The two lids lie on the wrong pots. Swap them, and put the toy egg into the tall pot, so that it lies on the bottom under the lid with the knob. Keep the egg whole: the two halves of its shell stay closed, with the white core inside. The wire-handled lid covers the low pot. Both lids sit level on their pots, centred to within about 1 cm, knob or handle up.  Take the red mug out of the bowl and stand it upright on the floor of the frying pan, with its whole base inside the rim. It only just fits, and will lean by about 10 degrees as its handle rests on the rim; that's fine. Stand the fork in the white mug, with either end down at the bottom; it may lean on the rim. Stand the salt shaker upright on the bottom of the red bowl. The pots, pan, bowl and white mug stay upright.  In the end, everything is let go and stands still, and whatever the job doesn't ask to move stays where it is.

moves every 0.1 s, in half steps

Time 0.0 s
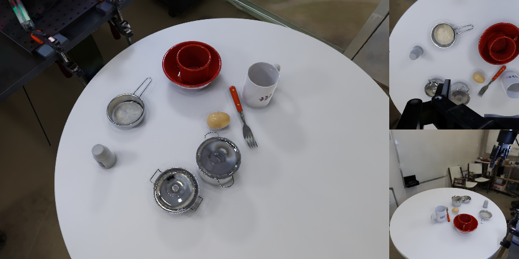C563 R464549359507599490572502569088e370446436

R508508502500502500460
R514514503502506501460
R538552509502514501460
R561588513504522502460
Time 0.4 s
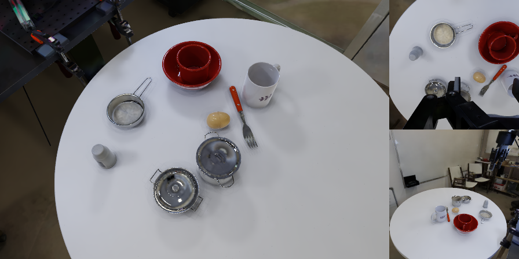C563 R466551359507599490574502567061e373446434

R580624520507526504466
R587644524510530503475
R591654524512532504485
R595654522512534504494
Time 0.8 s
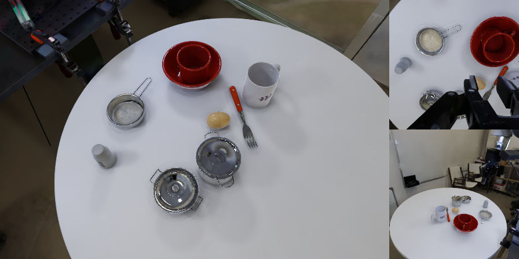C563 R476570363505599491583501556031e389442423

R597652518512534504500
R601650511509534505500
R602650509509534505500
R604654510509534505500
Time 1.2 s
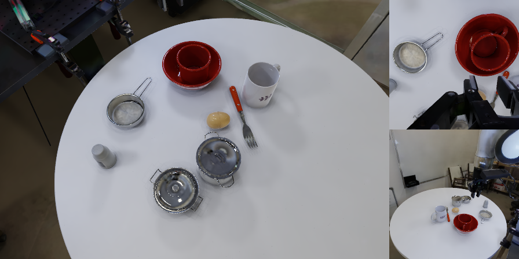C563 R487591367502600494591500542031e410446406

R604656513510534503500
R605656516510534503500
R597646514507530504500
R589634507505528503500
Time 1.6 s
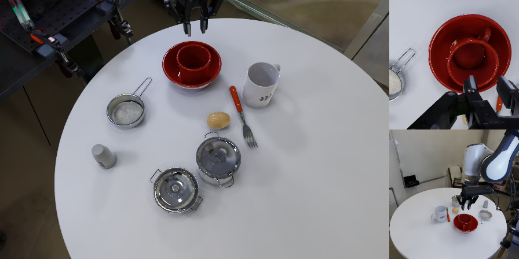C563 R499611371501600499596500527031e429456393

R568602500503520504500
R549576497501514503500
R533544493497510501500
R524522490496506500500
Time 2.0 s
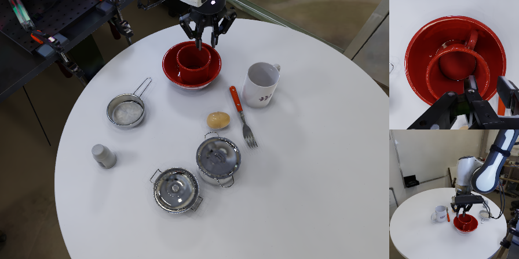C563 R505622372500600502598500520031e439465388

R516508491
R512502491
R512502491
R509502491
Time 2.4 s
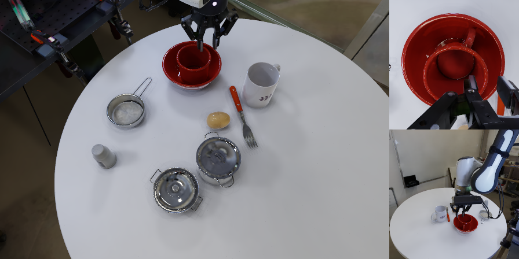C563 R506622371500600500598500519031e440466389

R508504493
R505504498
R503504499
hold
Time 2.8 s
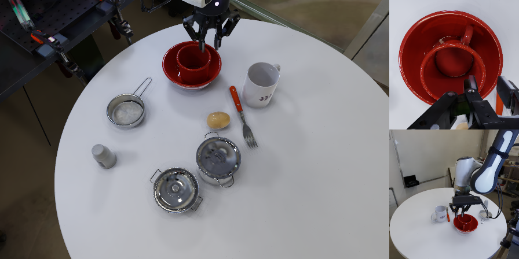C563 R507623371500600499598500519031e441466389

hold
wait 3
R503514499
R508530498
R508542498
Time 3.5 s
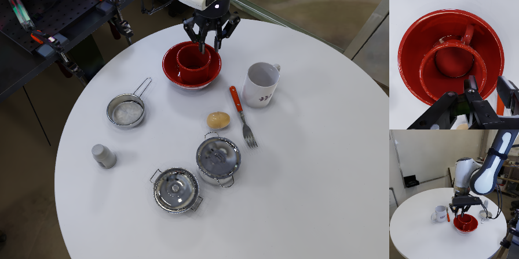C563 R507624371499600499598501519031e442467389

R507548499
R504546500
R502540501
R502526501
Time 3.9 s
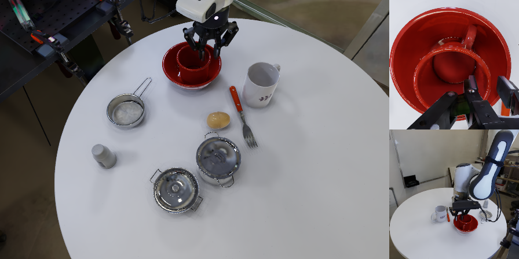C563 R507631371499600500598501519031e445472387

R504514500
R504504500
R504500500
R504498500501500498468
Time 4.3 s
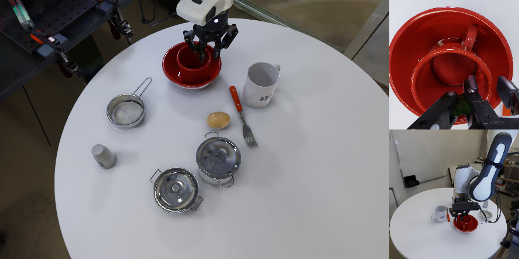C563 R507632371499600500598501519029e446473387

R502498501501500498468
R499498502501500498471
R496498503500500500481
R496500503500500500490
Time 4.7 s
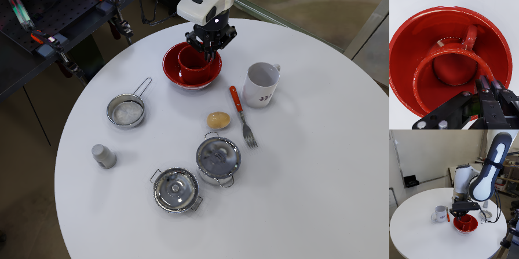C563 R507632371499600500598501519005e446473387

R494500503500500500494
R491482504500500500495
R488466505500500500495
R488422505
R487382507
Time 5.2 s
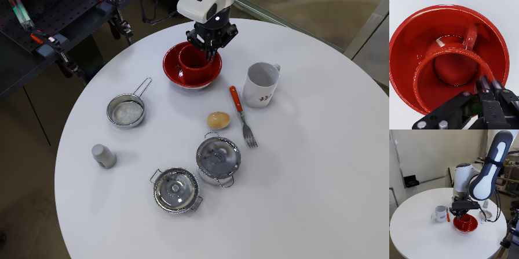C563 R508629370501600499598500519005e444470388

R480346507
R473324508
R434358487507488504495
R398400466512474504495
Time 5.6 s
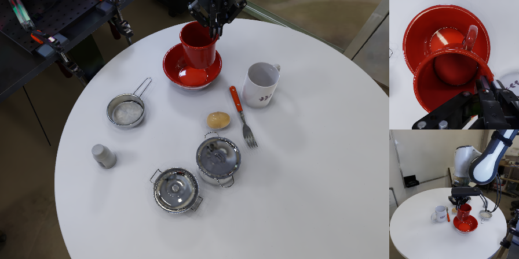C563 R508609368501600498598499521005e433460392

R366462446515464506495
R350506437518460505495
R351532438518458505495
R360538443519458503495
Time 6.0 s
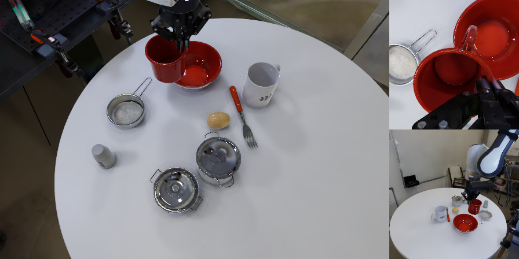C563 R485610354497600505591501540005e423456386

R373540445518458501495
R382542446519456499495
R393542449518460496495
R404542455518462496495
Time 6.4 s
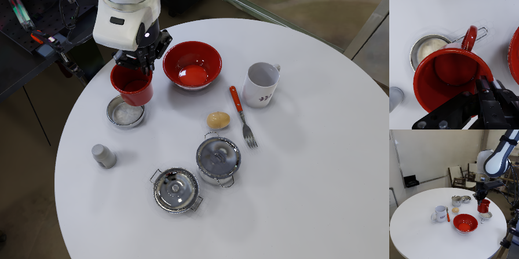C563 R468616345494599510583499555005e418457379

R429532471514470496495
R453522482512476495495
R480510494507484495495
R497502501505490496495
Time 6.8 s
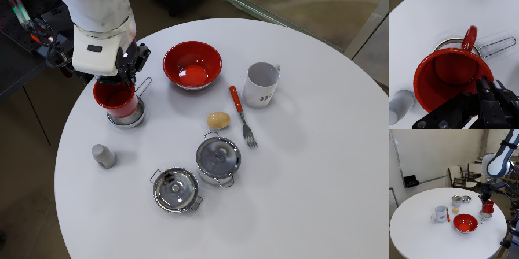C563 R459620341493599514578496563005e416459374

R507498504504492497495
R509496505502494496495
R507496504504494497495
R505496503504494497495
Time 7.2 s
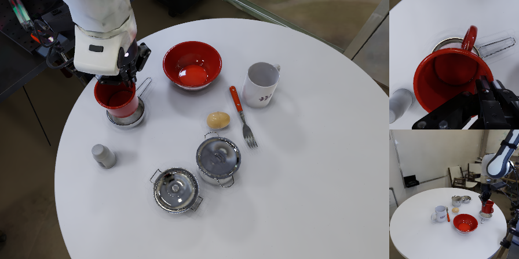C563 R460620341494599514577496564005e416459374

R504496502
hold
hold
hold
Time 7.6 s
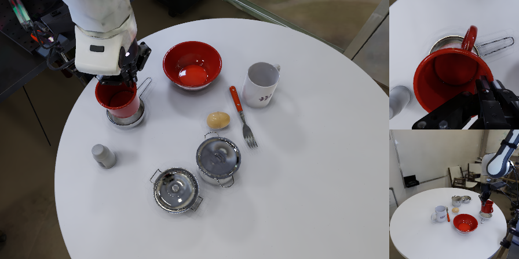C563 R460620341495599514575495566005e415459374

R500500504
R500500504
hold
hold
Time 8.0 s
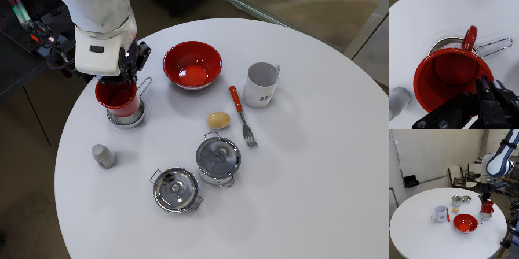C563 R460620341494599516576494565005e415460374

hold
hold
R502512496
R505526491500500504495
R505536491
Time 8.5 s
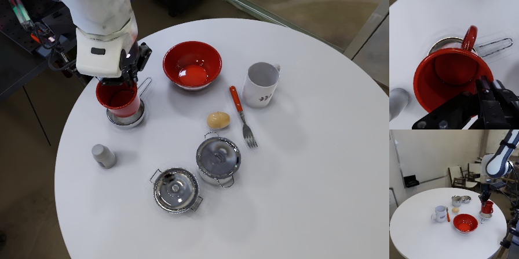C563 R461621341494598517576494565005e416461372

R502542492
R497542494
R493538496
R494532494
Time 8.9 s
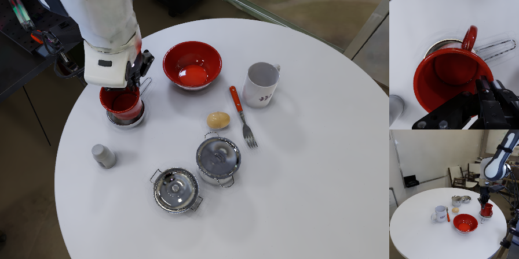C563 R460626343493598519576493565005e418464369

R496526491495500502495
R497522489493500501495
R498518487492500502495
R497516489492500502495
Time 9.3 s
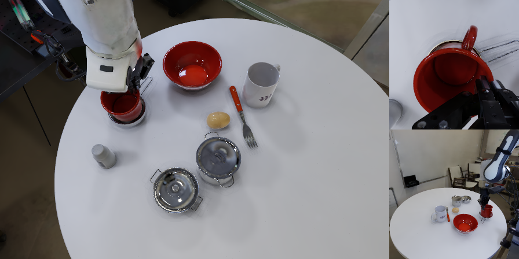C563 R460628343492598520576493564005e419466368

R498514490492500502495
R498512490491500500495
R498510490491500500495
R497510489491500500495
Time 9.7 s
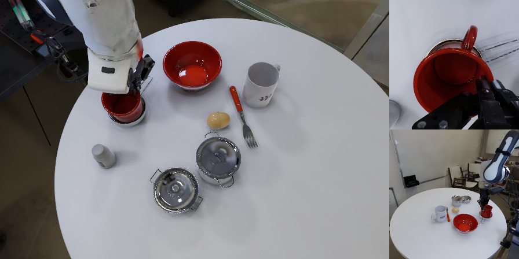C563 R460629343493598520576493565005e419466367

R497508489492500502495
R497506489492500502495
R497506489492500502495
R497506489492500502495
R498504492493500501495
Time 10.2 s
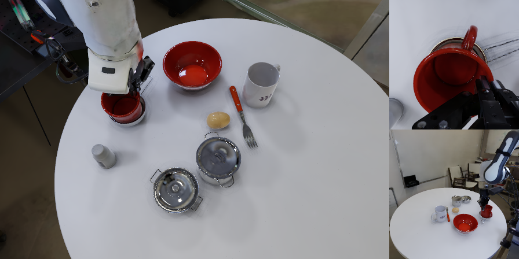C563 R460630342492598518576495565005e420467367

R500504496
hold
hold
R496502503
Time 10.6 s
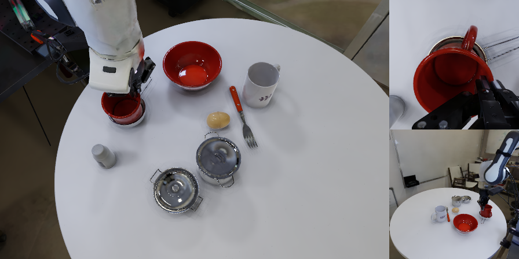C563 R460630341492598516576496565005e420467368

R496502503
R496502503
R495500504500500500525
R494498506500500500525
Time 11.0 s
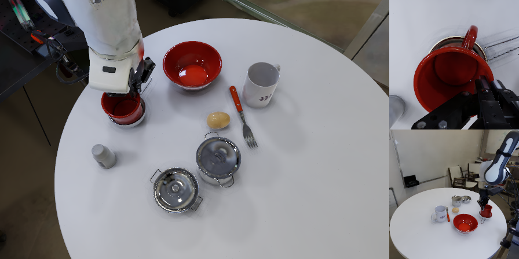C563 R460630341492598516576496565011e420467368

R494492506500500500523
R496484503500500500514
R501466498500500500505
R503448495
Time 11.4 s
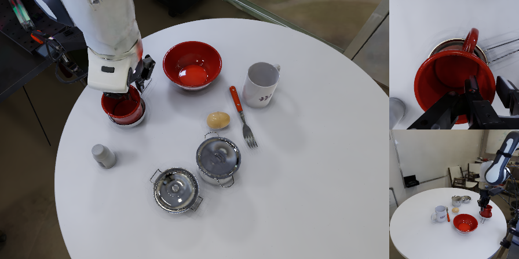C563 R460630341492598516576496565029e420466368

R508400486
R510358481
R545362458501498498506
R575382436497496496506
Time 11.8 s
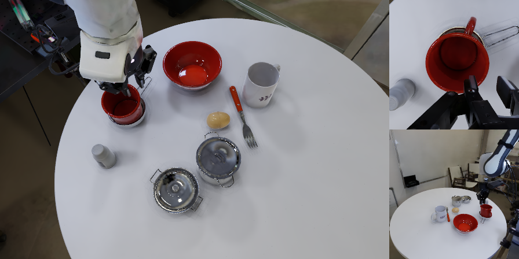C563 R464617335492599512576498565033e417461373

R606438421496494495505
R625488415497494494500
R635524414498494495500
R639548407497496496500
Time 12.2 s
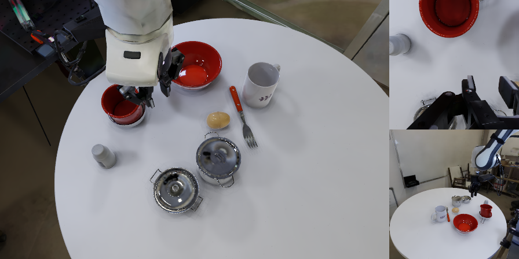C563 R481612323497600506574498567036e420463372

R639558398496496498500
R640558391494496499500
R634550395494496499500
R624542401493498501500
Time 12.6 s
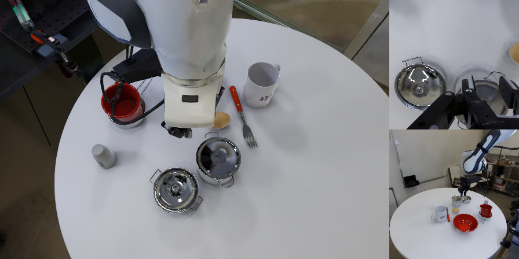C563 R499620309500600501572499569036e430477364

R596530422
R573520440497498501500
R546508461
R526498473
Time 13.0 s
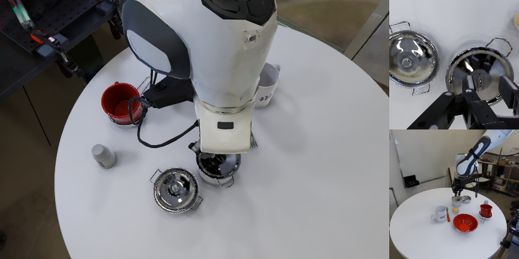C563 R510625301502600499572500570036e436487361

R511490483
R507486488
R506484492
R506484494
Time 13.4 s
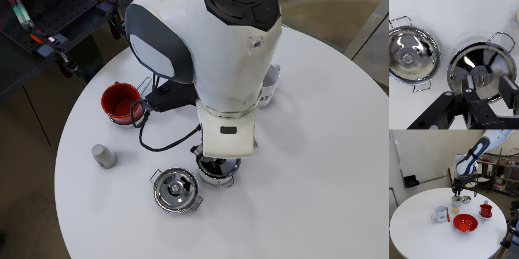C563 R510625300501600499572500569036e437488361

R505488496
R504492500
R504498502
R503502504
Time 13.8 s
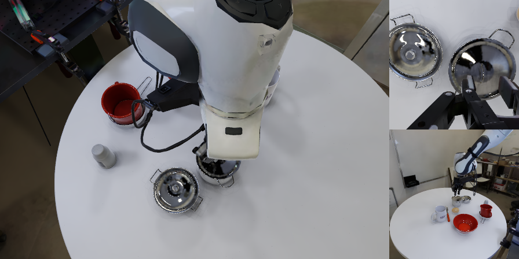C563 R510623300500600499572501569036e437488361

R503502504
R501502503
hold
hold
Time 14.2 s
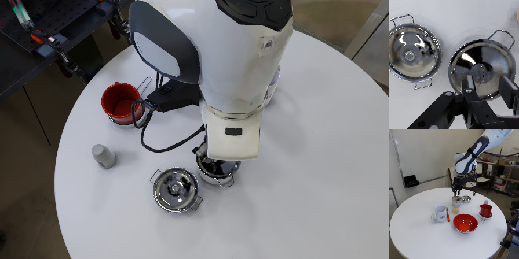C563 R510624300499600499572501570036e437489361

hold
R505508498501496498500
R507518495500492500500
R506528497500488500500
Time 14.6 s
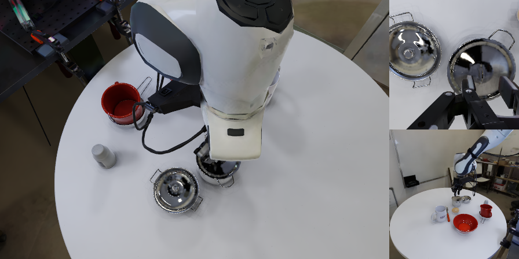C563 R511625300500600499570501571036e437489361

R505534496500486500500
R502530496500490500500
R502526496500494500500
R500518496
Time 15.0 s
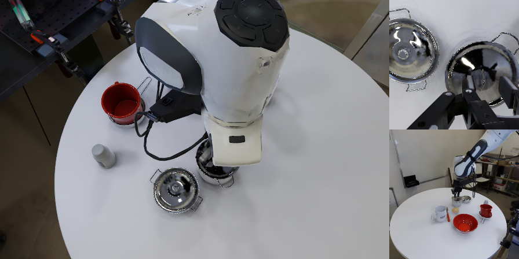C563 R511629300499600501567500575036e438493359

R501512494
R501510494
R501508494
R500506496
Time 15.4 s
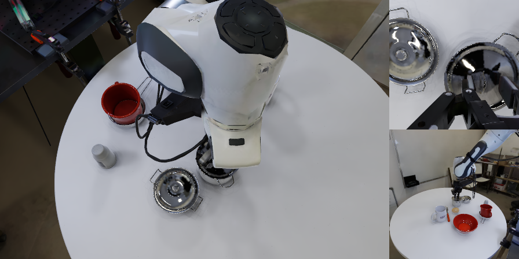C563 R511630300499600501566500575036e438494359

R500506496
R500504496496498498464
R500502496496498498464
R500502496496498498466
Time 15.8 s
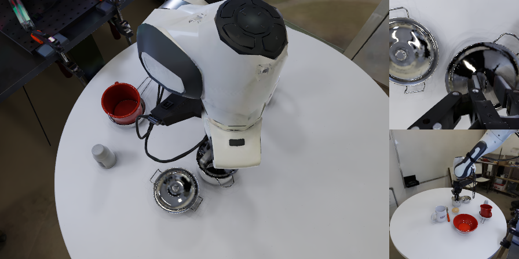C563 R511630300499600501566500575019e438494359

R496504498496498498476
R496504500496498498486
R495504502498500499495
R493486505
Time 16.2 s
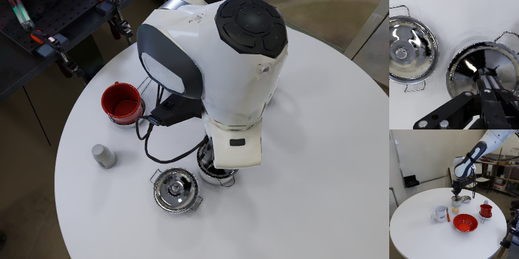C563 R511631300499600500566500575002e438494359

R490468506
R488424505
R484382505
R446372491
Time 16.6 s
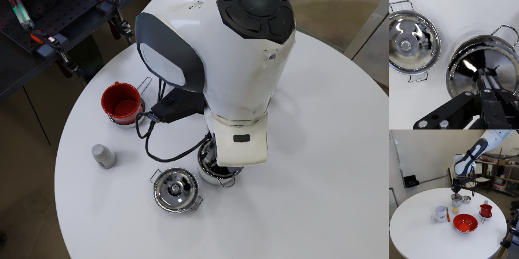C563 R512624298500600499566501575002e437490360

R405382483
R364420475
R340456473
R334480475
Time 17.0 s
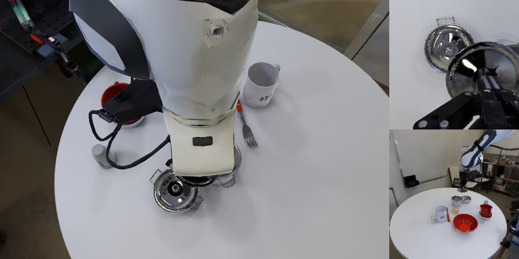C563 R496613290499600498565502576002e428480360

R339488475
R348488475
R350486474
R356496473
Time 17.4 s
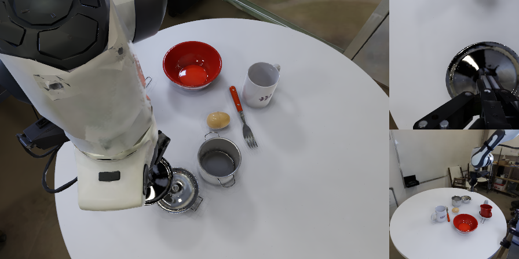C563 R473614282498600500565501576002e418477357

R359508472
R399550482
R438590489
R477622501
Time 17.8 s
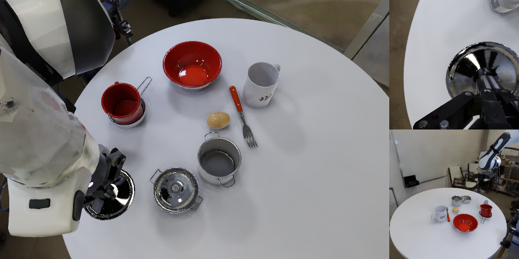C563 R457622278498600500566501576002e412479353

R500642504
R505628498
R505604487
R503570481
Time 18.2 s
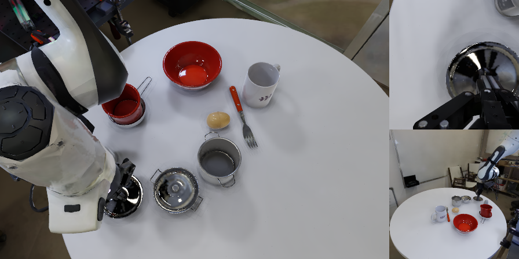C563 R457641281500600502566498575002e415491347

R502546479
R500528479493500501498
R499518481
R497512485
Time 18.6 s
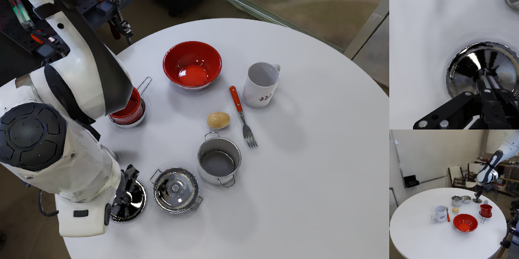C563 R457646280500600502566499575002e416496346

R496510486
R495506493
R493504496
R492504498
R492502498
R492502498
R492502498
R492502498
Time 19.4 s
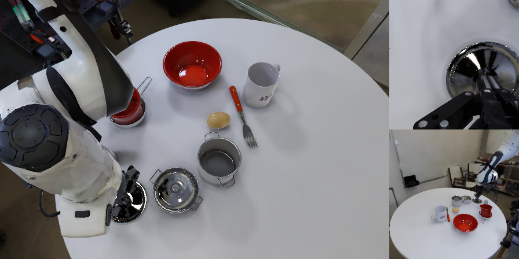C563 R457647279500600501566499575002e416496346

R492502498
R491502500
R492502502
R492502502
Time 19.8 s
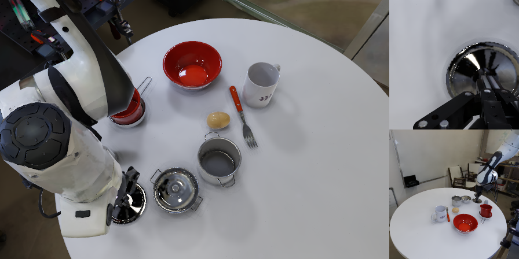C563 R457647279500600499565500576002e417496346

R491502504
R493502505
R492498507500502500514
R490492510502502501507
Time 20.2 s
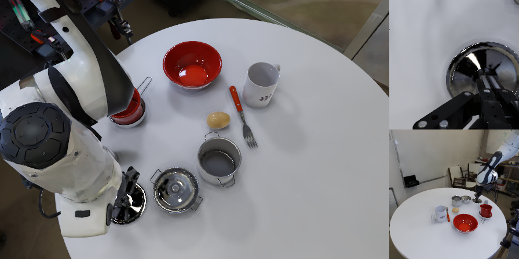C563 R457647279500600499565501576008e417496346

R490486510502502501506
R490480510
R490464510502502501510
R492448511502502501513
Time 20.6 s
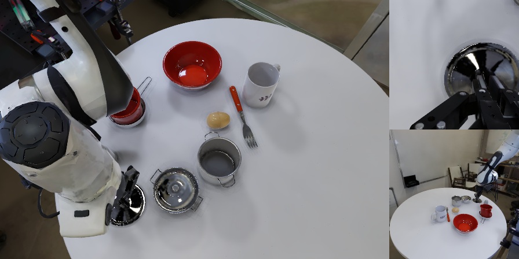C563 R457646279500600499565501576016e417495346

R507408522502502501510
R520374534
R553374562505484507540
R577388589509466516540
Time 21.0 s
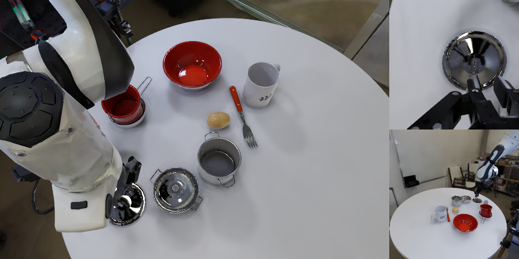C563 R462635280499600498562502579029e418488350

R601420613511454522540
R609450622510448524532
R609470622509446525524
R605478618509448525514
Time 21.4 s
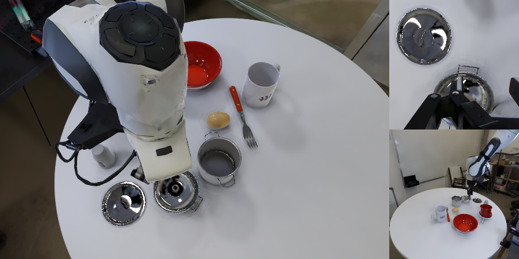C563 R483629300488599500536504593066e430483360

R603478608507448524506
R607476596507448524500
R610478591507448524500
R614482588507448524500
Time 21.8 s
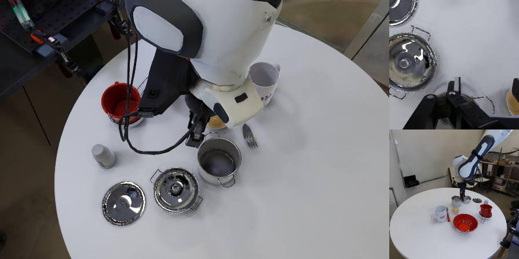C563 R498626315479598498512504599066e439483366

R614490584506444526500
R613496581506442526500
R588522561505454521500
R566548542503470515500
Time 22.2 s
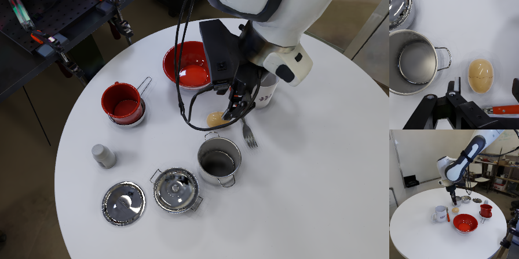C563 R514626329470595493485502599066e448489372

R528556515503484511500
R503552495502494508500
R493530483502498505500
R497508480
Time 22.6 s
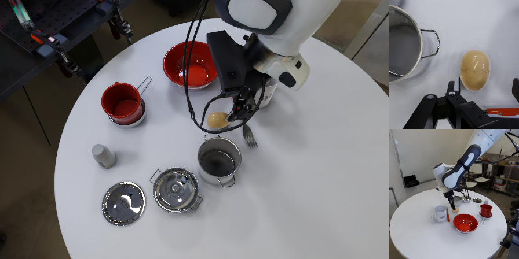C563 R515635332467594493480501598066e452496373

R502494483
R503488486
R502488488
R501488489
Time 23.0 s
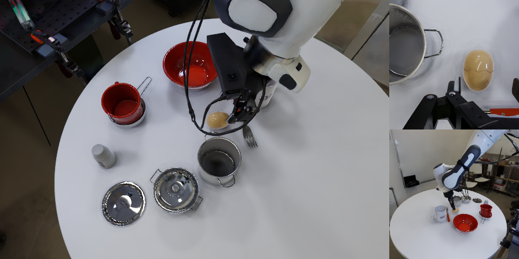C563 R516635331468594492480501598066e452497372

R500490491
R500492496
R499496502
R500498504
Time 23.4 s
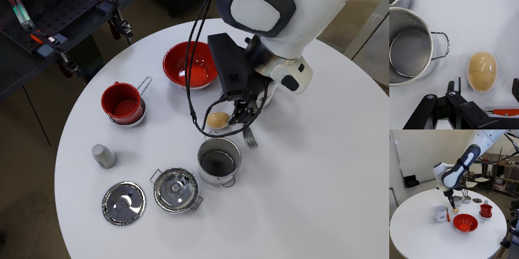C563 R516634329467594492480501598066e452497372

R502502505
R500502504
hold
hold
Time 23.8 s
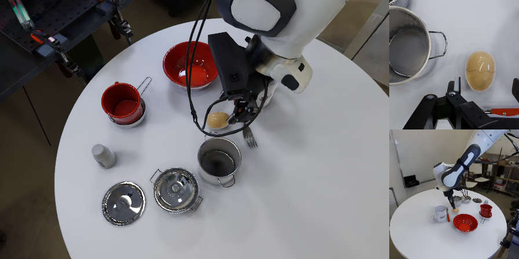C563 R515634330467594493480500598066e452497372

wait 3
R499512497
R497524494
R493538492500502500500
R489548492500504500500
R490548490
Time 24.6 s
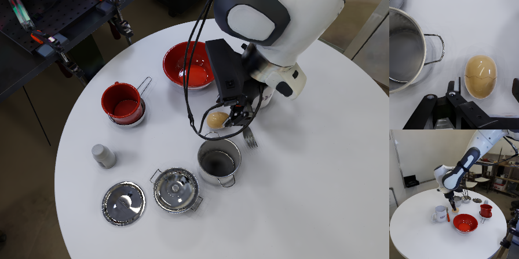C563 R513638330465594494480499598066e452499371

R494544490
R497536489
R498530490496502495500
R501520489496500495500
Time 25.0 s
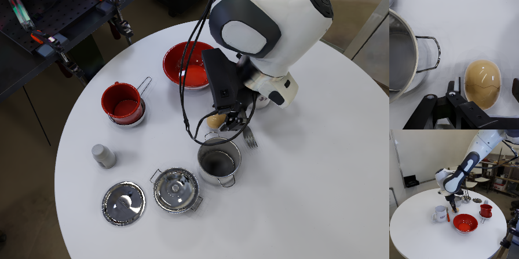C563 R511643330465593495481498598066e452503369

R503512490496500495500
R506506489496502495500
R506504489496502495500
R505504491496502495460
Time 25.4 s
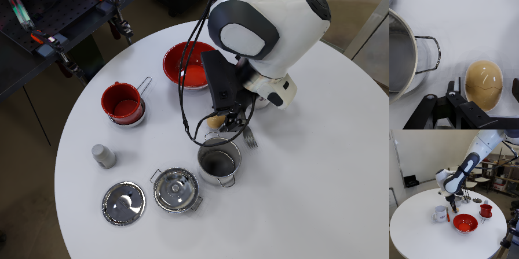C563 R512644330465594495481498598063e452503369

R505504491496502495460
R500504496495502497460
R498504499496502498460
R495502504497500501460
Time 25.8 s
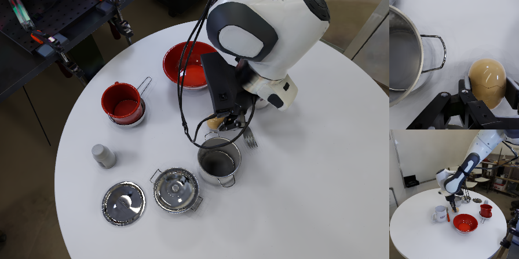C563 R512644329467594495481499598043e452503369

R494502506497500501460
R492486507497500501460
R491470509
R489430508
R488390509
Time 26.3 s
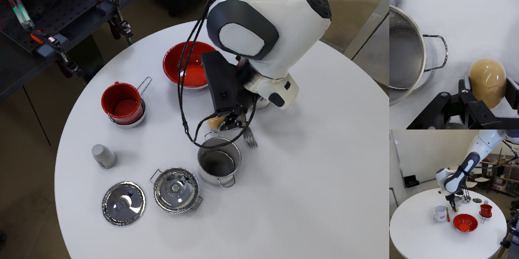C563 R513642328467594494481500598043e452501369

R487352511
R481328515
R478352486504510493490
R475386457507518479490
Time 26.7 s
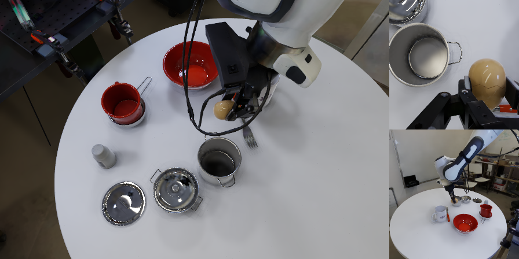C563 R515622324470595491483504598043e448490371

R467446421510526469490
R466496398511530458490
R472524401511530458490
R481534413510528460490
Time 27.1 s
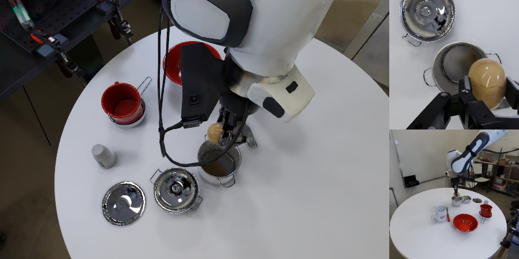C563 R510620305487599495499505600043e439486364

R497528446510520469490
R509520471509512475490
R518508496509506484490
R520500509507502490490
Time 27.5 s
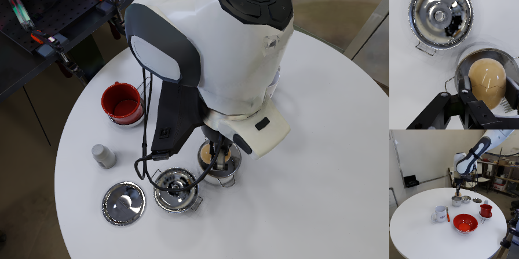C563 R508624298497600497508503600043e435489359

R520496513506500492490
R518496512506498494490
R515496510506498494490
R511496508505500496490
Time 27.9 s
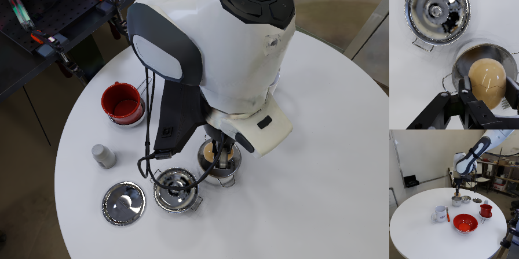C563 R510623299499600498508502600043e435489359

R508498506
R505498503
hold
hold
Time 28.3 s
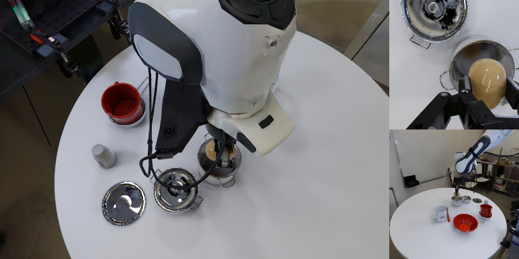C563 R511623299500600499508501600043e435490359

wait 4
R504516497
R506530494
R507554495
R507572495
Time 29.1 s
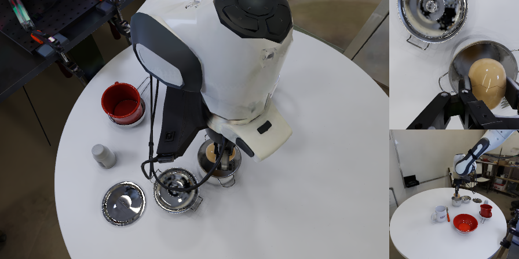C563 R511627300500600500508500600043e435492358

R506574494
R504568493
R503554490
R502542488495498502490
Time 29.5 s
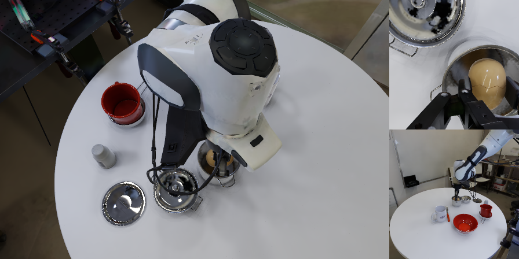C563 R512637301501600502509498600043e437499356

R498532490494496503490
R492526494494496503490
R492518494494498503490
R493510492494498503490
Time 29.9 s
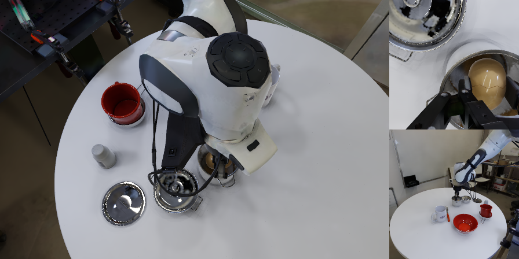C563 R511641301502600503508497600043e437502355

R494504490494498503490
R496500491494498503490
R496500491494498503490
R496500491494498503490
R496500491494498503490
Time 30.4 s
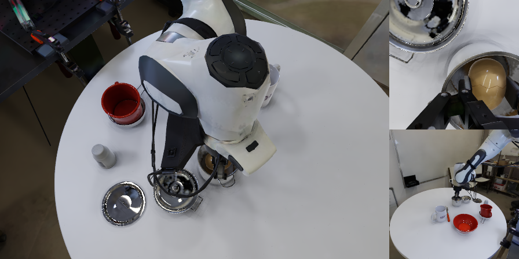C563 R511641300502600502508498600043e438502355

R497498494495498504490
R497498496
hold
R496498500
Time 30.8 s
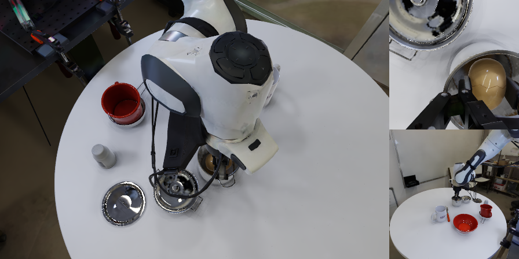C563 R511641300500600500507500600043e439502356

R496498500
R497498501
R496498503
R498498504
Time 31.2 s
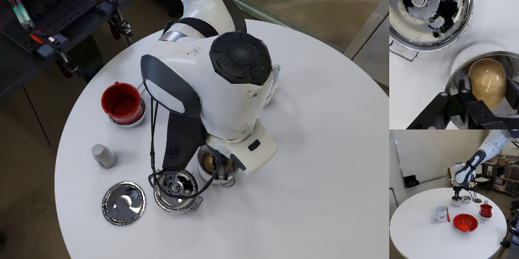C563 R511641300500600500507500600043e439502356

R498498504
R498498504
R498498504
R498498504
R498498504
R498498504
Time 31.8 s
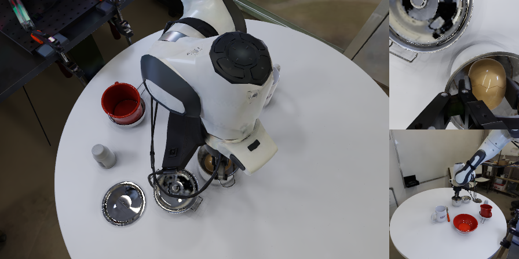C563 R511642300500600500508500600043e439502356

hold
hold
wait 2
R499496502500500500514
R499496502500500500509
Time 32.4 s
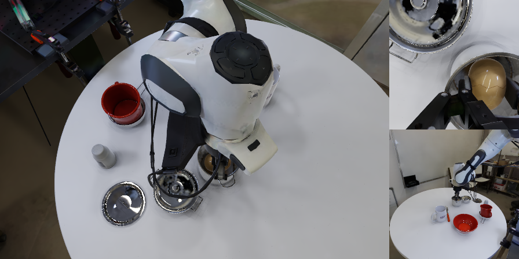C563 R511641300500600500508500600046e439502356

R498496504500500500509
R498496504
R497480505
R495464509
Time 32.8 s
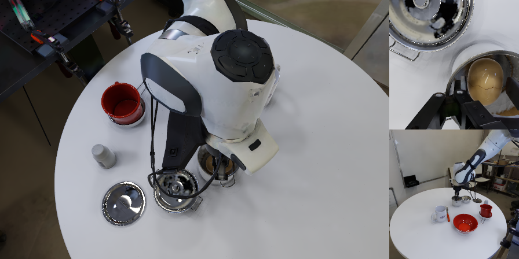C563 R511640299500600499508501600052e438501356

R495418509
R493378510
R472370494501500498480
R447376481503500499480
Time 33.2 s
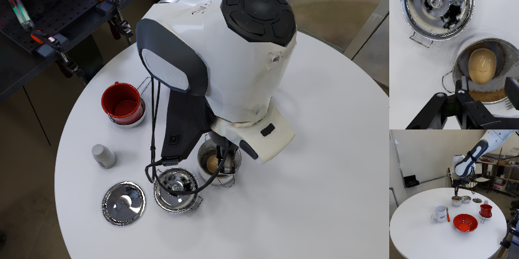C563 R511622297499600497508503600040e435491358

R411448459504500497482
R387516444505498498492
R384564442506498497500
R394584443506498494500
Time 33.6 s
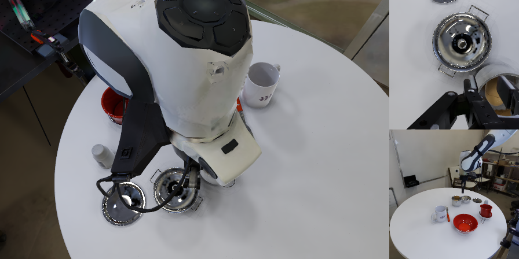C563 R495622289497600499509501600032e428487356

R430574453502496492500
R461560463500496491500
R489540478499494493500
R506524485499494493500
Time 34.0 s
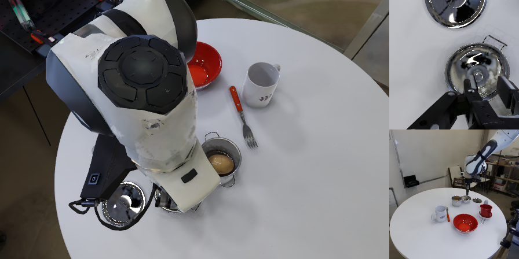C563 R486629285497600501509500600032e425490352

R514516487497494494500
R514514487497496494500
R514514487497496494500
R514516487497496494500
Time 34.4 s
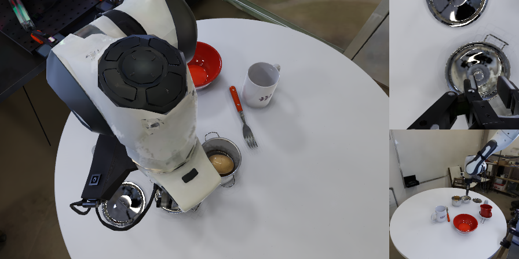C563 R486629284498600500508500600032e425490352

R510516490498496495500
R506514492
R504510493
R503504495
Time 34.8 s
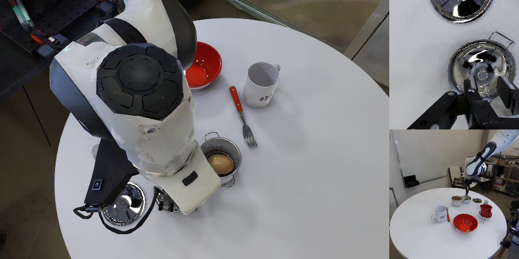C563 R487631283500600499507501600032e425492351

hold
hold
hold
hold
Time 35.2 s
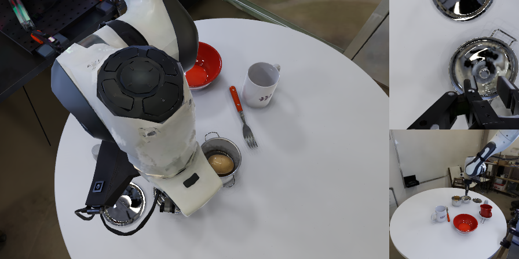C563 R488631283500600499507501600032e426492351

hold
R496498503
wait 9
R500508500
R502518496
R502526496
R504534497
R505534496
R506532492
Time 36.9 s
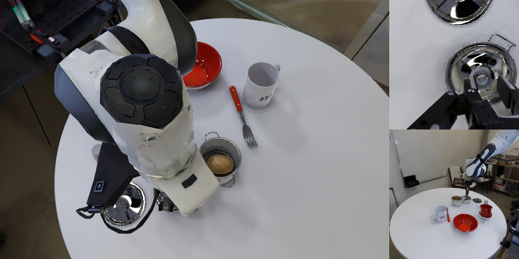C563 R486634284499600501507499600032e426494351

R508528489
R511524488
R512520486
R512518486
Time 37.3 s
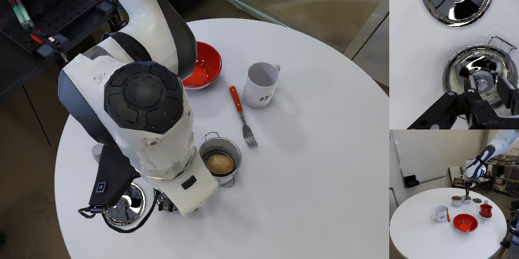C563 R486636285499600501507499600032e426495350

R512516486
R512516486
R512514486496500498468
R512512486496500498468
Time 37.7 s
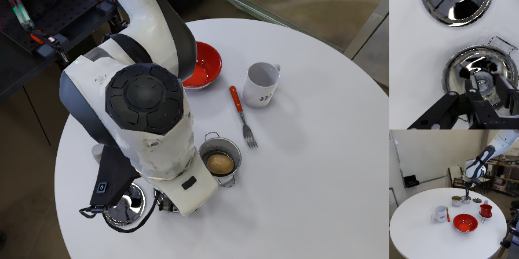C563 R486637285499600501507499600019e426496350

R510512485496500498471
R509510487496500498480
R507510490496500498486
R505510496496500498486
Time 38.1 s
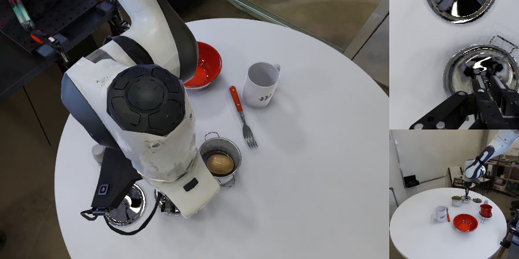C563 R487637284500600500507500600013e427496350

R499494502498500499486
R497478505
R494436506
R494392506
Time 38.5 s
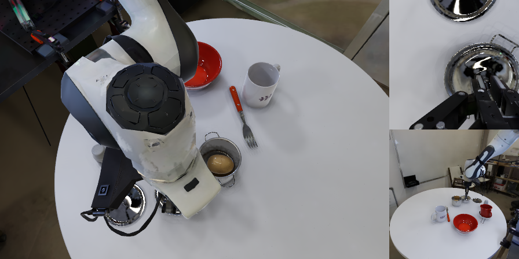C563 R488635282500600499507501600013e427495351

R517370523
R534364548
R564412580505500503490
R583464599507502504490
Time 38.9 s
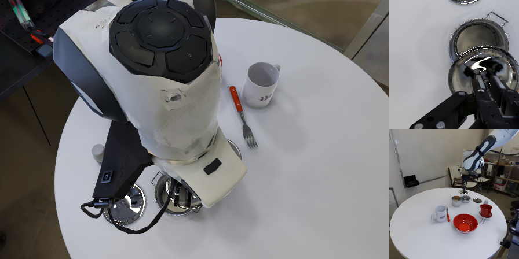C563 R496620284502600497506503600013e428487355

R587506604507504504490
R582526596507504504490
R558524570505504503490
R538518543504506502490
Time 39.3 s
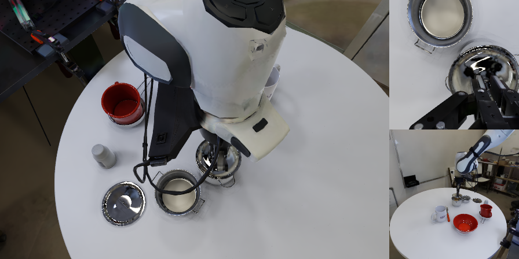C563 R510623298501600499505501600013e434488359

R517508516502506501490
R504500502501506503490
R497496496
R496494495
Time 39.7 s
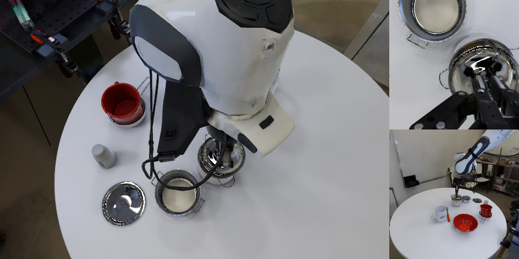C563 R512624299501600499505501600013e436490359

R496494498
R496496500
R495496502
R495498502
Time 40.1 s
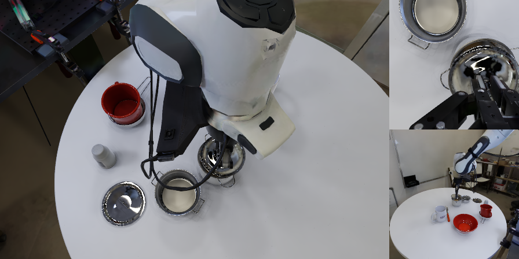C563 R511623299500600499507501600013e436490359

R496498503
hold
hold
hold
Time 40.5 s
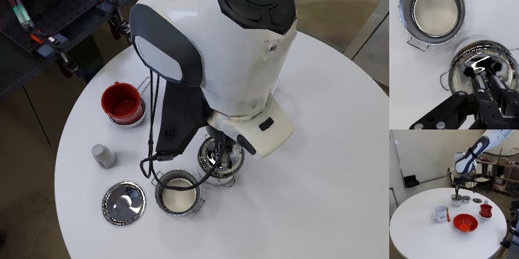C563 R511623299500600500508500600013e436490359

hold
R503504499
R505510498
R505514503
R504520505
R503522504
R502522501
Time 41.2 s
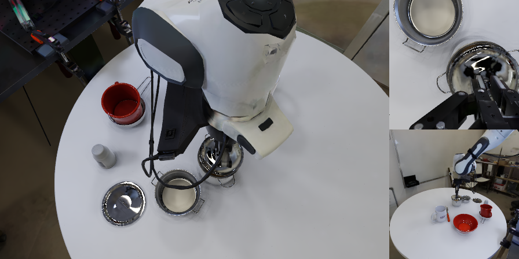C563 R511625300499600501508500600013e436490359

R501520498
R502518496
R503516495
R506514494
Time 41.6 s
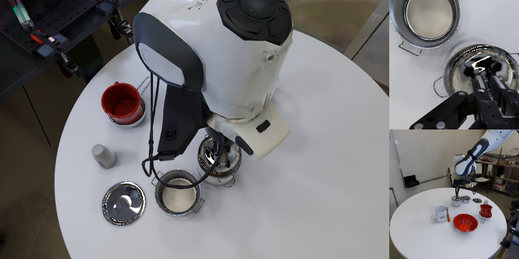C563 R510627301498600501508499600013e436491359

R506512492
R506510492
R506510492
R506508492
R506508492
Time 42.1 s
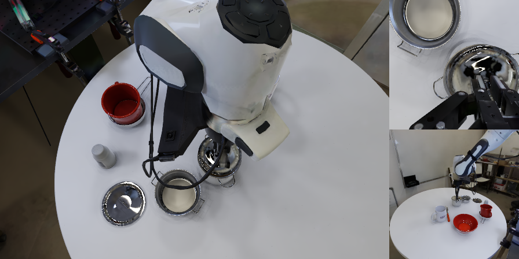C563 R511628301499600501507499600013e437492359

R506506494
R503506495
R500506496
R499504497
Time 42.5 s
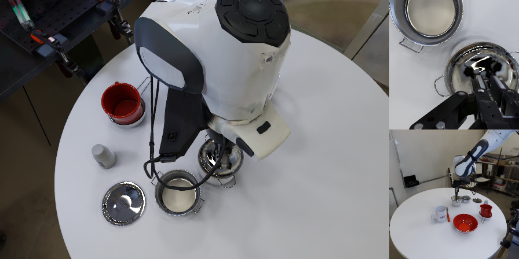C563 R511628300500600500507500600013e437492359

R498504499
R498504499
R496504500
R496504500
R496504500
R495498502500500500514
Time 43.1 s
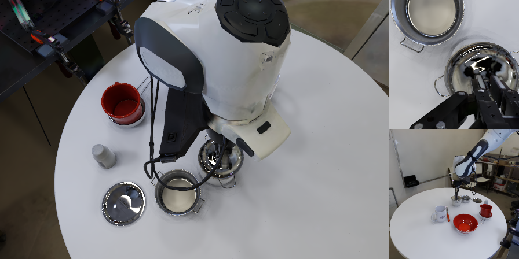C563 R511628300500600499507501600013e437492359

R493494505500500500507
R493488505500500500507
R494480506
R496462507501500498505
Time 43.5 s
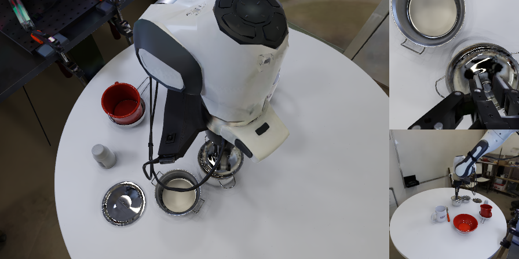C563 R511628300500600499507501600022e437492359

R496444507501500498507
R485404503501500498506
R470368500
R427402488504518502508
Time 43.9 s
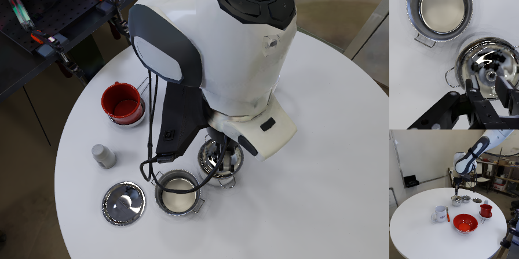C563 R511621296501600496509504600028e435489359

R387448482506534501508
R357504480509546500508
R347540477509548500500
R349556476508548498500
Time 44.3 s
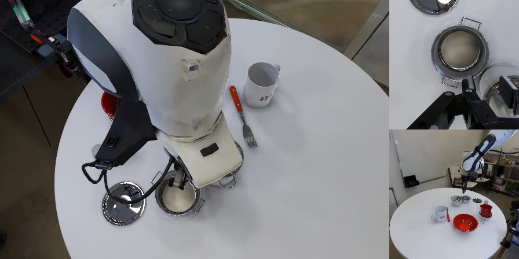C563 R491622288498600497529503596036e429485357

R361558475505548496500
R369560473506548494500
R375560471504550493500
R388554472504546493500
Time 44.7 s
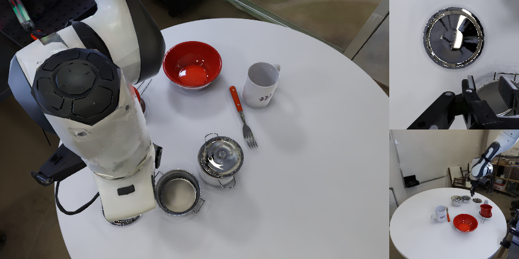C563 R469633281498600498550503586036e423488352

R399548473503542495500
R429532485503532495500
R456520492503524495500
R486504501504516493500
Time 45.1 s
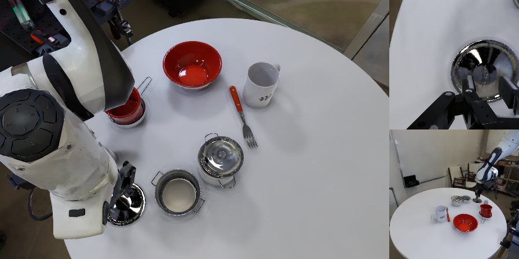C563 R456641277497600498562503578036e420492349

R503494506504510493500
R510488507503506495500
R512486507503506495500
R511486508503506495500
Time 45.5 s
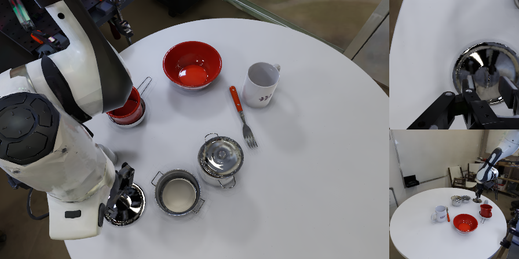C563 R455641277498600498564503576036e419492349

R511486508503504495500
R508486506
R504488505
R500490504
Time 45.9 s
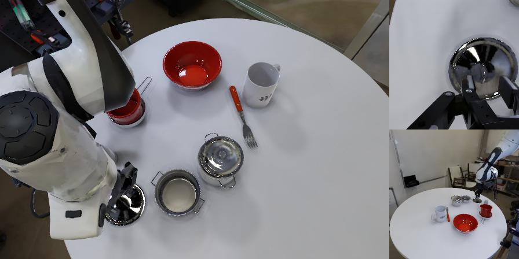C563 R457640277500600499566501575036e419492349

R494492506
R494496508
R493498510
R495500509
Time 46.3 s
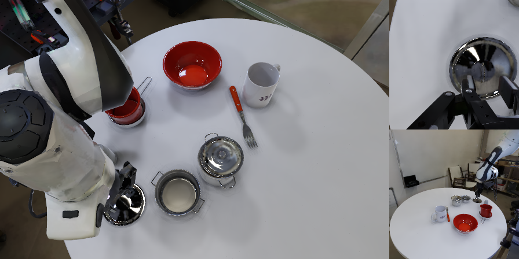C563 R457640277500600499566501575036e419491349

R496500507
R498498504
hold
hold
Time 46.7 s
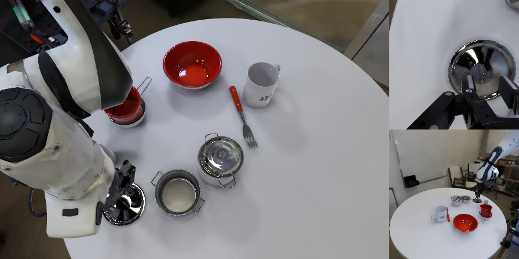C563 R456640278500600499565500576036e418491349

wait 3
R502512496
R505522491
R505530491
R505538491
R506542489
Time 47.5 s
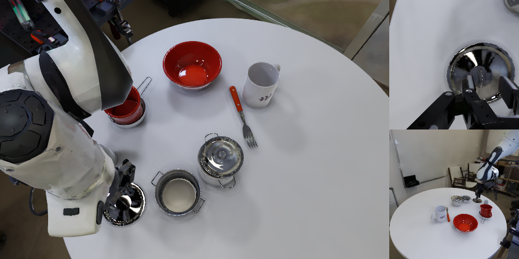C563 R456641279500600500565500576036e419491349

R507542488
R509538484
R508534481
R509532480
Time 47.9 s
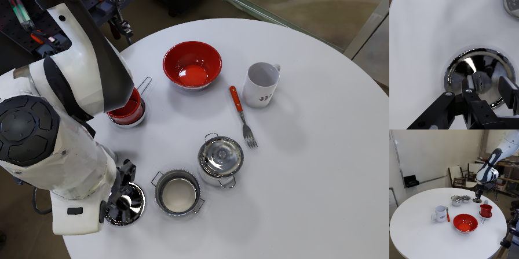C563 R456643280499600502565499576036e419493348

R510530478
R510528478
R510526478
R510524478495500497464
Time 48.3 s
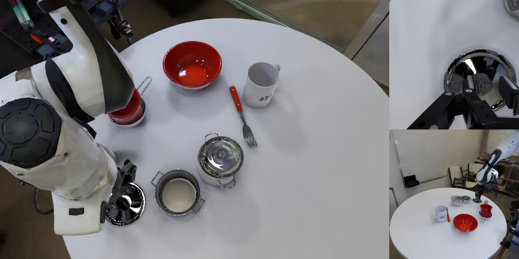C563 R455644281499600502565499576034e419494348

R510524478495500497464
R509522480495500497467
R507522483496500500476
R503516490496500500486
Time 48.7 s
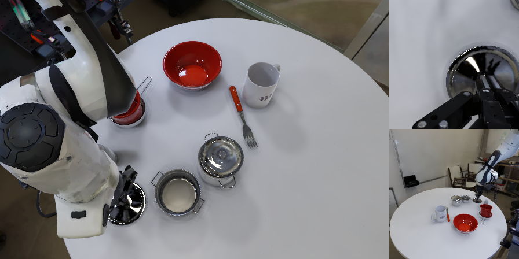C563 R456646279500600501565500576003e419495347

R501510494497500501495
R500500500500500500500
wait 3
R501502498
R501502494499500502498
R500502496
R498502499
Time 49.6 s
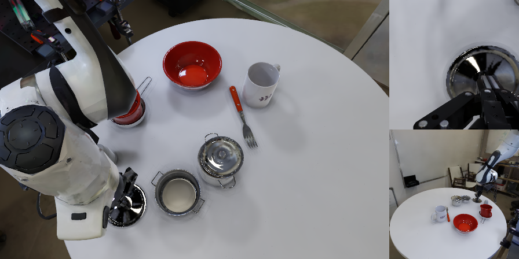C563 R457646278500600500565500576002e419496347

hold
R498502504
R497486505
R495468509
R495420509
R495372509
R532356517
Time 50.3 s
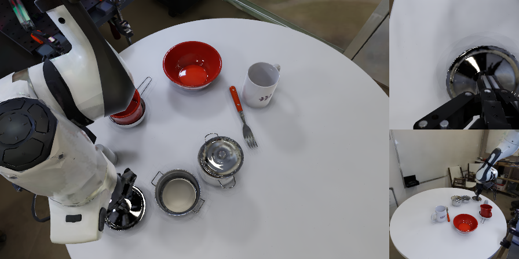C563 R458639275501600498565501576002e419492349

R564358530
R605402545
R632448555504504505498
R635492552504504505498
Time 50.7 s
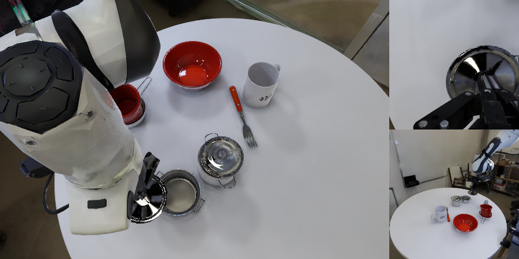C563 R474625279502600499564500577002e423485354

R630516540503506506498
R586534521502506505498
R546544504502508505498
R510536494502508505498
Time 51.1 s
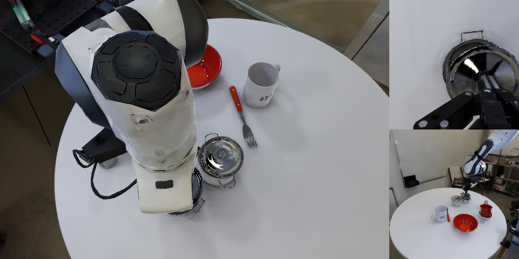C563 R489629284502600500563499577002e430489356

R493520487502508505498
R492506489500506504498
R495496493500506504498
R496492495500506504498
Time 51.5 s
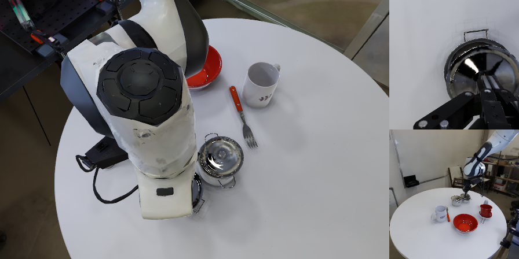C563 R489631283501600500564499577002e431492354

R495494497500506504498
R494494499500504504498
R495496502
R496498503
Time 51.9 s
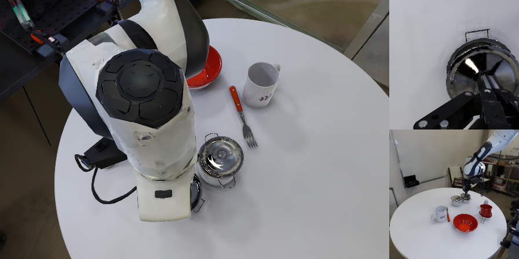C563 R488631283501600500566500575002e431492355

R498498504
hold
hold
R496496500
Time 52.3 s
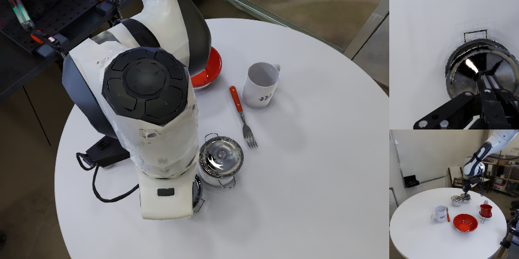C563 R488631283500600500566500575002e431492355

R496496500
R496496500
R497496501
hold
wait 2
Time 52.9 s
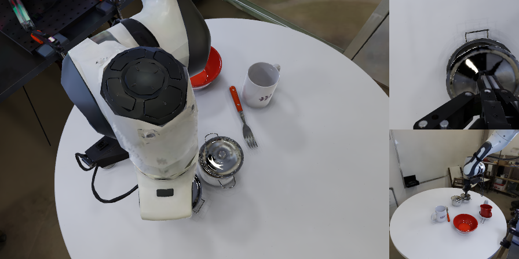C563 R488631283500600499566501575002e431492355

hold
hold
hold
hold
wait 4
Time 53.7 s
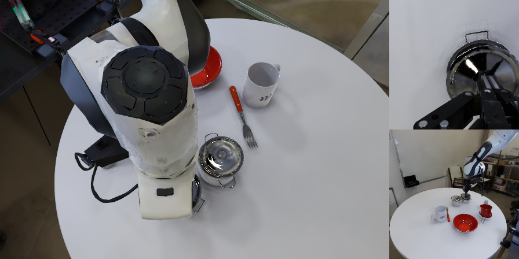C563 R488631283499600500566501576002e431492355

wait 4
R505510496
R507520495
R505528496
R503536499
R503540499
R504540497
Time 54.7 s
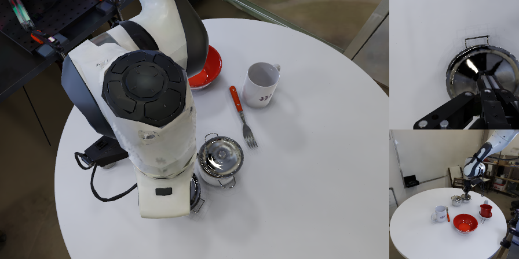C563 R487633284498600501566501575002e431492355

R506536494
R509532491
R510528490
R511526488
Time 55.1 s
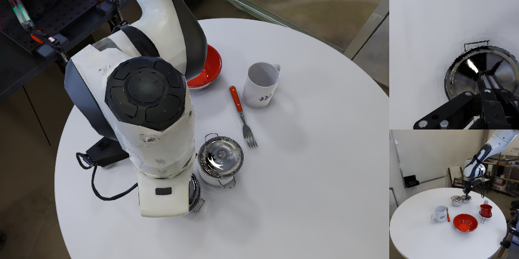C563 R486635285498600501566500576002e432493354

R511524488
R512522486
R512522486
R512520486
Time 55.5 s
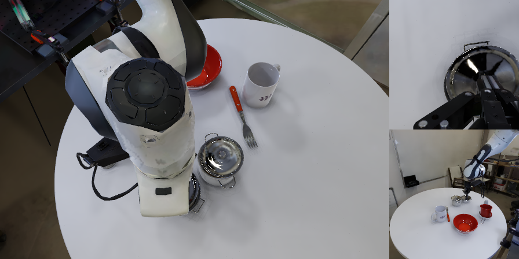C563 R486636285498600501566500576002e432494354

R512520486
R509518487
R508514489
R506508489
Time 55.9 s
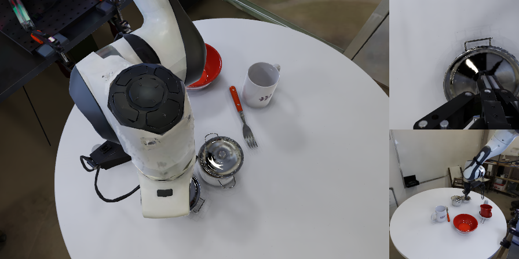C563 R487638284500600500566500576002e432496354

R505502491
hold
hold
hold
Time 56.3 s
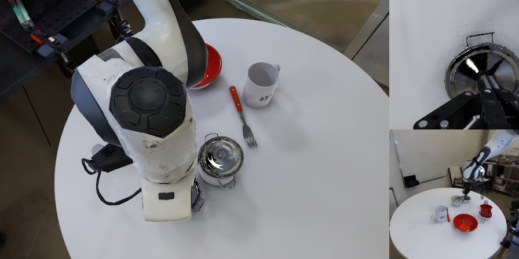C563 R488638283500600499566501575002e432497353

R496500503
R496500503
R495500504502500501514
R495500504502500501507
R494494506502500501505
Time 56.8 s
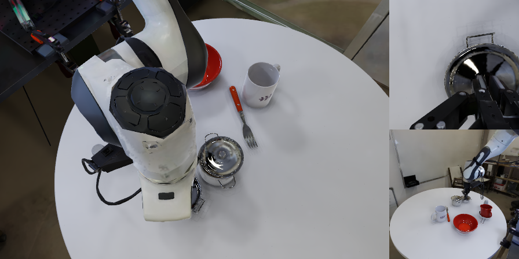C563 R488638283500600499566501575010e432497353

R494486508
R494468506502500501514
R494454506502500501513
R465432520502506501540
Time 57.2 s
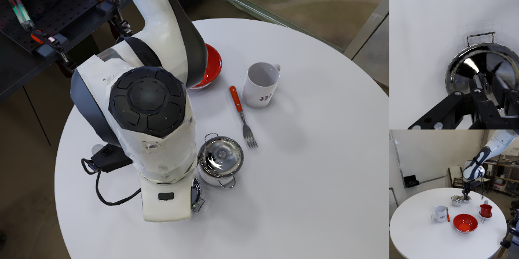C563 R488637283500600499566501575021e432495354

R435416533502510501540
R392416558502516501540
R364420577502520501533
R347428590501524498524
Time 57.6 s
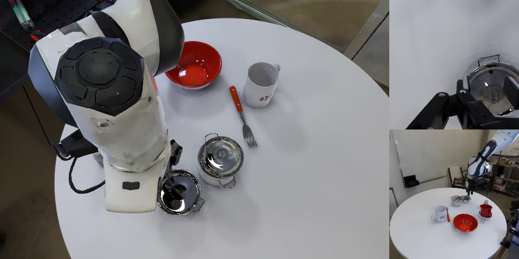C563 R475629286499600499571502570051e427485356

R342432599501526498515
R344436605501528498506
R346436606502530496500
R375468594500524496500
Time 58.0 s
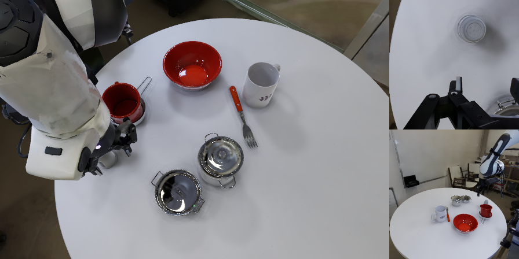C563 R453625295498600500579502561062e418473361

R398498579498518495500
R438518560498510495500
R467526544499506497500
R488514527
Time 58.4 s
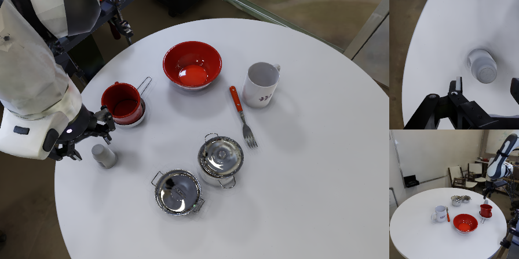C563 R443628303498600501582501557062e414470362

R498504517
R501498512
R499494511
R499494511
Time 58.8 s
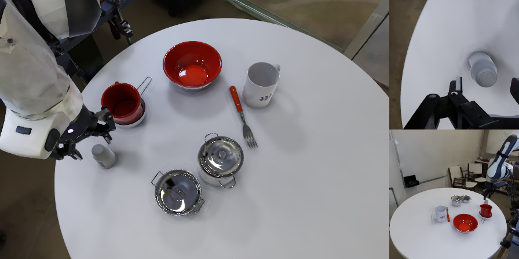C563 R443628303498600501582501557062e415470361

R499494511
R499494511
R500494509
R499492506
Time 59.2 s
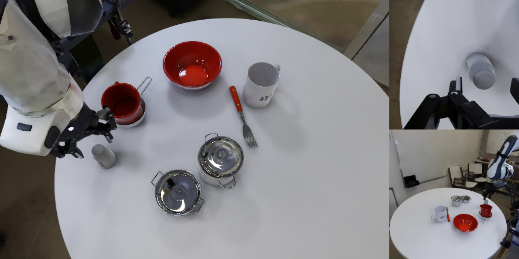C563 R443629304499600500584501555062e415470362

R498490504
R497490501
R496492500
R497496501
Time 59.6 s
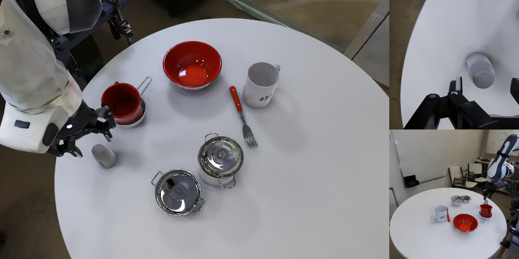C563 R443628304499600500583501556062e415469362

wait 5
R503516495
R505530491
R505548491
R506566489
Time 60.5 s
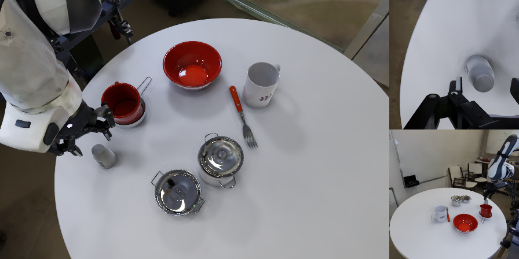C563 R442629305499600500583501556062e416470362

R508570486
R509568484
R507560483
R506550485
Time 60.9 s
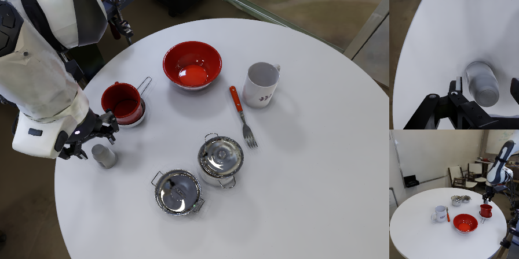C563 R442636306499600501583501556062e417475358

R507538483
R507528483
R507522483
R507518483
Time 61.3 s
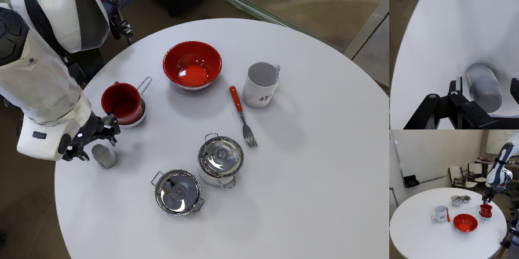C563 R442638306499600501583501556062e418477357

R506516485496500498460
R505516487498500499460
R501514494498500499460
R499508497500500500460
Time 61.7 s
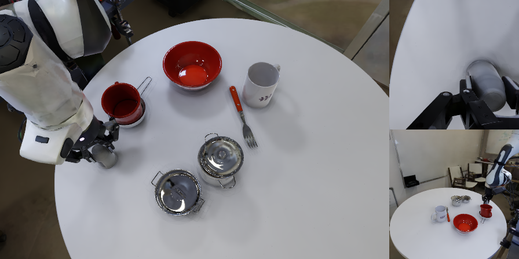C563 R443640304499600500583501556039e418478356

R499502502500500500460
R498502504500500500461
R496484507500500500461
R495466509500500500461
R495422509
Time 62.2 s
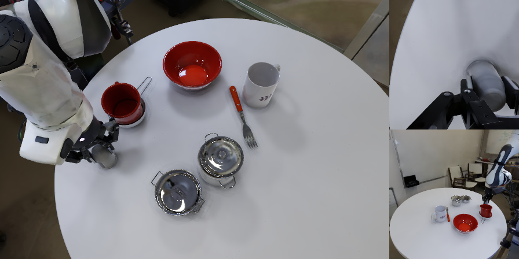C563 R443639304499600499583501556039e418477357

R494376511
R493336517
R489312526
R500312547
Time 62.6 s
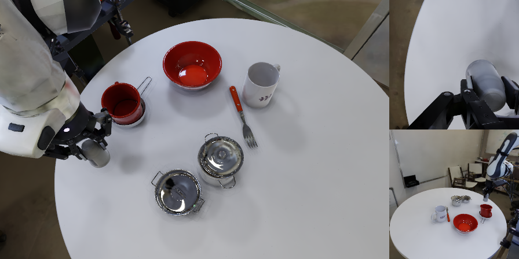C563 R444622300500600497583502556039e414467365

R509324568
R538382607506500501490
R563438636506502501490
R580484656506502501490
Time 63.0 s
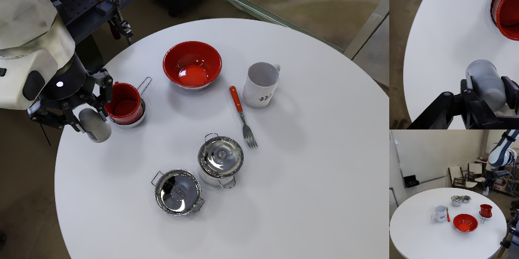C563 R452606310500600498582501557038e412456378

R584510661505504503490
R584516652
R580514643
R578514637
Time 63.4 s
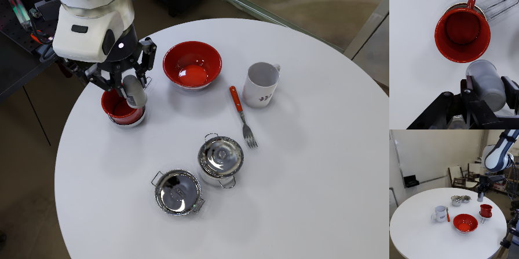C563 R467609331500600501582500557038e418455383

R577514632
R577518632
R578522630
R580526629
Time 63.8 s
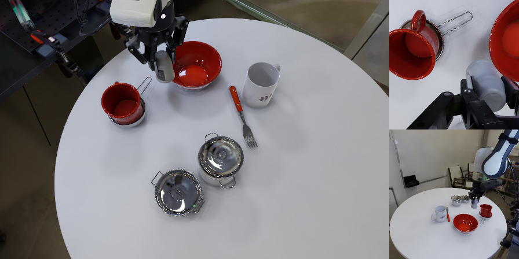C563 R481612350500600500582500557038e425456389

R580528629
R574534617
R570538601
R547542564
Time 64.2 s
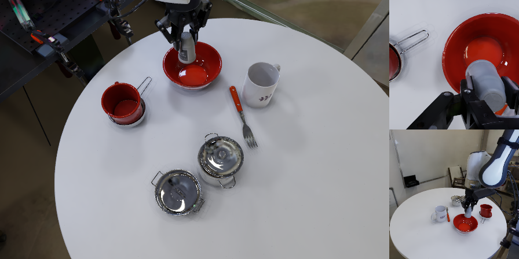C563 R493617368500600501582500557038e433458393

R525544534
R507534508
R497520496
R497508494
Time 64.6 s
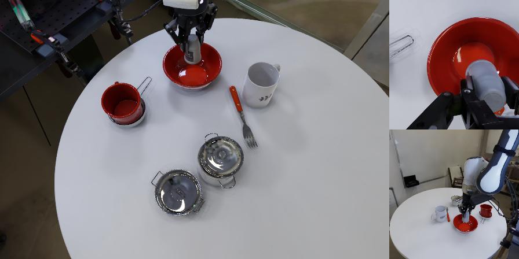C563 R495622371500600501583500556038e438462393

R497500496
R497496501
R495496502
R495496502
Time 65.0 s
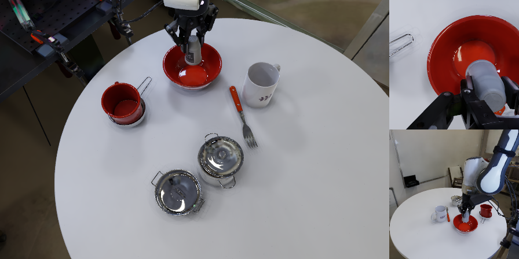C563 R496622370500600500583500556038e438462392

R495496502
R495496502
R495496502
R495496502
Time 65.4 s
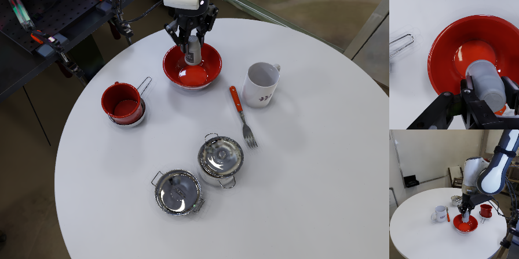C563 R496622370499600500583501556038e438462392

R495496502
R496496503
R496496503
R496496503
R496496503
R496496503
R497496501
R497496501
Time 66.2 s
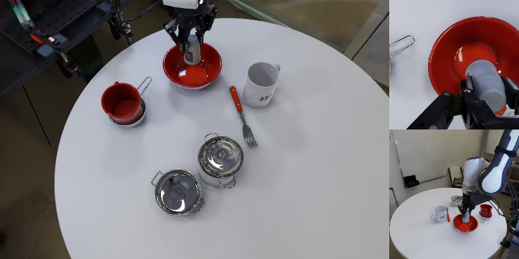C563 R495622371499600500583501556038e438462393

hold
hold
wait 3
R504516497
R509530496
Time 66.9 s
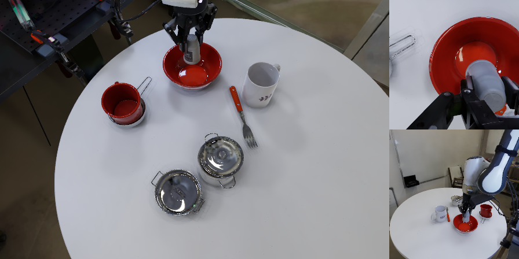C563 R495622371499600500583501556038e438462393

R509554496
R509578496
R514584494
R520582493
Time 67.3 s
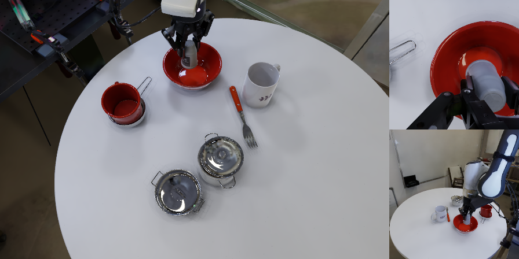C563 R493628371497600500583502556038e441465392

R523570492
R523560492
R523550492
R520542493
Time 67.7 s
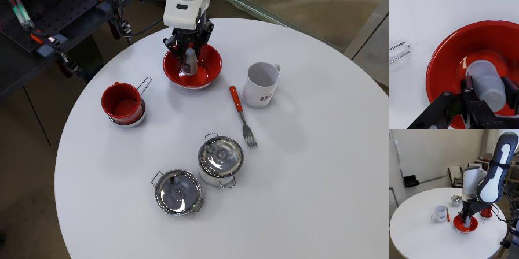C563 R493634371497600500583502556038e445470390

R519538494
R519534494
R519532494
R519530494
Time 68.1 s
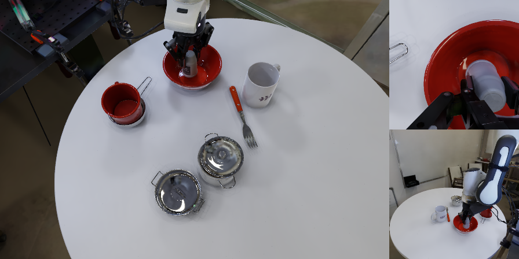C563 R493636371497600500583502556038e446472390

R517528493
R516528495
R516524495498500495519
R516522495498500495519
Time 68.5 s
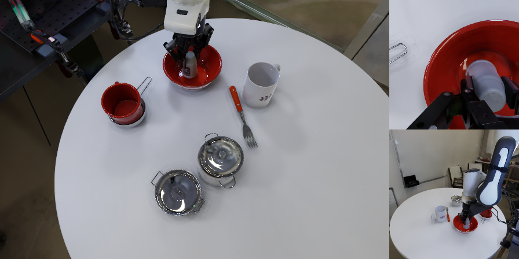C563 R493636371497600500583502556042e447472389

R515518497498500495519
R513516498500500496513
R510500498
R508480498
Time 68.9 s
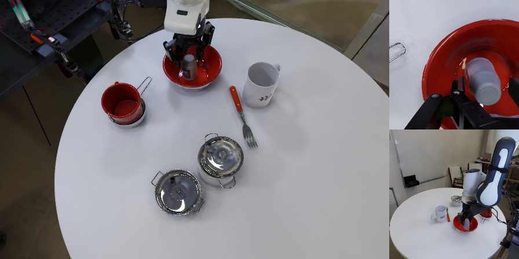C563 R494637371498600500583502556058e447472390

R508434498
R508390498
R526386473506508501466
R544394448512514504466
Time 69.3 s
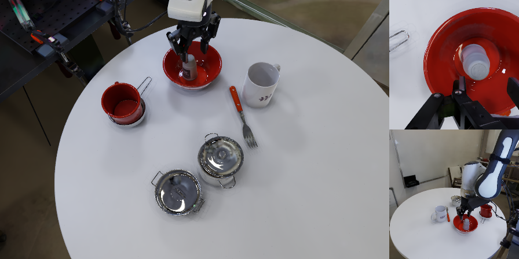C563 R497626368498600499584502555050e442467391

R563448420518522505469
R583502400522526505478
R596550393526526507488
R608582392528526506500
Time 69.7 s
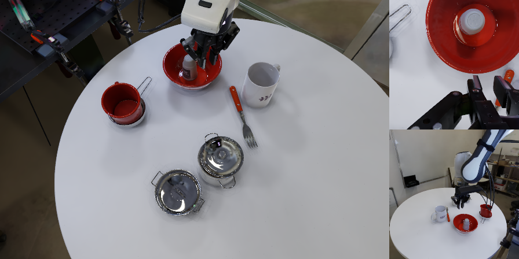C563 R506619353495600505591502542023e440468385

R619598393529528504500
R625602394529528504500
R621594402529526502500
R614584409527524501500
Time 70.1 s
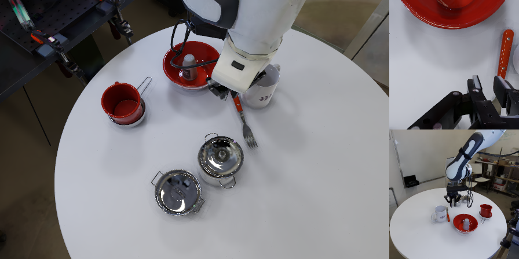C563 R519630337491598515595504530023e448486374

R593568432523520499500
R576554452520516497500
R554538475516512495500
R541526490514508496500
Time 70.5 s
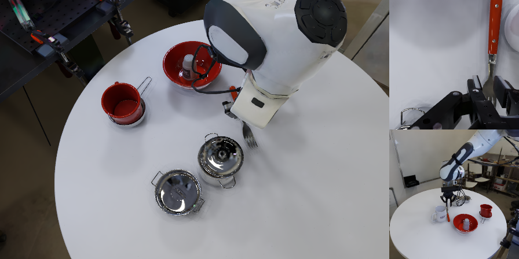C563 R526636329491597520597504525023e452501370

R530516498512506495500
R525510504510506494500
R520508506510506494500
R517508507510506494500
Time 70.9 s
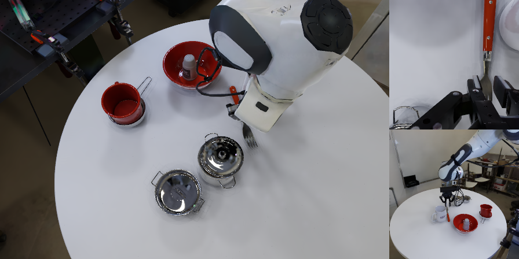C563 R529637329492597522597503524023e452504369

R513508505509504496500
R509508500506502497500
R504506500
hold
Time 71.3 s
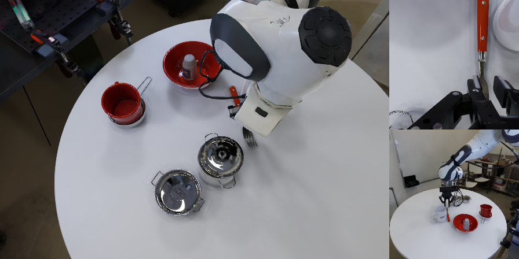C563 R530638329493597525598501521023e452506368

hold
R499496502
R499496502
R497496501
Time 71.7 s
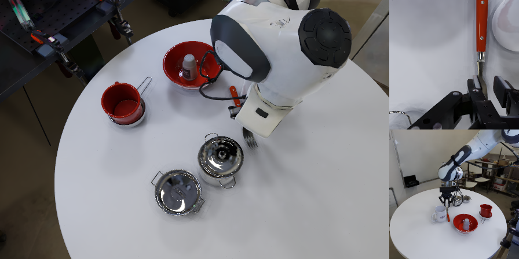C563 R530638329494597525598500522023e452507368

R497496501
R497496501
R497496501
R497496501
R497496501
R497496501
R497496501
R497498501
R497498501
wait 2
R499506502
R502516501
R500526504
R500536504
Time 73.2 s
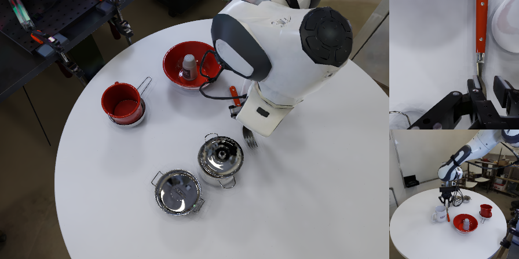C563 R530638329493596526597501523023e452507368

R499544506
R500548504
R504544502
R506540497
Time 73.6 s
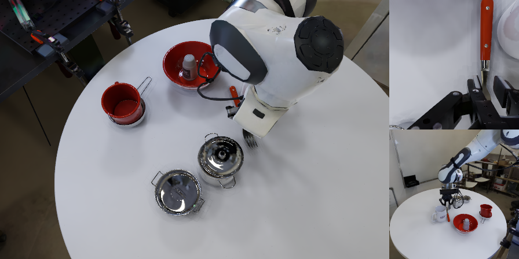C563 R529642332492596527597502523023e453508368

R510536494
R511532492496502495500
R512530491496502495500
R512530491496502495500
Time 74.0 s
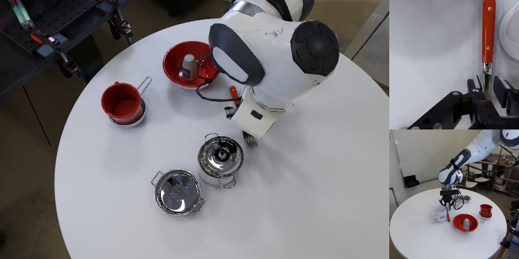C563 R528644332492596527597502523023e453509368

R512528491496502495500
R512528491496502495500
R512526491496502495476
R512524491496502495476
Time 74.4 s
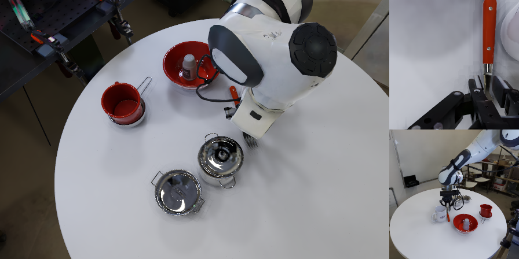C563 R528644333492596527597502523016e453510368

R510522490496502495479
R509522491496502495489
R506520492
R503514495
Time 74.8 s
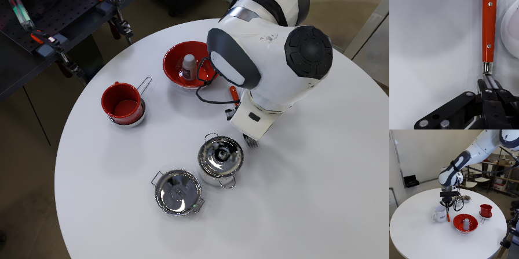C563 R529646332493596526597501522000e453511368

R497492496
R493474496
R482430495
R472388494
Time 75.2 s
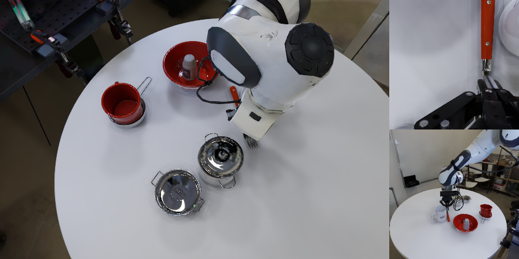C563 R529642330495597525598500522000e452506368

R460350494
R449326498
R439320504
R434320510504498505500
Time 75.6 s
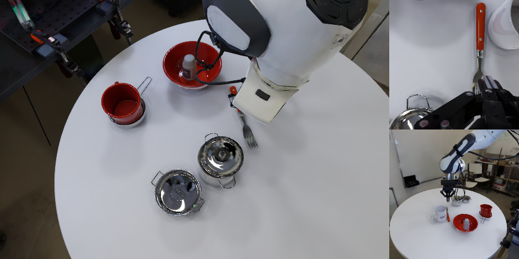C563 R528622327496597524598499521000e448493370

R444334520494500503500
R458348527483502502500
R479378539456510501500
R498402542428518500500
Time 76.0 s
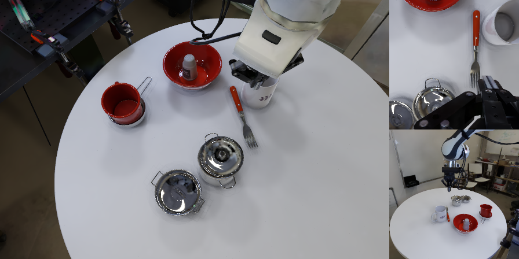C563 R527601326498599512598499519000e443476378

R514428551407522500500
R522442560403522498500
R513460552432516495500
R514464542431518493500
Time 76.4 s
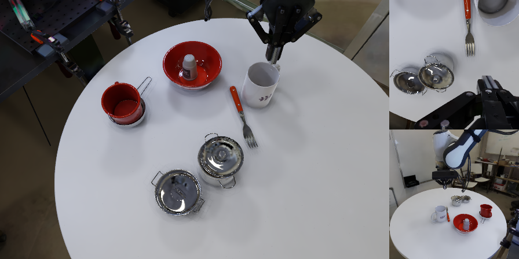C563 R534593334498595469599505509000e446468398

R514466521428520491500
R508470506438516492500
R515484515443514492500
R516498513446512494500
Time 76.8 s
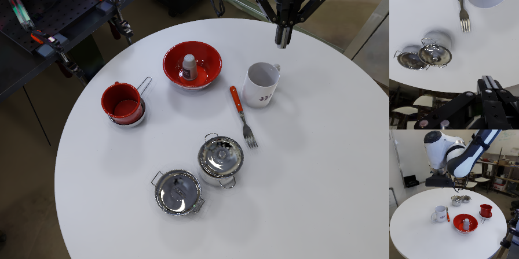C563 R538588338498581442600502500000e449468411

R506518501461510497500
R506530497473506499500
R505524487484504500500
R500512479488504501500
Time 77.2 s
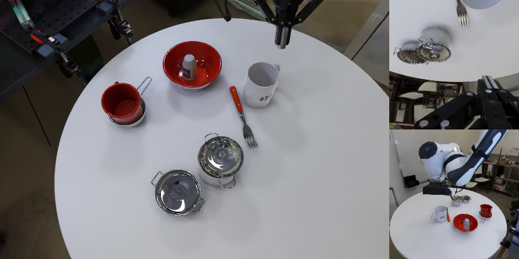C563 R539592340497575433600500497000e453471417

R500502479490502502500
R499498486492502502500
R497500489492500502500
R496502491492500502500
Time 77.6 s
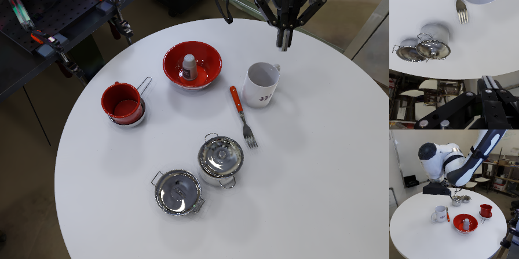C563 R539591338497573432600500496000e454472417

R495504493
R497504496
hold
hold
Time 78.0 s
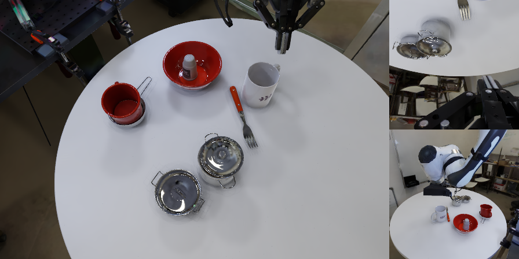C563 R539592337497571430600501496000e454473417

hold
R500500504
R500500504
R498500504
hold
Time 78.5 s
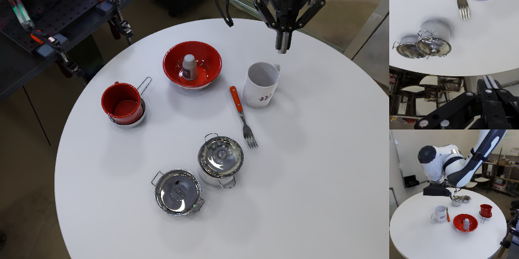C563 R539592338497571430600501496000e455473417

hold
hold
R497508496511498501526
R498516492521496502526
R492538482548492503524
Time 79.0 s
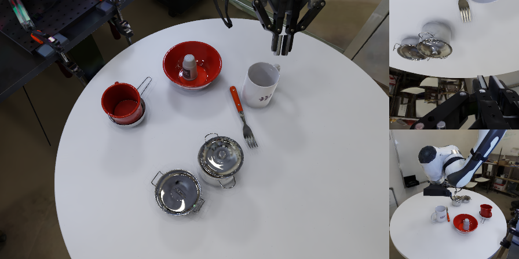C563 R538594337496574433600503496016e454473414

R489554474572486505514
R485562465593480504505
R485560456601478502500
R490560460605476499500
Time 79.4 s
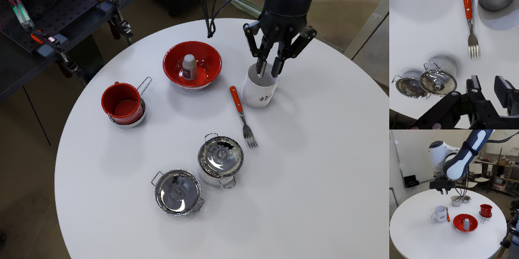C563 R532605332493597477599509506025e450476391

R495564468607476499500
R506572480607476499500
R517580489606476498500
R527606496578482494500
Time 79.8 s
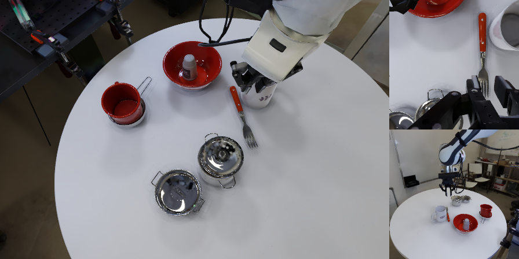C563 R527612330488597521598508518025e446486372

R533628497550488491500
R533638511525494491500
R528636529514496491500
R524604531508496493500
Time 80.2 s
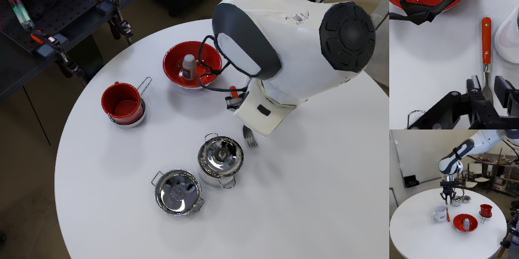C563 R526631332488593536598505521025e448505364

R522574523503498490500
R523538508500498491500
R523516499500500491500
R522506493500500491500
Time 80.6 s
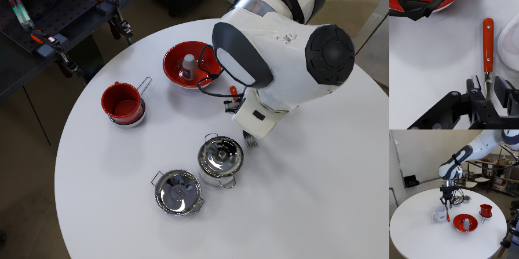C563 R526637334488592537597504522025e450509364

R522504493500500491500
R519506494500500491500
R518508496500500491500
R514508496499500493500
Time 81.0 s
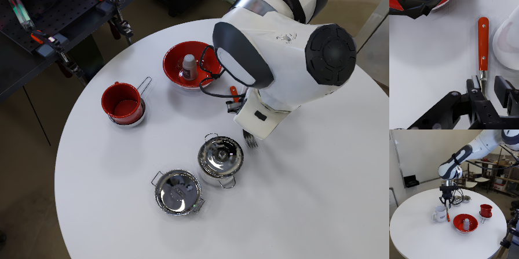C563 R528637334490592537598502522025e450509364

R507510495
R503508495
R500506496
hold
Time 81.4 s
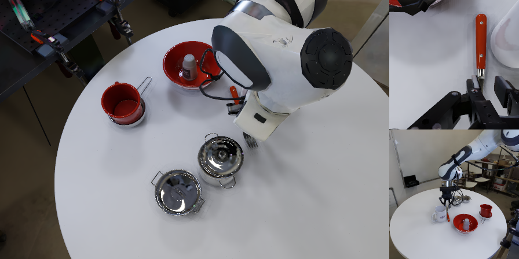C563 R529638334492593537598500522025e450510364

hold
hold
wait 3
R501506503
R503514504
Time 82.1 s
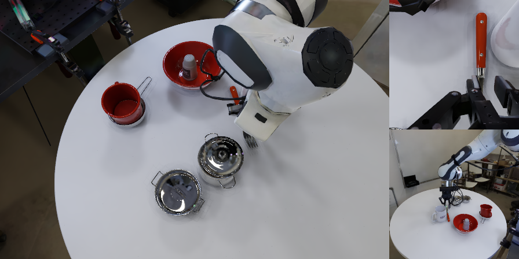C563 R529638334491593536597500522025e450511364

R502524508
R502534510
R502536510
R502534510
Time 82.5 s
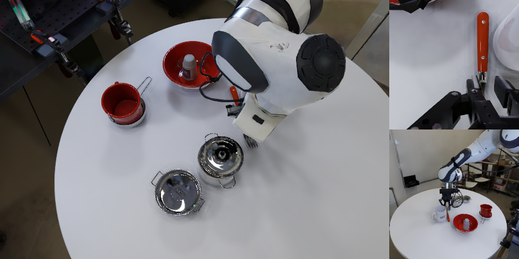C563 R529642335491593537597501522025e451513364

R502526508
R501520507
R502516505
R500512504
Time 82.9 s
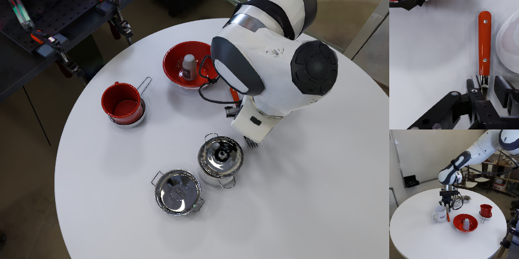C563 R529645336491593537597501522025e451514365

R500510504
R500508504
R500506504
R501506503
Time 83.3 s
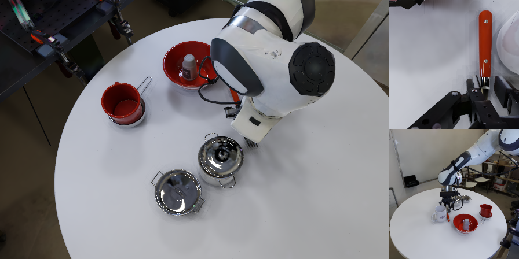C563 R529646337491593536597500522025e451515365

R500504504500500500474
R498504504500500500474
R498502504500500500477
R498502504500500500487
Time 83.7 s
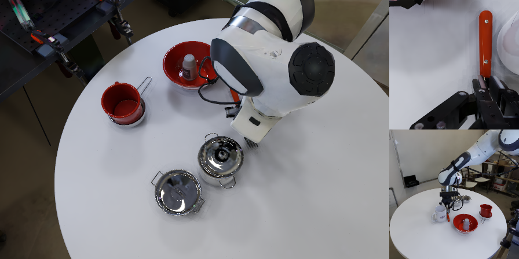C563 R529647337491593537597500522012e451514365

R495502504500500500488
R495502504500500500488
R491484504
R484468505
R474422502
R463380501
R454342500
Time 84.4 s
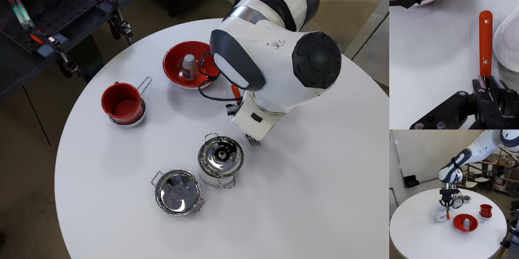C563 R529640335493593535598500522012e450509365

R444322502
R437314512504498505490
R433316519506498506490
R452342531485502503490
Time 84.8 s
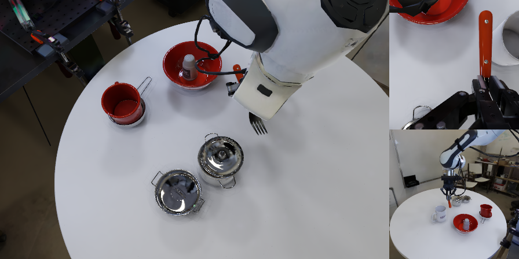C563 R527615332494594534598499521012e445491368

R470366539462508500490
R488400548435514499490
R497422553411518500490
R505438559400520501490
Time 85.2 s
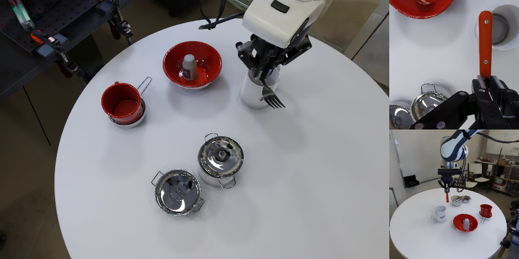C563 R531601333497600503599502514012e443475381

R510448562402520497490
R499462549429516496490
R502468539430516492490
R507468522422518490490
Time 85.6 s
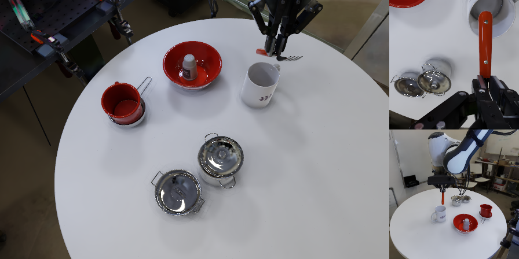C563 R537595341497592461600505505012e448468401

R509476514421516491490
R513490523428514491490
R506516519452510497490
R500532504471508498490
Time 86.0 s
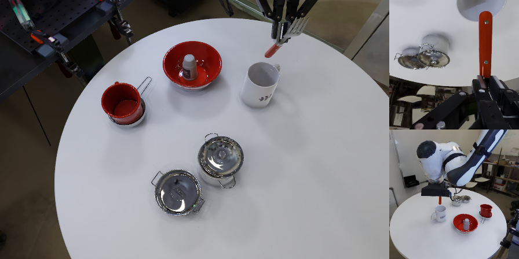C563 R540593346498576435600501498012e452470415

R496528486484504500490
R491518475490504502490
R489508478492502502490
R489504487495500502490
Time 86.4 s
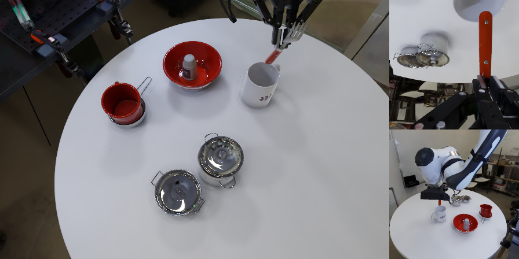C563 R541595344497573432600500496012e455473417

R489504492
R487506495
R487508495
R487508500
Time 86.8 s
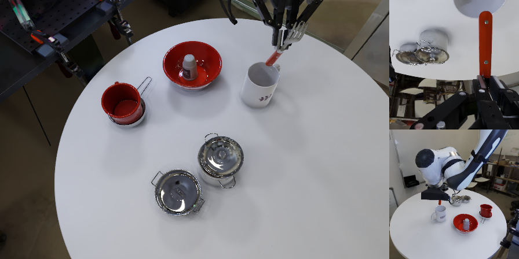C563 R540595343497572430600500497012e455474417

R489508503
R493504505
R494502506
R497498505
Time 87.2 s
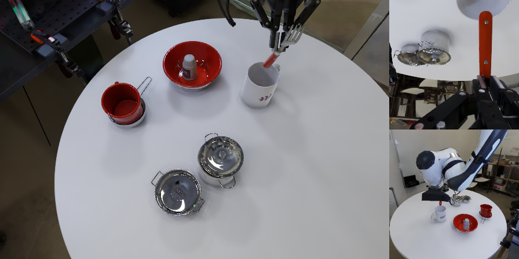C563 R539596343497572430600501496012e455474416

R496498503
R496496503
R497496501
R497496501
R499496502
R499496502
R499496502
hold
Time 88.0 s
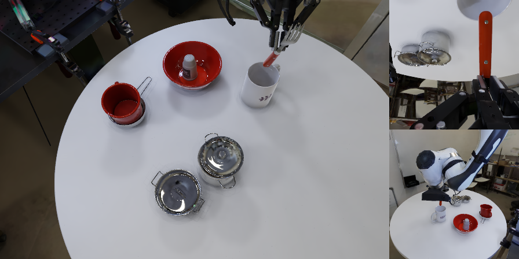C563 R539596343497572431600501496012e455474416

hold
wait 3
R504516502
R508532502
R508560506
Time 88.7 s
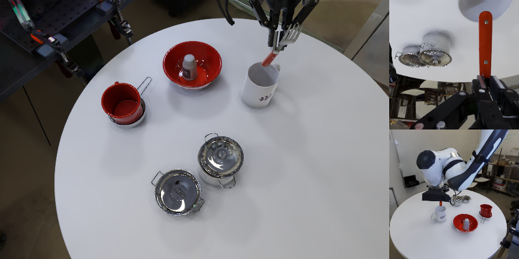C563 R539597344497572431600501496012e455474416

R509584509
R512602511
R519610510
R526602507
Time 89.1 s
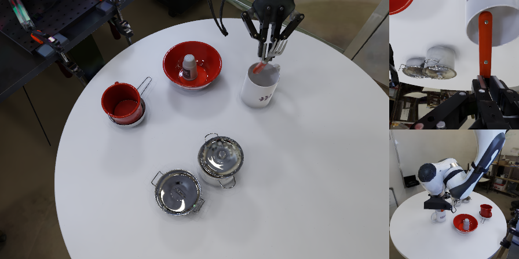C563 R536609347494573432600503495012e459479417

R530592503
R533576502497498496490
R534564500498498495490
R531554501498498495490
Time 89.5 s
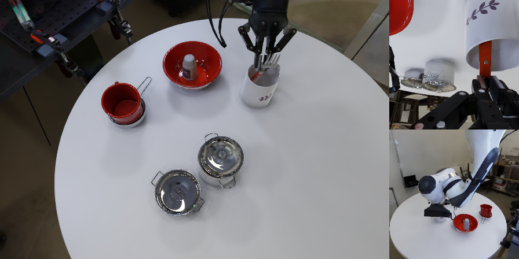C563 R536618348494572431600503495012e462485417

R527548501498498495490
R526538498498498495490
R526530498498496495490
R526522498498496495514
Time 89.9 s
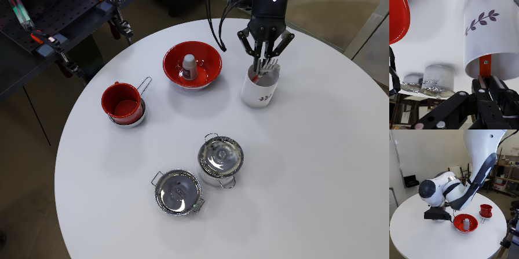C563 R537621349494572431600503494012e464488418

R524518497498496495512
R524514497497496496512
R524514497
R520498509
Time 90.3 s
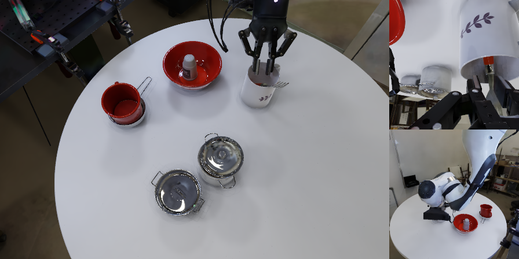C563 R539622349496572431600502495024e464488418

R512482520
R506434540498498499540
R502390556498500499540
R491356550500502500540
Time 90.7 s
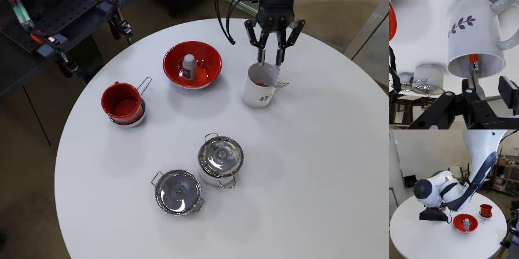C563 R543616354499572430600499498040e463486420

R477340542501504503540
R464368528503504506540
R459402517504504509534
R456446510506504510525
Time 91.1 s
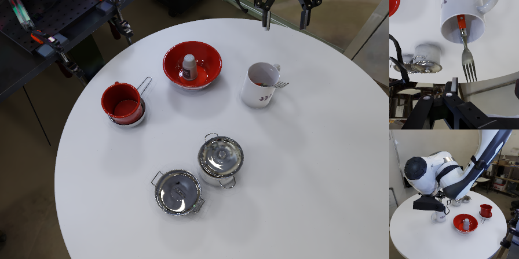C563 R545597357501570429600497498076e456475422

R457476509506504510517
R460492510506504510508
R463496510506504510500
R468494510504504509500
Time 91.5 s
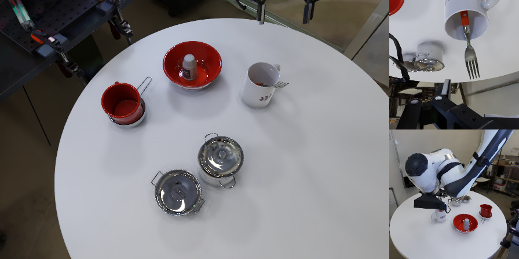C563 R544596357500571429600498497088e455474422

R469492511504502509500
R475490509503502506500
R480490507
R488490505
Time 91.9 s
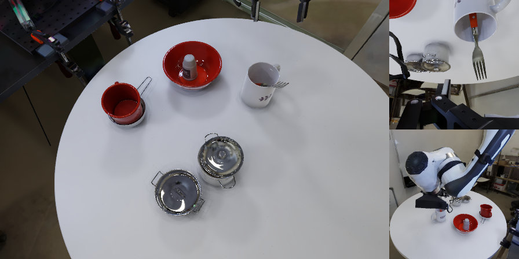C563 R541595359497572430600501496088e454472422

R493494501
hold
R502502496
R504504497
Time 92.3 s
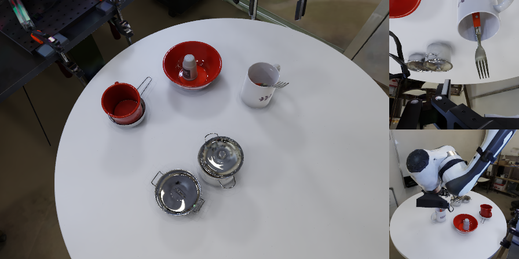C563 R539595359496572431600501496088e453471422

R506504497
R505504498
R505504498
R505504498
R505504498
R505504498
R505504498
R505504498
R505502498
R505502498
R507500499
R507500499
R505500498
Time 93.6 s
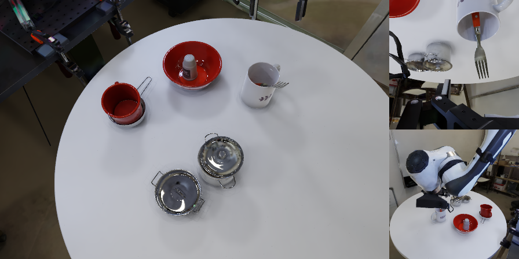C563 R540595359496572430600501496088e453472422

hold
hold
hold
hold
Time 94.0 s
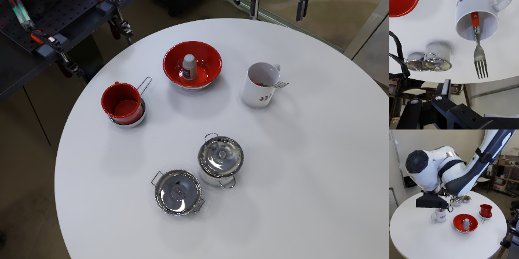C563 R540595359496572430600501496088e453472422

hold
hold
hold
hold
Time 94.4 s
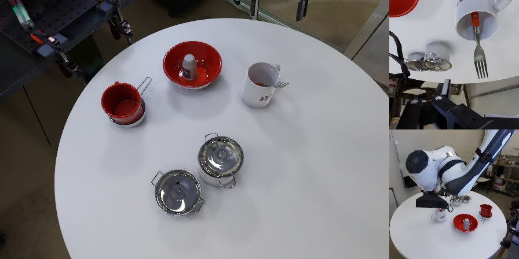C563 R540595359496572430600501496088e453472422

hold
hold
hold
hold
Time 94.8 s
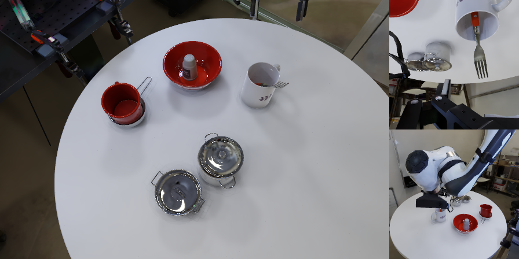C563 R540595359496572430600501496088e453472422

done
